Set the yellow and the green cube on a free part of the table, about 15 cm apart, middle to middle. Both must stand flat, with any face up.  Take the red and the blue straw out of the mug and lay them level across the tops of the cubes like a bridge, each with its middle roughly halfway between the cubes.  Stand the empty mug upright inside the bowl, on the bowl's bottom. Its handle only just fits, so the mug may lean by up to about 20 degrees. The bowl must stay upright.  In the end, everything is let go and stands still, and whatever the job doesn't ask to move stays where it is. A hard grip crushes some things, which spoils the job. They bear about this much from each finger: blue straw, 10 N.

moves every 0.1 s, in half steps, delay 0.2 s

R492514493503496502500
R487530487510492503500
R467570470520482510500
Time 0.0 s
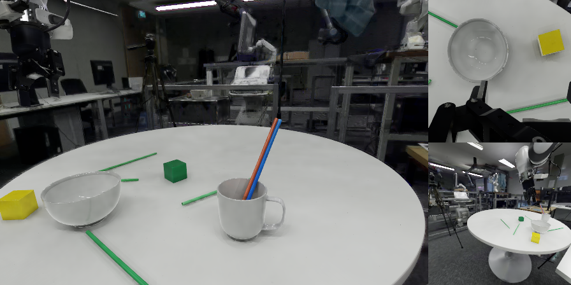C517 R401520389515593467406524523088e390413299

R449600450530474516500
R437626431538466523500
R433638417541462525500
R445630417538466523500
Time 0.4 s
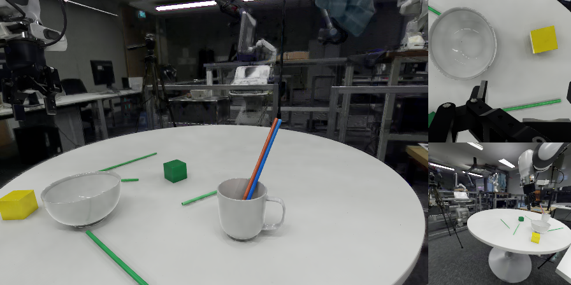C517 R396531388512596476403516517088e389413296

R458618427532470520500
R477586449524478515500
R488558469515486509500
R496528488510492506500
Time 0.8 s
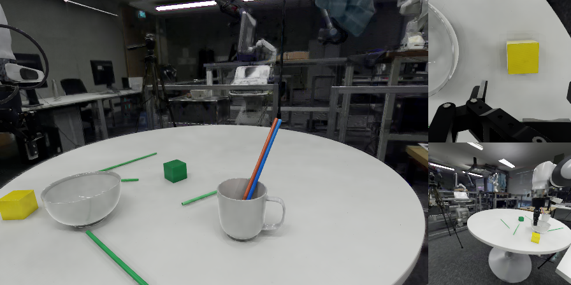C517 R386552378503600494400503502088e387413289

R497512501507496504500
R498502503
R498500503
hold
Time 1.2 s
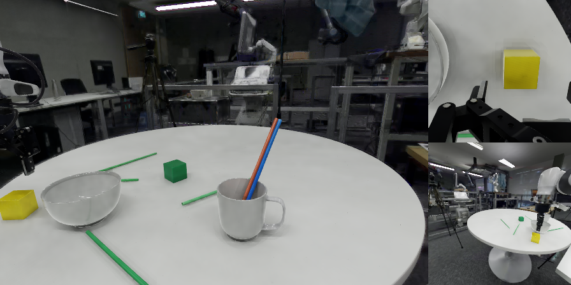C517 R386557375501600499400501498088e387413290

hold
hold
hold
hold
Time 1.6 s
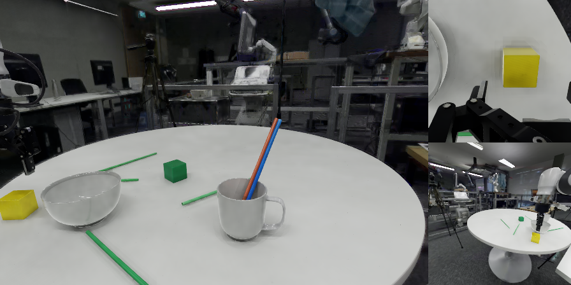C517 R385557375500600500400500497088e387413290

hold
hold
R499512502
R499524502500498500500
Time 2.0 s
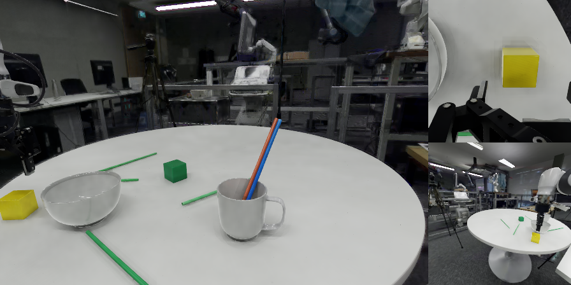C517 R385558375500600500400500497088e388413290

R499552502
R499576502
R499584502
R499582502
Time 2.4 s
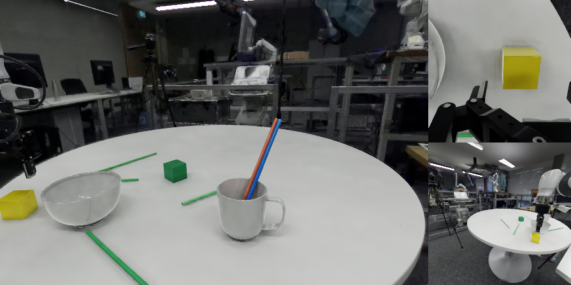C517 R385560375500600502400500497088e388413293

R500568504
R500554507
R499538509
R500526512
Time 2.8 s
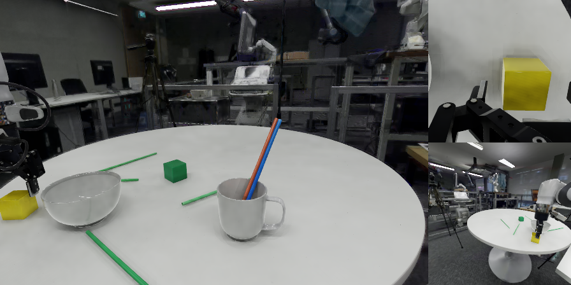C517 R385571374499600501400499495088e390415305

R501516514498502499460
R502508513498502499460
R502504513499502497460
R502502513499502497460
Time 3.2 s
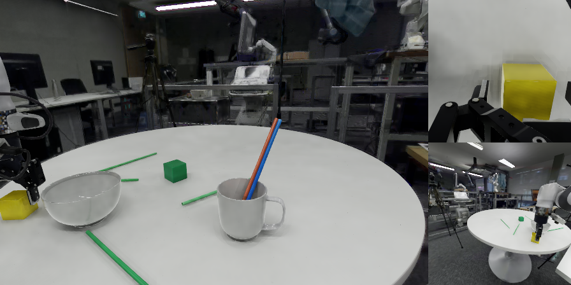C517 R385575374499600501400499495080e392416310

R503502511499504497460
R502502508498502499460
R501488505498502499460
R501474503497500501460
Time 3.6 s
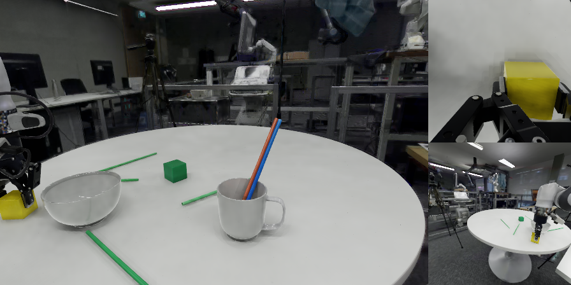C517 R385575375500600501400500495050e392416311

R498442499497500501460
R498410496
R497404493
R496410491
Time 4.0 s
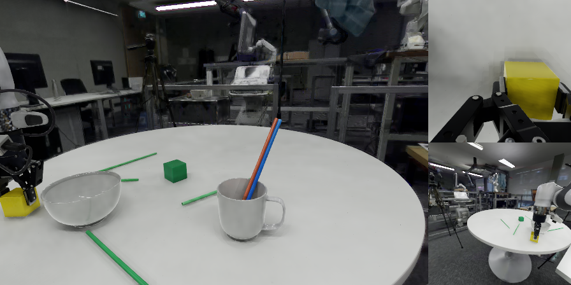C517 R385573376500600500400500497050e392416309

R494436487
R492462483
R491480480
R489490479
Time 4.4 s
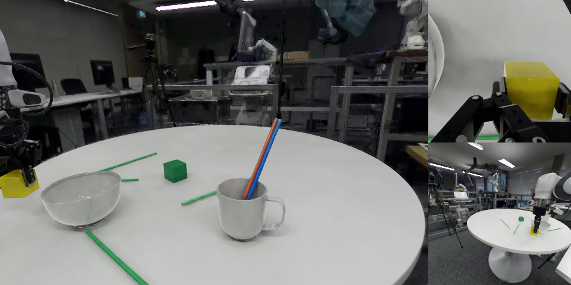C517 R386562378501600500400501498050e389413298

R489492479
R488490481
R490490485
R495490490
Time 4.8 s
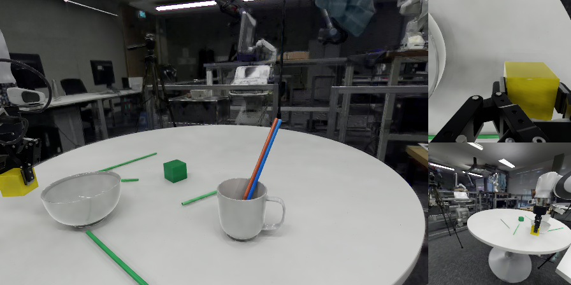C517 R386562377500600500400500497050e389413296

R497492493
R499496497
hold
hold
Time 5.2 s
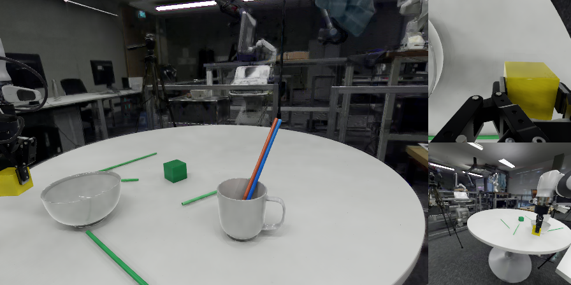C517 R385560375500600500400500496050e388413294

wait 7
R511496509
R522490518
R552470541
R580454561
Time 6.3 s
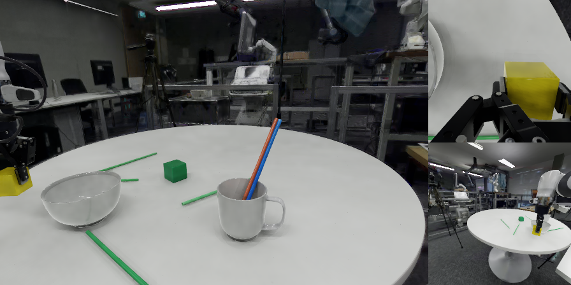C517 R385560375500600500400500496050e388413293

R612438578
R632432587499496497490
R646436587499494497490
R650444584498494496490
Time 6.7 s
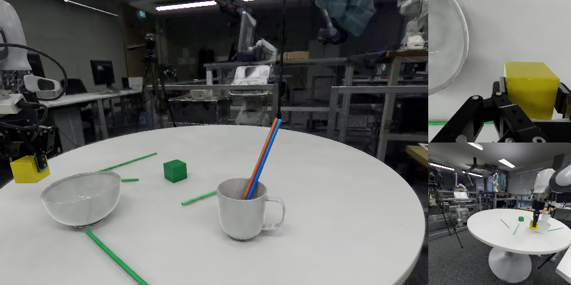C517 R395554383498600501400498497050e390413294

R658462575498494496490
R665478568496496495490
R671502553495496497490
R676520542495494497490
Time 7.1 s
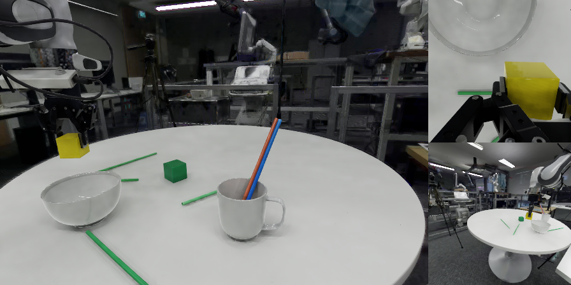C517 R416545394498600502400499496050e394413297

R674546522495494497490
R672564506495494497490
R665582498496494495490
R662592496497494493490
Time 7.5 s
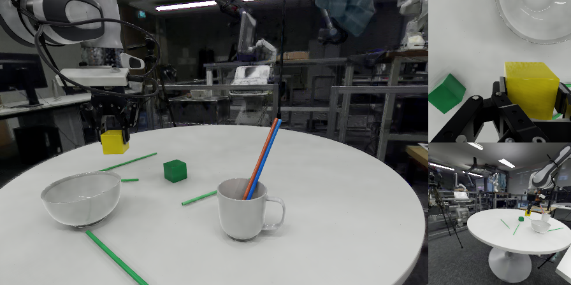C517 R440546398498600502400498495050e402415306

R639600498499494495490
R621606501499496495490
R585598507499496495490
R557588511
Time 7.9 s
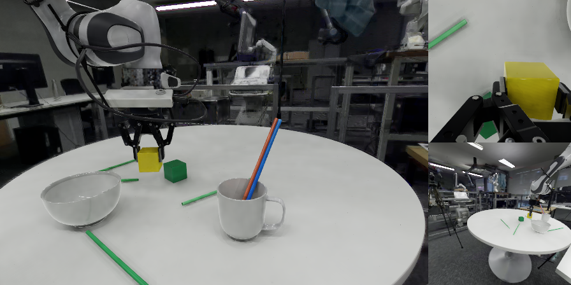C517 R460558395498600500400498494050e411421317

R534570514
R522556514
R519538511
R517526510
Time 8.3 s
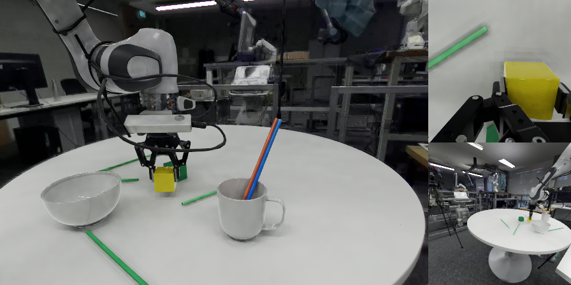C517 R467571395498600499400498493050e418427325

R517514510502498497526
R515508509502498497526
R514508508502498497526
R513508506502498497518
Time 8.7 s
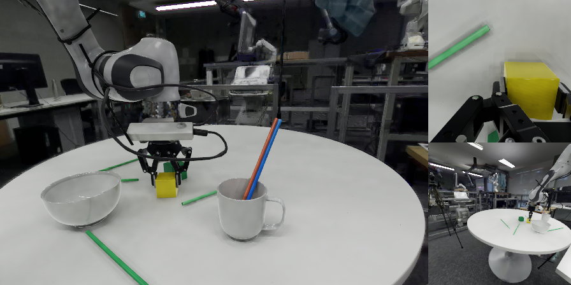C517 R468574395498600499400498493054e420429327

R513508506502498497509
R513508506
R511506505
R510504503
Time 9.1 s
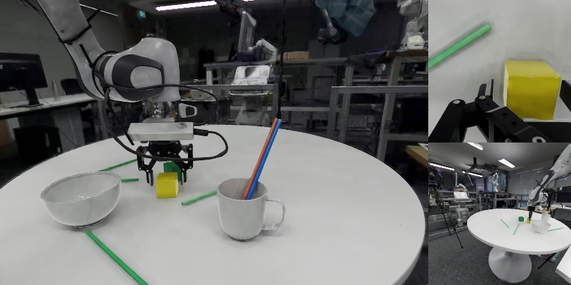C517 R468575396499600499400499493076e420429327

R506502501
hold
hold
hold
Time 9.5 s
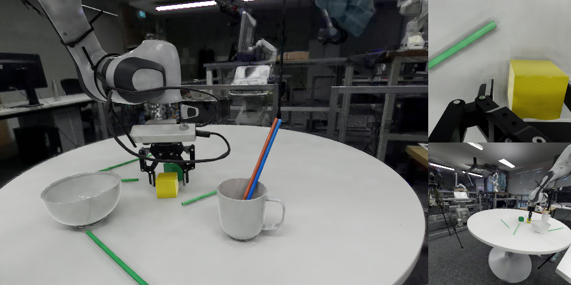C517 R470575396500600500400500493076e421430328

hold
hold
hold
hold
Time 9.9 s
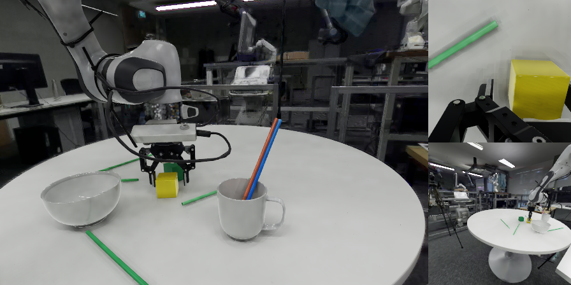C517 R470575396500600500400500492076e421430328

R498484499500500500513
R498472499500500500513
R499436502500506500510
R498406503500510500500
R500394523499534502500
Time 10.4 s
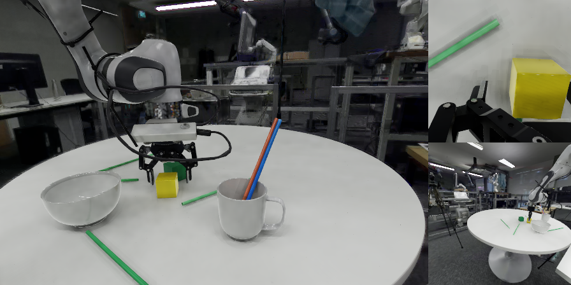C517 R470574397500600500400500492088e420429327

R500394542497556501500
R500414561496574502500
R498436572496584502500
R501458575496588502500
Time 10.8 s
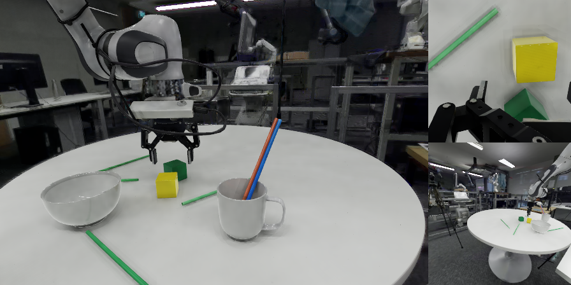C517 R472561402501600502400501509088e417426324

R504474578495590504500
R506494571495580504500
R506510567495572504500
R503526549495552504500
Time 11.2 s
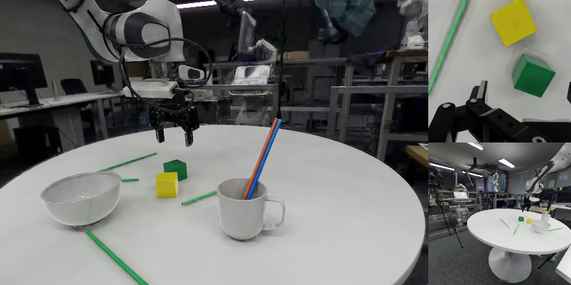C517 R472553413502600502413501549088e416426326

R498534534497536505500
R495528520497520505500
R493516512499512506500
R492506509499508506500
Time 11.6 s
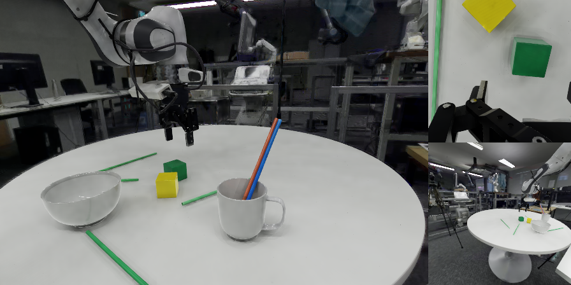C517 R474555419503600501427501568088e417430331

R491500506500508504500
R490498505500506504500
R488500504499506506500
R488500504497504505500
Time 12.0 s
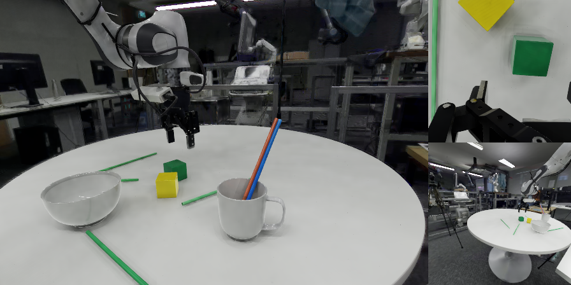C517 R475557420502600501428501570088e418432333

R492502502
R497502501
hold
hold
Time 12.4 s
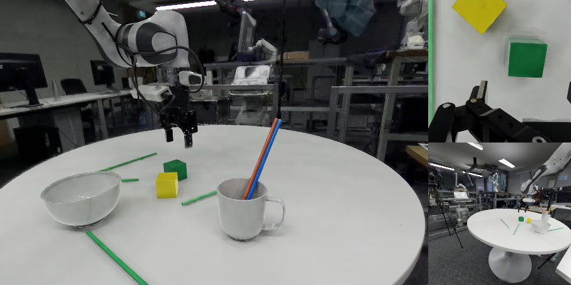C517 R473556421500600500430500571088e417432333

hold
hold
hold
hold
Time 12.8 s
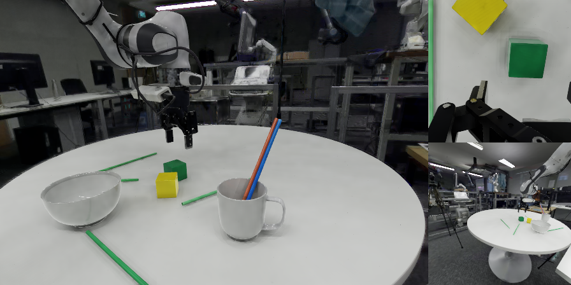C517 R473557421500600499430500571088e417432334

R491510499502502501500
R483520497502504501500
R474550496501506498500
R468578495501506498500
R474586496
R483586497
R493568500
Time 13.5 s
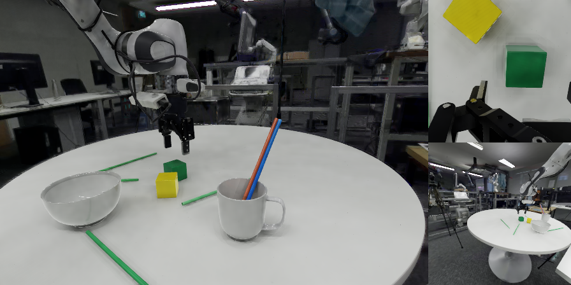C517 R471563420499600498432501573088e417434336

R499550502
R498532503
R497520505
R499510506505500499460
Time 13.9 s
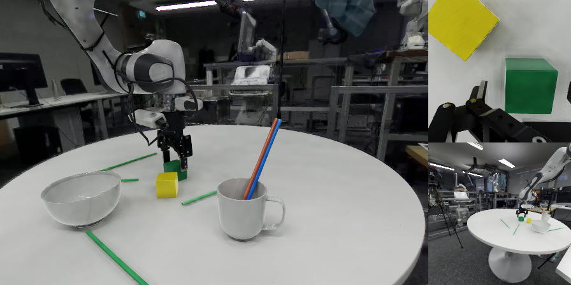C517 R469573419500600497432502574088e418438340

R499506506505500499460
R499502506505500499460
R499502506505500499460
R499502506505500499460
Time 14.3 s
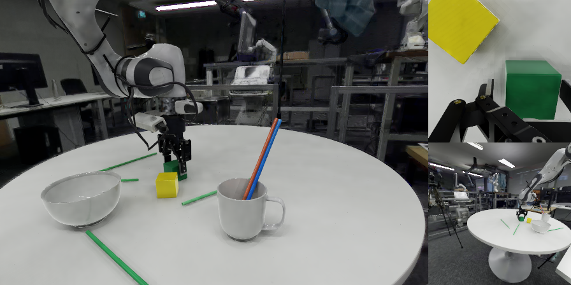C517 R469575419500600497432502574070e419439341

R497502505505500499460
R496488502504500500460
R497472501504500500460
R498440499503500499460
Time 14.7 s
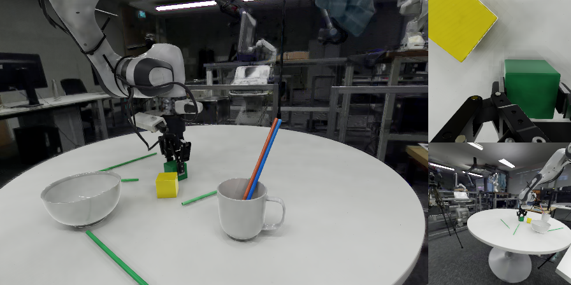C517 R469575420500600498432501574051e418439341

R498408496
R497404493
R494414487
R495442481
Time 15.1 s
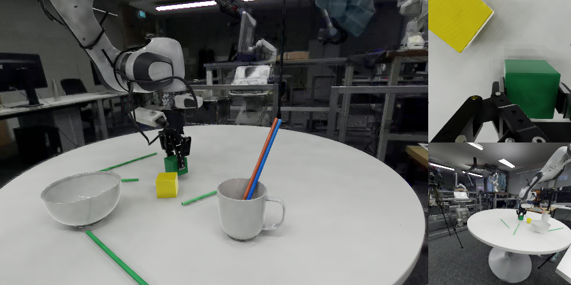C517 R470569422501600501433500574051e418437339

R496468479
R498486476
R498492476
R498492476
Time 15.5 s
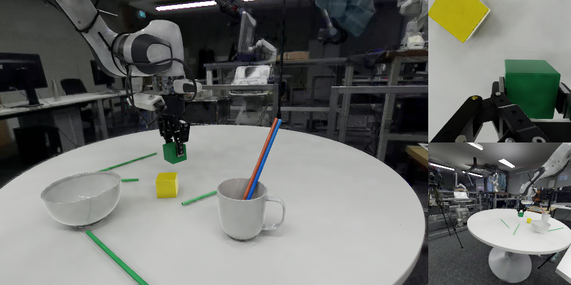C517 R469561423500600502433499574051e416433336

R499490478
R500488481
R499488486
R501490491
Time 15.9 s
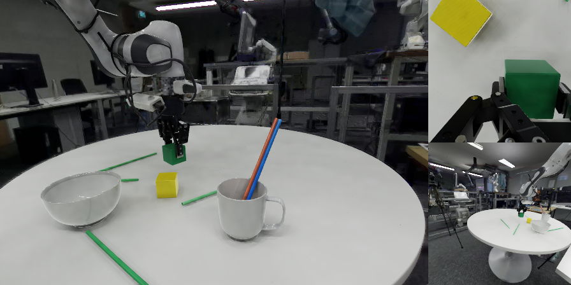C517 R469562421500600501433499574051e416433335

R500496496
hold
hold
R501504503
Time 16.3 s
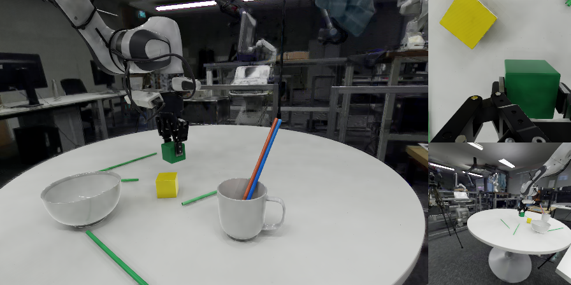C517 R469560420500600500432500574051e416432334

R501502503
R502502504
R502502504
R502502504
R502502504
R502502504
R499502509500508500490
R498502515500514500490
R490504531500532500490
R484506549500548500490
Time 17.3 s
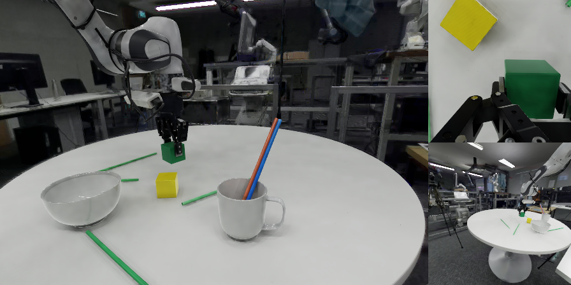C517 R469560420500600500434500575051e416432334

R478514566500564500490
R475522576499574502490
R476540574501572503490
R479556569501566503490
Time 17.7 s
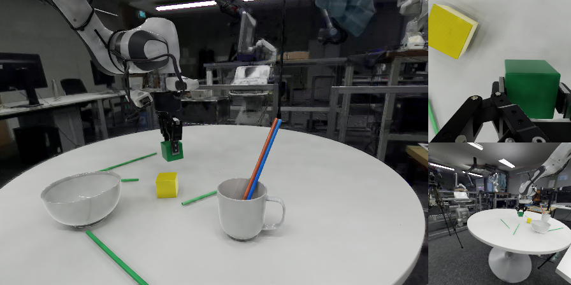C517 R467560424501600500454501589051e415433336

R487566553501546503490
R495570539501530503490
R500562531502516504490
R503552525503510502490
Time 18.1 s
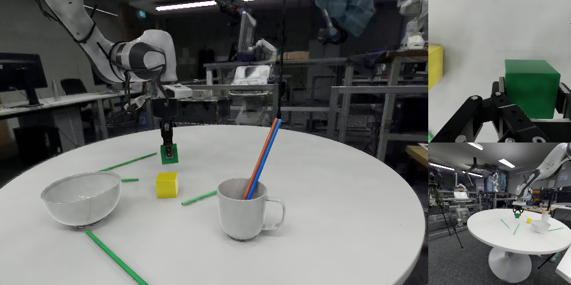C517 R463566431501600498482502598051e413439343

R503538523505506503490
R501526522506504501490
R501516522506504501525
R499510521506502501525
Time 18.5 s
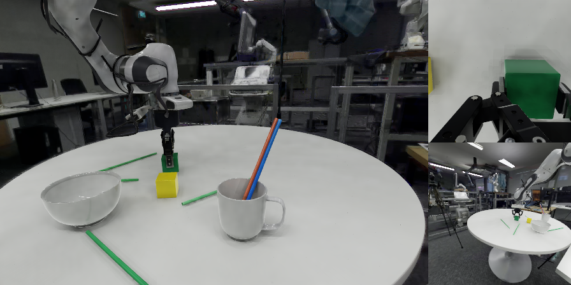C517 R463574432501600497486503599051e414443346

R497506520505502503525
R499506518505502503517
R497508517505502503508
R498508515
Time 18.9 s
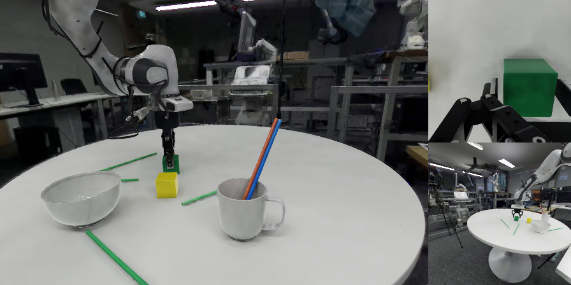C517 R464574432501600498486502599072e414444347

R499508513
R498508511
R500506507
R501502503
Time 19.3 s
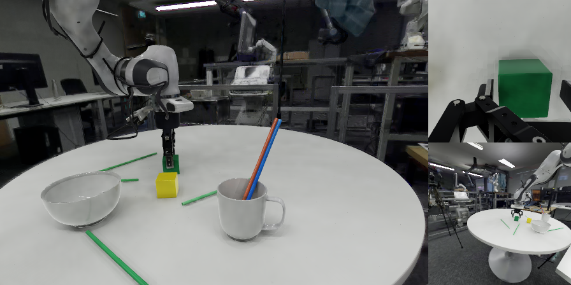C517 R464575434500600500489500599076e414444347

hold
hold
hold
hold
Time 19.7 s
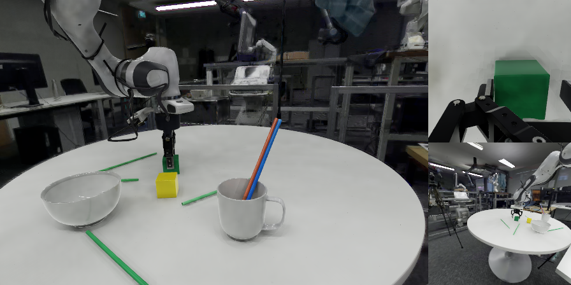C517 R464575435500600500487500599076e414445348

hold
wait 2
R498484499500500500512
R498470499500500500512
R502438492498500499510
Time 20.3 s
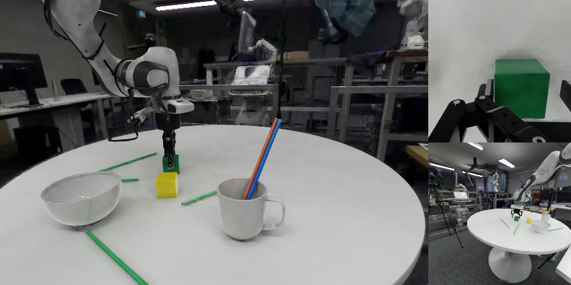C517 R464575435500600500487500599077e414445348

R505410484498498499500
R526396450498490496500
R547394416497482493500
R566404376496476491500
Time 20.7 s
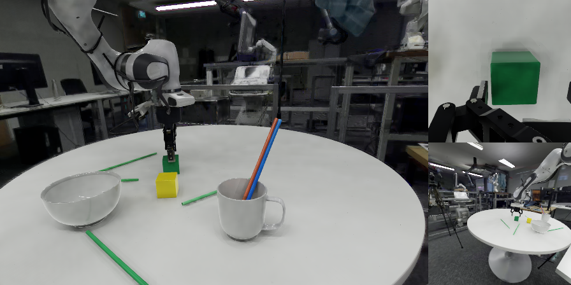C517 R465569436501600502487498599088e414442345

R576416352496472491500
R579426340496468491500
R581432341500466488500
R579436344501466487500
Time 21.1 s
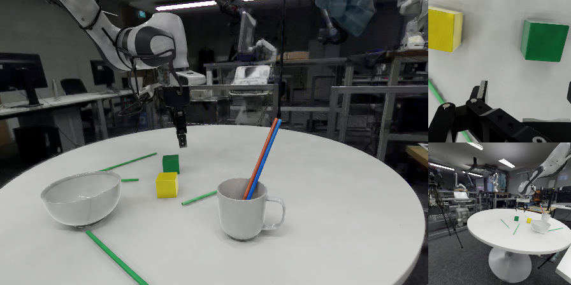C517 R477555424505600502476499597088e414433336

R576440348503464488500
R574440351504464486500
R573440353504464486500
R575442354504464486500
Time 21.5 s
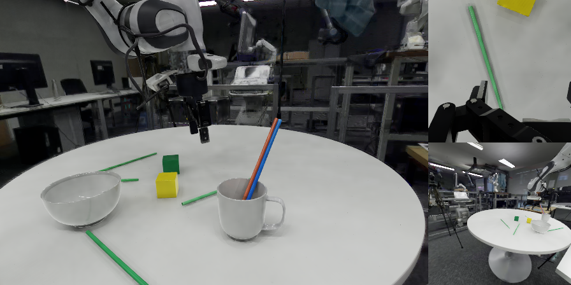C517 R492547403509599505461499592088e415425323

R574444355504464486500
R575448358506464487500
R575452361507464488500
R564466380508468491500
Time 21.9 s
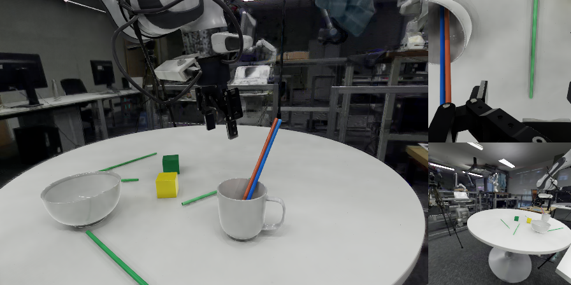C517 R506539383514599509446500584088e416420312

R555478395508472491500
R533496431506480494500
R514510457503486495500
R500512481502490497500
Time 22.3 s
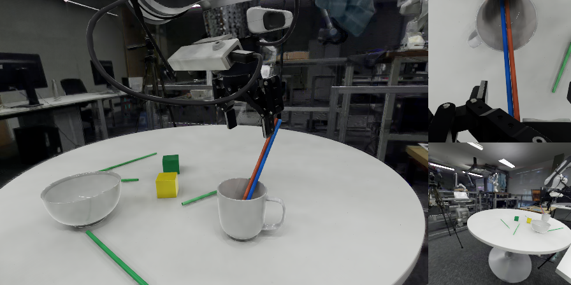C517 R519534364517597515434500575088e416417304

R494508494502494497500
R494504499
R496502500
R496502500
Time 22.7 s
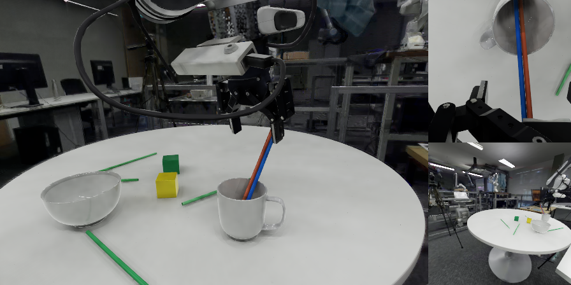C517 R520535360517597517431500572088e416417303

R496502500
R494502499
R497500498
R497498498
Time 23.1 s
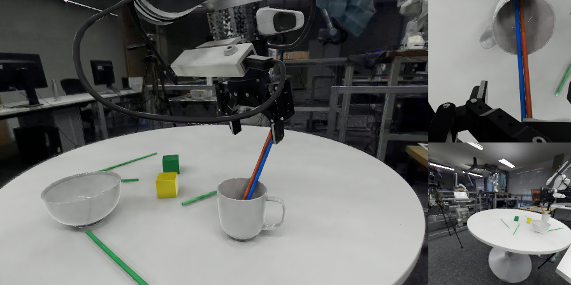C517 R520535361518597517431500572088e416417303

R497496498
R498496499
R498496499
hold
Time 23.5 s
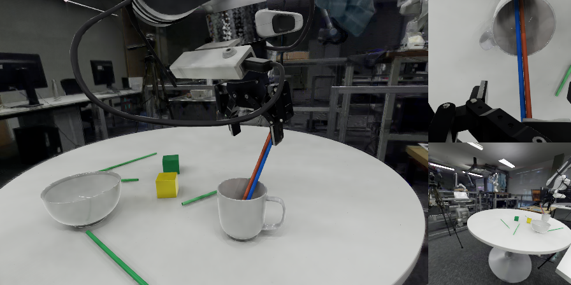C517 R520536360518597517431500572088e416417303

hold
hold
hold
hold
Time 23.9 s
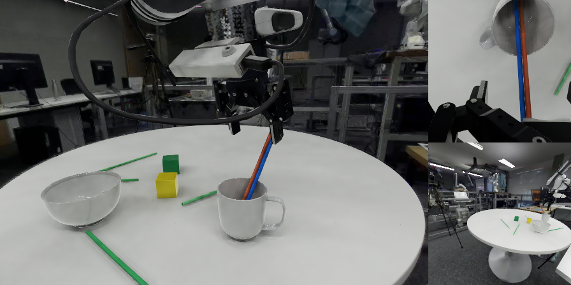C517 R520535360518597518431500572088e416417303

R504508509499498502500
R508518517
R517542529499494502500
R527564540497494501500
R535576538
R539578533
R537568525
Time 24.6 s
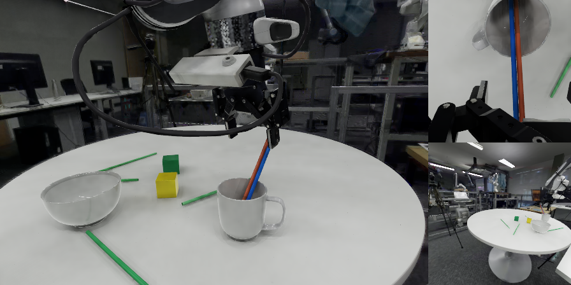C517 R519539363517597519429499570088e418418305

R535554519
R530538516
R527526514
R523518512501498498460
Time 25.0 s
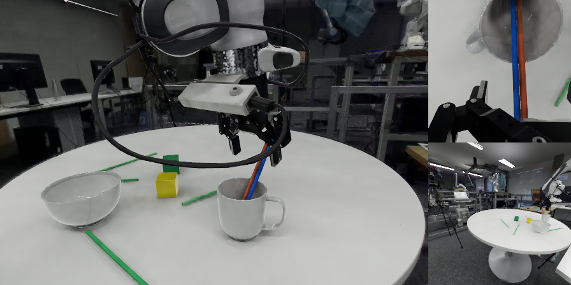C517 R521548366517597517428500570088e423422311

R522512511501498498460
R520508510501500498460
R520508510498500499460
R517508510498500499460
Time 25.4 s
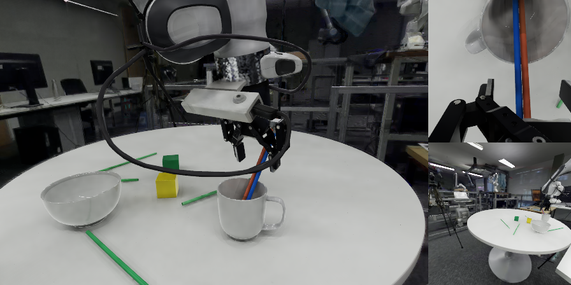C517 R522550366517597518428500569070e424423312

R517508510498500499461
R514508508498500499470
R510508506500500500480
R505506503500500500490
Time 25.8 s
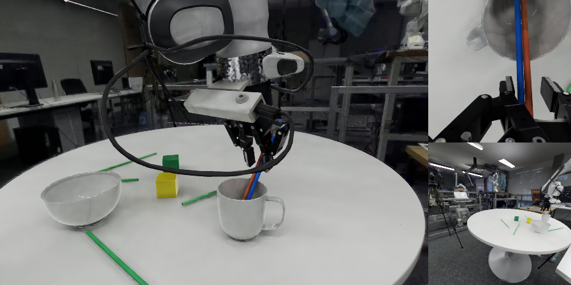C517 R523550367517597518428500569032e425423313

hold
hold
hold
hold
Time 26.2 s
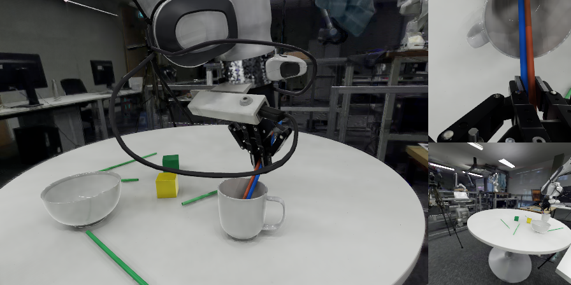C517 R524551368517597518428500569016e426424314

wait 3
R498490499
R498482499
R500458500
R502434501
R502400504
R500374500
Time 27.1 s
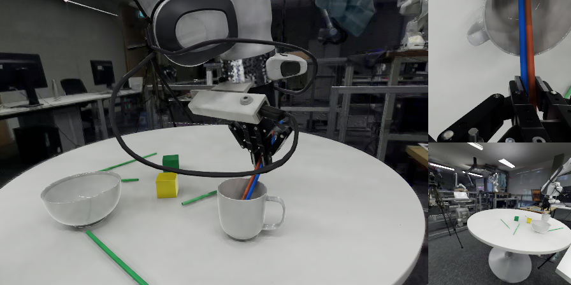C517 R525550368518597519428500569016e425424313

R497368498
R495372497496504502500
R492402493495504504500
R491432492493504503500
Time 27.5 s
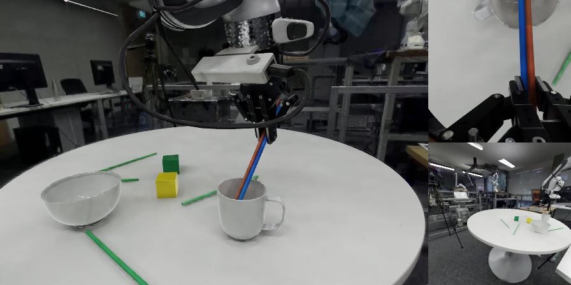C517 R527534370518596520427499568016e421421309

R492462490493504503500
R493482489492506502500
R495492490492506502500
R495494490493506500500
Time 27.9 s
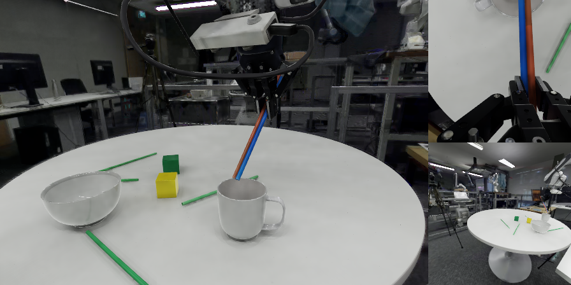C517 R527524370517596521426499568016e418418305

R495492490495504501500
R495492490495504501500
R494492491495504501500
R496492495
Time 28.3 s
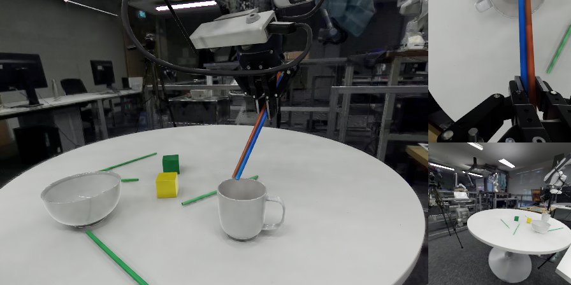C517 R526524370518596520427499568016e418418305

R497494498
R498496499
hold
hold
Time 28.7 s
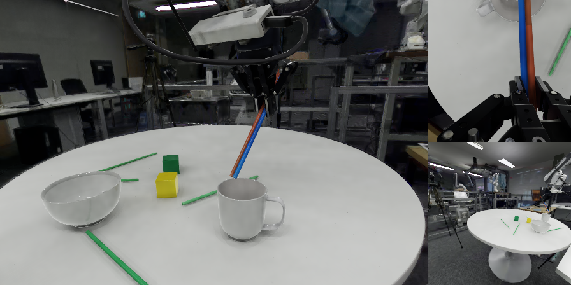C517 R526523369517597517428500569016e417418305

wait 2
R490498508498494503500
R480494518494490506500
R450506544484478514500
R425520569477468519500
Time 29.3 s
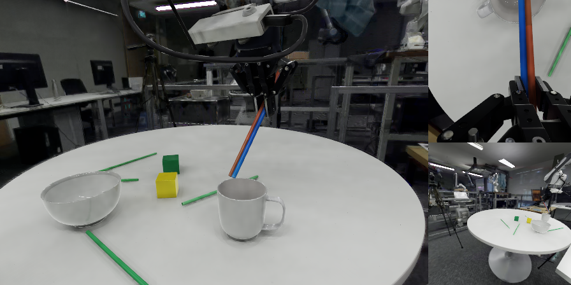C517 R525523369516597517428500569016e417418305

R402542592468458522500
R395562607462452524500
R396578613458450523500
R401588613456448522500
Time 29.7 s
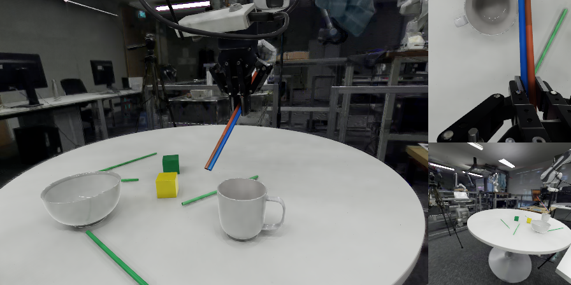C517 R512525377504600506418500557016e417419308

R404592612454448519500
R406592612453448516500
R405594613452448513500
R407594614453448511500
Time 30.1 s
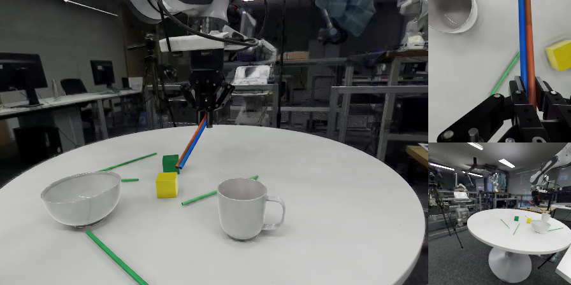C517 R493535392495598483406501534016e419426322

R409600615454450510500
R410604614454452507500
R426606602462458505500
R440606590467464504500
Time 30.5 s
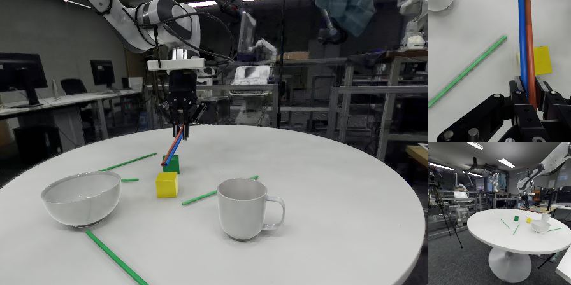C517 R476547406498591458400502508016e420439339

R467590566479476504500
R486574546487484506500
R500550531496492507500
R506530520499494509500
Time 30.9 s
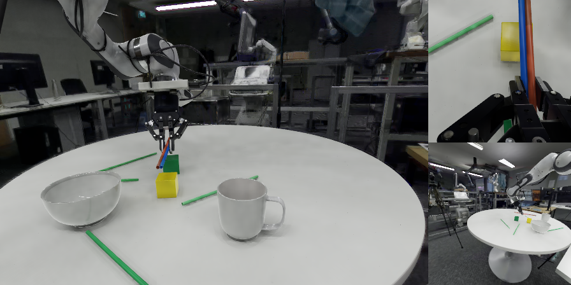C517 R465559416508582443400503492016e417455353

R505518515502496508500
R502512513502496508500
R499514509501494510500
R498518508501494510500
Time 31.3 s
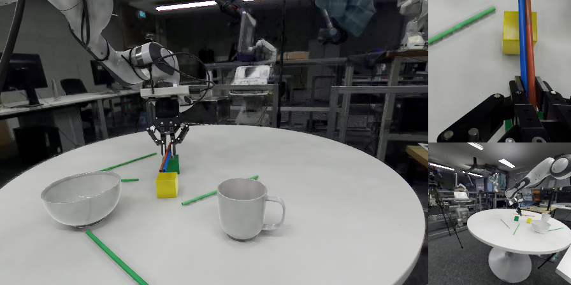C517 R466562418509581442401504491016e418461356

R496518507502496508500
R494516506501498505500
R495510504
R497504505
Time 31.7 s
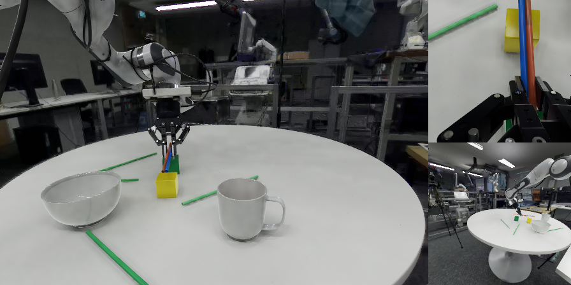C517 R466563419508581442401501488016e418462357

R497500505
R498498503
hold
hold
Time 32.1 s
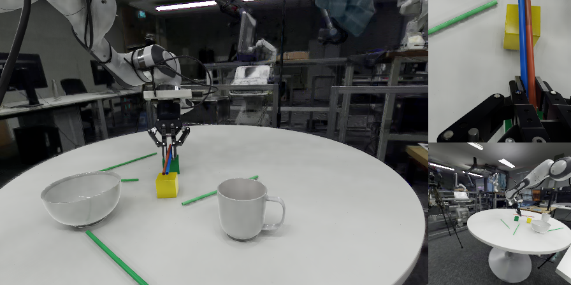C517 R466564420507581442401500488016e419463357

hold
hold
hold
hold
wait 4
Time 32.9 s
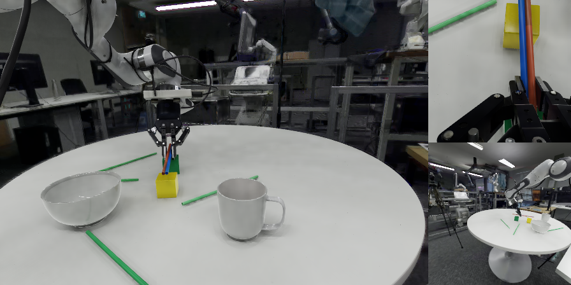C517 R465564420507581442401500488016e419463357

R499510497
R499520497
R499530497
R501536498
R500534500
R500528500
R502518501501500498518
R501510503501502498518
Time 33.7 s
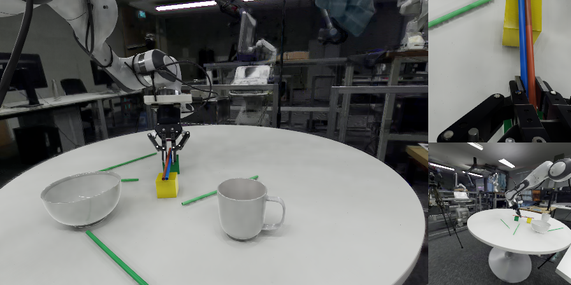C517 R465568419507581442401500488016e419464357

R501506503501502498515
R501504503501502498506
R501504503
R501504503
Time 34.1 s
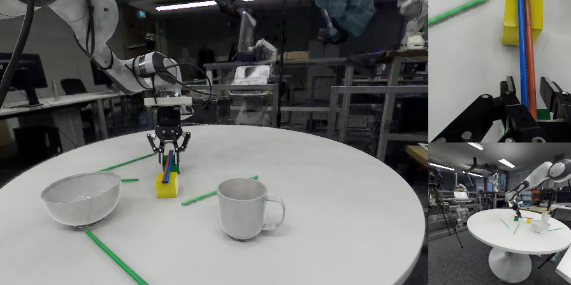C517 R465569419507581442401499488035e419465358

R501504503
R501504503
hold
hold
hold
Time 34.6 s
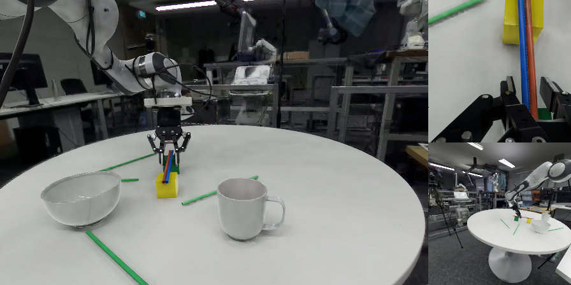C517 R465570419507581442401500489035e419465358

hold
hold
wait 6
R499484497500500500526
R499466497500500500526
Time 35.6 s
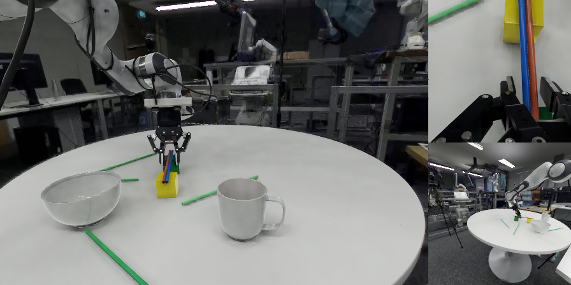C517 R465570420507581442401500489035e419465358

R511436486503496502523
R521408469505492503514
R553394429515482507505
R580394392523472509500
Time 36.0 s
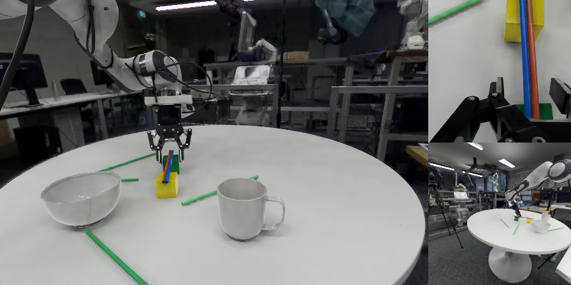C517 R466567421507582444401501489058e419463356

R601408358529462513500
R606420333531458514500
R599436322532454517500
R590446321532452517500
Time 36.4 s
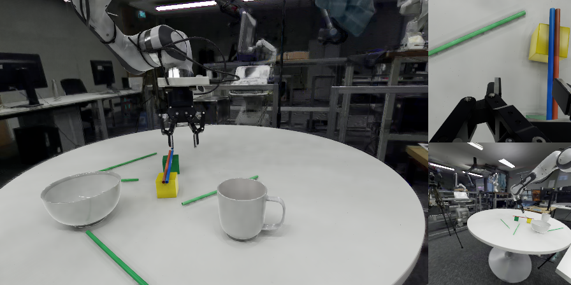C517 R480554413508589455402499479061e422448346

R584454327531450519500
R580458333531450521500
R577464343531452526500
R580468350533452527500
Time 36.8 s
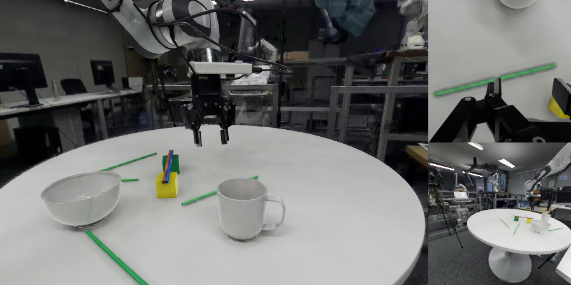C517 R500547391508596472408496460061e425431327

R571482368529456525500
R564494387526460523500
R537508424518468516500
R517518457513474510500
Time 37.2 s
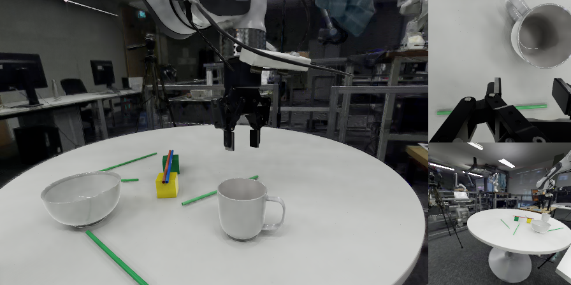C517 R516542369498599488419492442061e429426315

R498518485507482504500
R490516501503486502500
R486510503503490502500
R487506502502492501500
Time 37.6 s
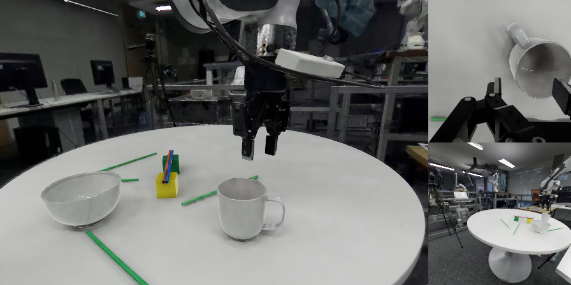C517 R521544361494600493425491435061e432426311

R491504499502492501500
R492502498502492501500
R492502498502494501500
R492502498
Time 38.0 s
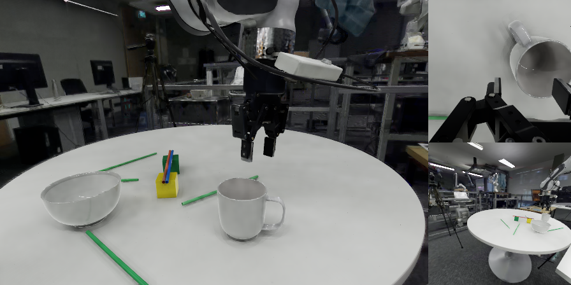C517 R521544362494600493426491433061e432427312

R492502498
R495500497
R495498497
R497496498
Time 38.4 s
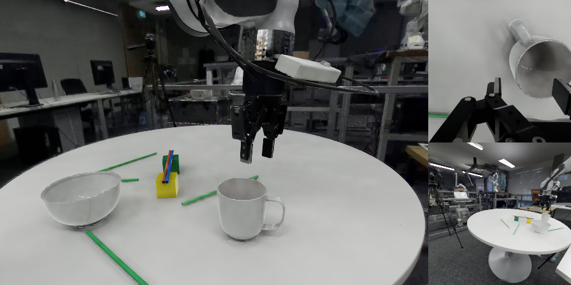C517 R520545362493600494427491432061e432427312

R497494498
R498494499
R498496499
hold
hold
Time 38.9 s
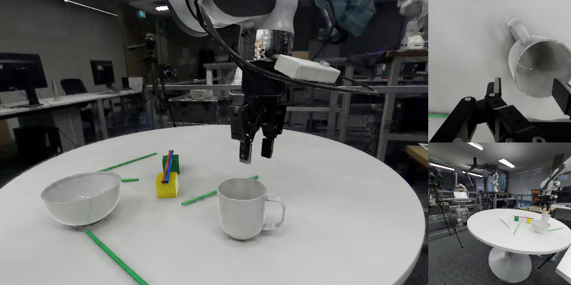C517 R520545362493600494428491432061e432426311

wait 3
R499518502500494500500
R496534502500486500500
R496562502500484500500
R498584503500486500500
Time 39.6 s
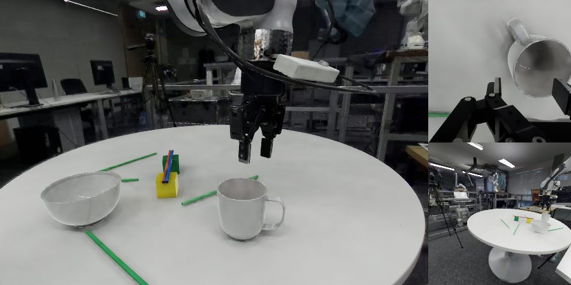C517 R519545361493600494428491431061e432426311

R502586504500490500500
R507578504
R509556505
R508538507
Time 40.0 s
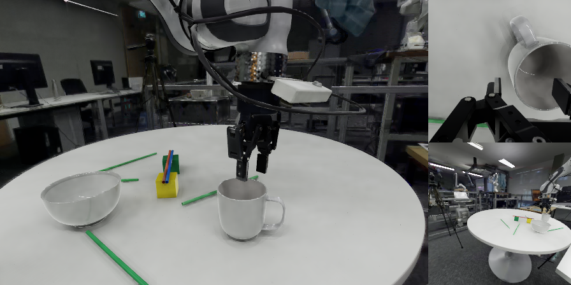C517 R518555361494600494432491427061e433428313

R508522507500498500460
R508512507500498500460
R508508507500498500460
R508508507500498500460
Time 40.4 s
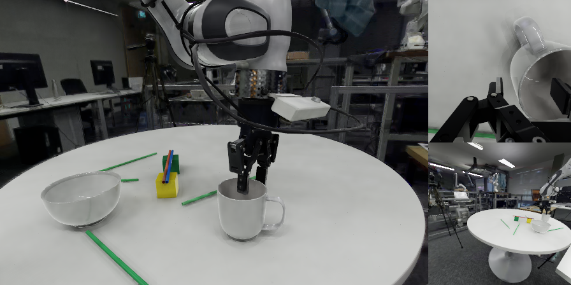C517 R518560361494600494433491427053e436430314

R508508507500498500462
R508508507500498500472
R506506506500498500482
R506506501499500502491
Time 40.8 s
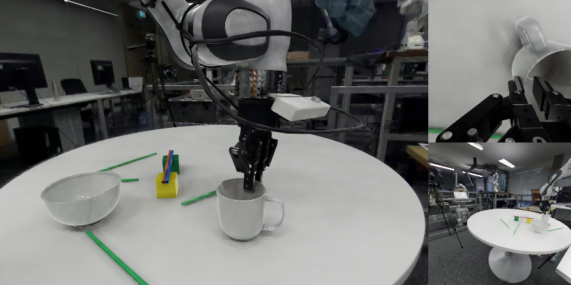C517 R518560361494600494433492426014e436430314

R506496501
R506486501
R506456501
R504424500
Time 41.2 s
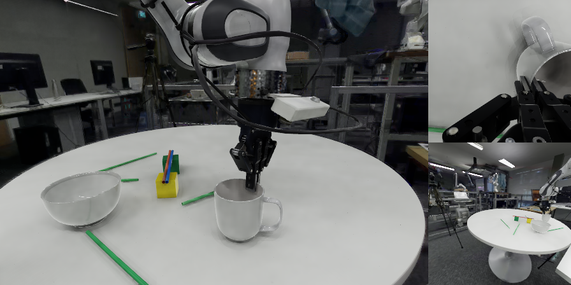C517 R518560362494600494433492426005e436430314

R504402498
R500388496
R495400492
R494418491
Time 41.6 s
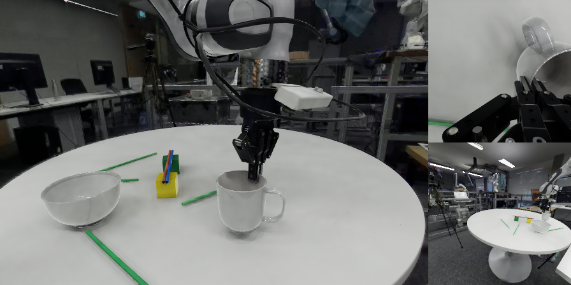C517 R519554363494600494433492426005e435429314

R492446490
R493464489
R495476490
R495478490
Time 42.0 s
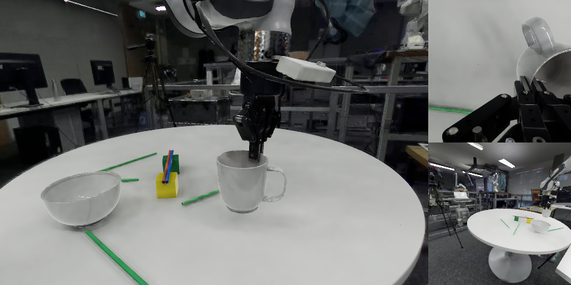C517 R520545363494600495433493426005e432426311

R495478490
R495478490
R496478491
R500482493
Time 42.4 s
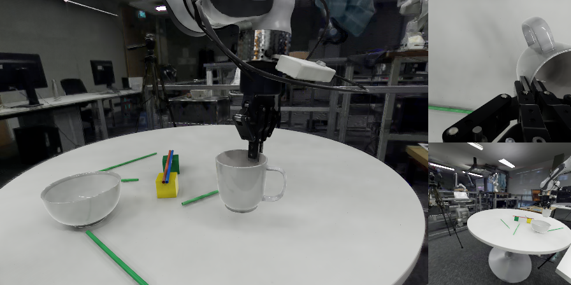C517 R519545363494600495433492426005e431426311

R500488496
R499496497
hold
R500504500
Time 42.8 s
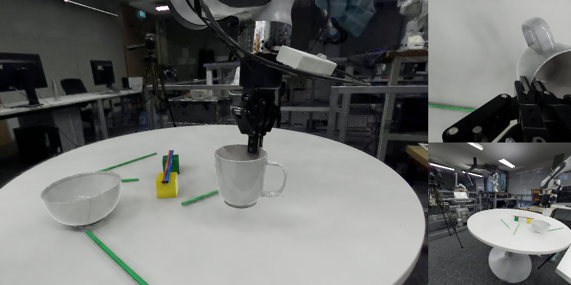C517 R519542362493600494433491426005e430425310

R500506500
R500506500
R500506500
R500506500
R500506500
R500504500
hold
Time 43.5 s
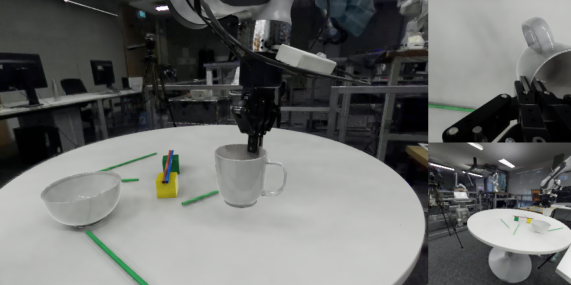C517 R519542362494600494433491426005e430425310

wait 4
R486498503
R473496507
R431488514
R394480520
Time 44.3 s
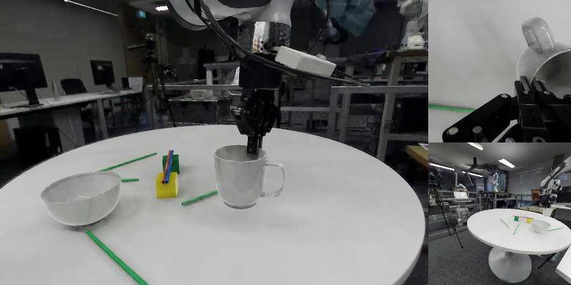C517 R518542362493600493433490427005e430425310

R356468525
R333462525
R322460523503498495496
R319462516503500495496
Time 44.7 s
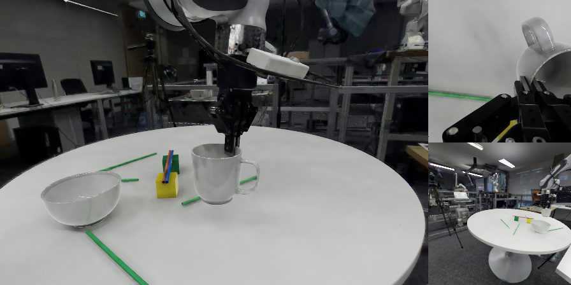C517 R505542366492599493433489427005e424422309

R320464515503500495496
R323468514503500495496
R324472517505502496496
R324476519507502497496
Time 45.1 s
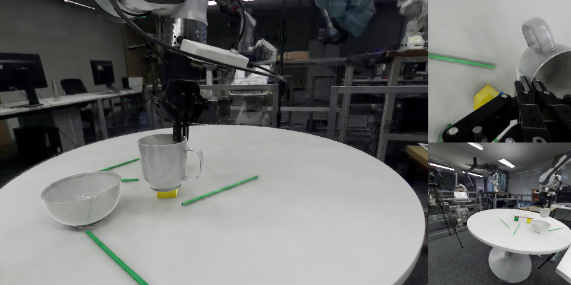C517 R479537371492599491434488426005e410416303

R325480522508502498496
R327484523510504499496
R345492520510504499496
R365498518509504501496
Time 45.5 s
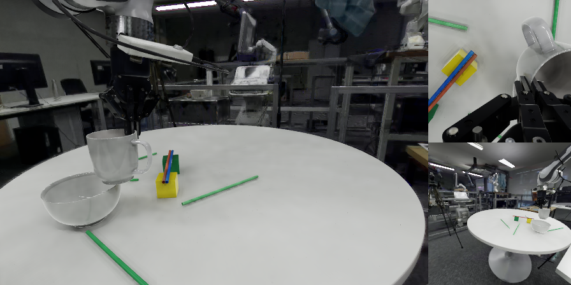C517 R454535375494599490434488425005e397413296

R406506513509504501496
R438510509508504502496
R467508508508504502496
R482502506508504502496
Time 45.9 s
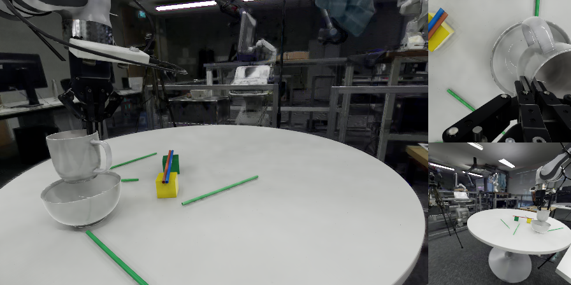C517 R435536377496599490434490425005e390412291

R489496507508504502496
R489494510507504504496
R489492510507504504496
R489492510507502504496
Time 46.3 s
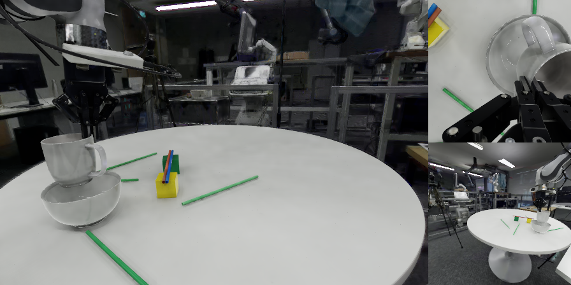C517 R433537377496599490434490426005e390412290

R490492508507502504496
R494494506
R497496501
hold
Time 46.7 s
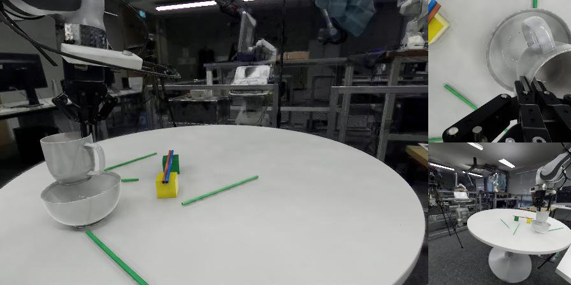C517 R432537378494600493433491427005e389412290

hold
hold
hold
hold
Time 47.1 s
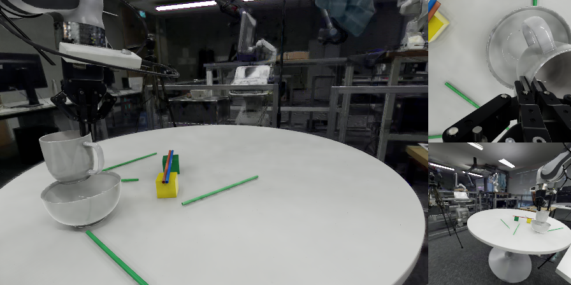C517 R432536378494600494433491427005e389412289

hold
hold
R501514503
R502526504
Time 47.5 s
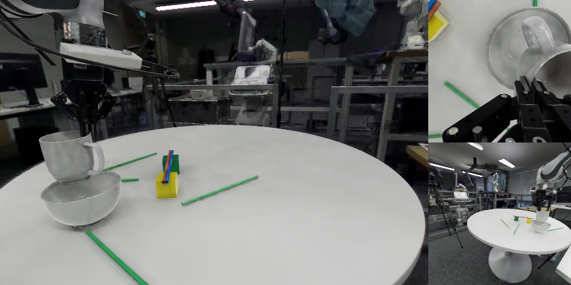C517 R432536378494600494433491426005e389412289

R504556505
R504582505
R504588505
R502586504
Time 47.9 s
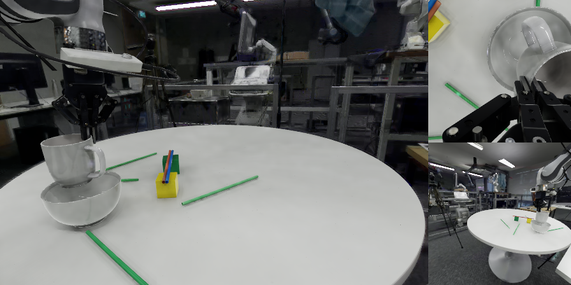C517 R432540378494600495433493426005e390412291

R501570505
R503556507
R503542507
R502534504
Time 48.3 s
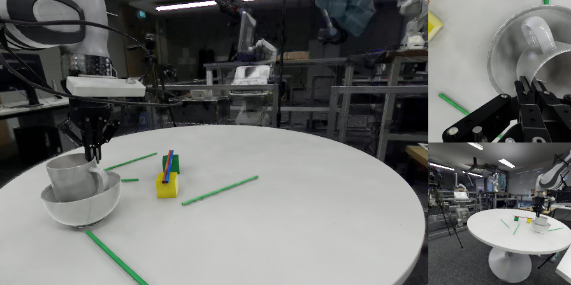C517 R432551378493600495433492427005e395413297

R503526502
R503522502
R503516502498498496524
R502512501498498496524
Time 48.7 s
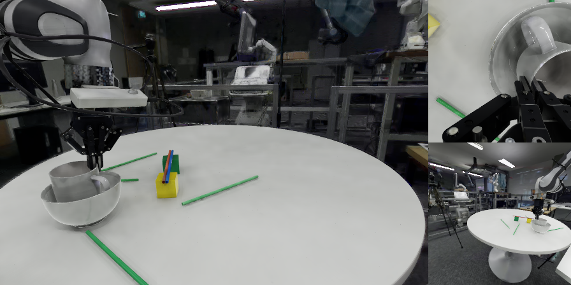C517 R432555379492600495432491427005e398414301

R503510499496498495521
R501510498495498497512
R502510497495498497500
R502510497
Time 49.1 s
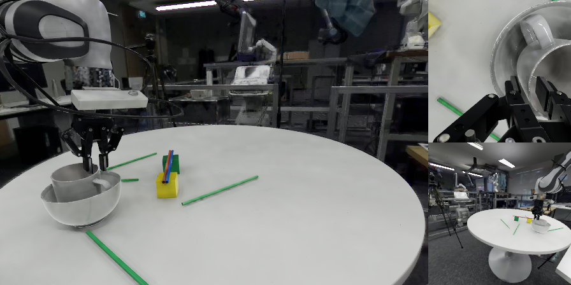C517 R432555379493600496432492427027e398414301

R501510498
R500510500
R500508500
R501504503
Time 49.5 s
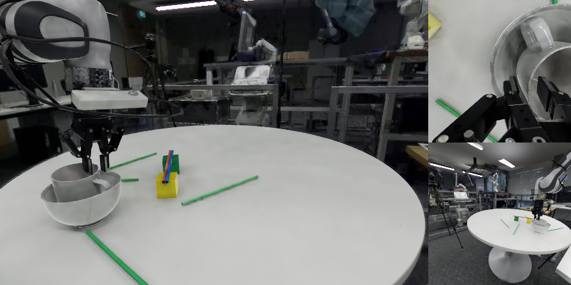C517 R432556379494600494433492426029e398414301

R502500504
R504498505
R504498505
R503498502
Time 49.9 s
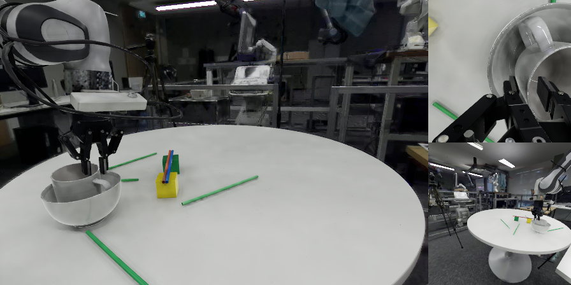C517 R432557379494600493433491426029e399414302

hold
hold
hold
hold
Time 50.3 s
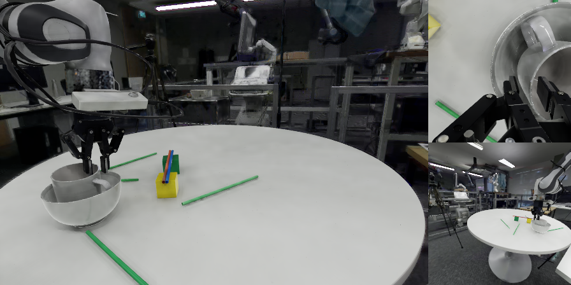C517 R432557379494600494433491426029e399414302

R498486499
R498474499
R499436497
R499402495
R498380492
R495374490
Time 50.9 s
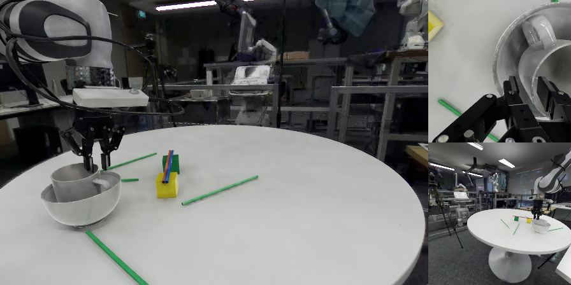C517 R433554380494600493433491426029e398414301

R491396488
R489424487
R488456488
R487476490
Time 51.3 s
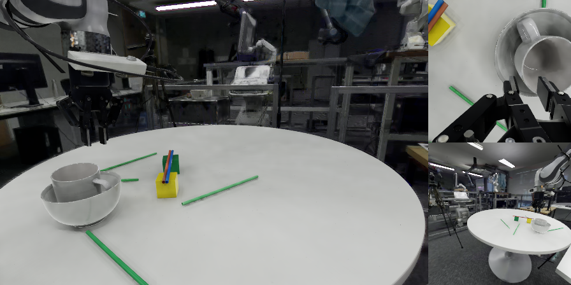C517 R434538380496600493433492426029e392413293

R488488493500500507500
R488492493500500507500
R487492494501500505500
R487492494501500505500
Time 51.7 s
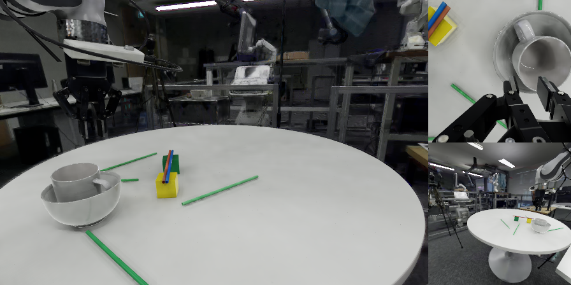C517 R434535380497600493433493426029e389412290

R488492497501500505500
R489492498
R491494499
R496496500
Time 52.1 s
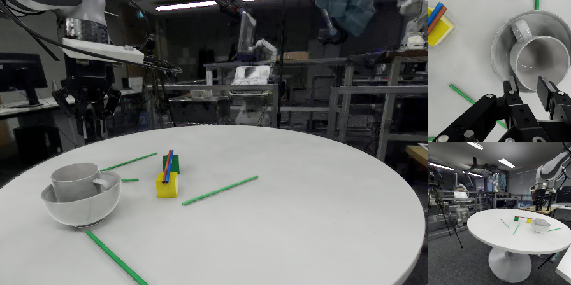C517 R433535379495600493432492427029e389412290

hold
hold
hold
hold
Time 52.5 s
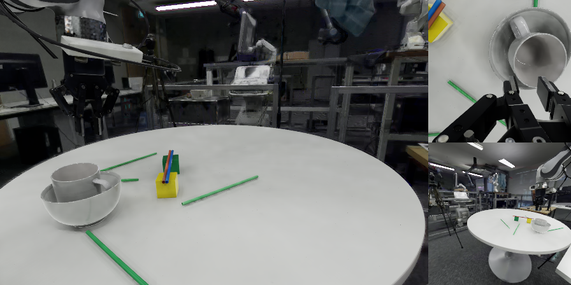C517 R432534379494600494433491426029e389412289

hold
hold
hold
hold
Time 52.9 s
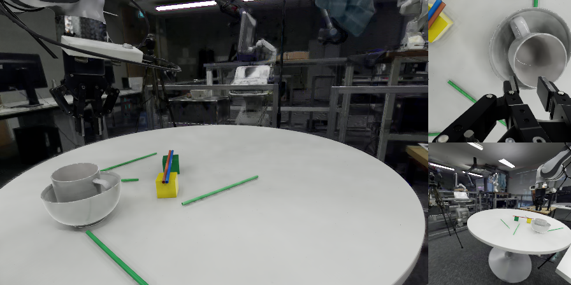C517 R432534379494600494433491426029e389412289

hold
hold
hold
hold
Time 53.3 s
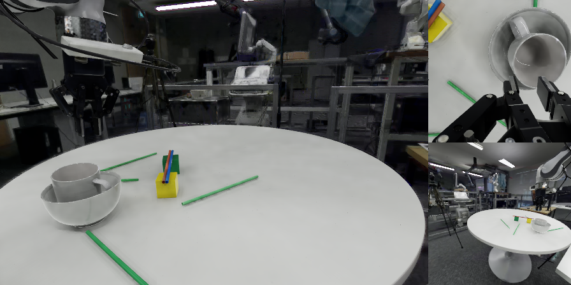C517 R432534379494600493433491426029e389412289

hold
hold
hold
hold
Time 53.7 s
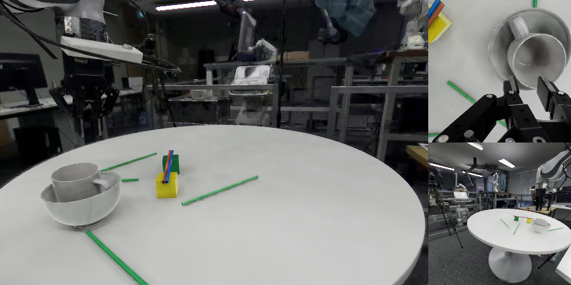C517 R432534379494600493433491426029e389412289

done
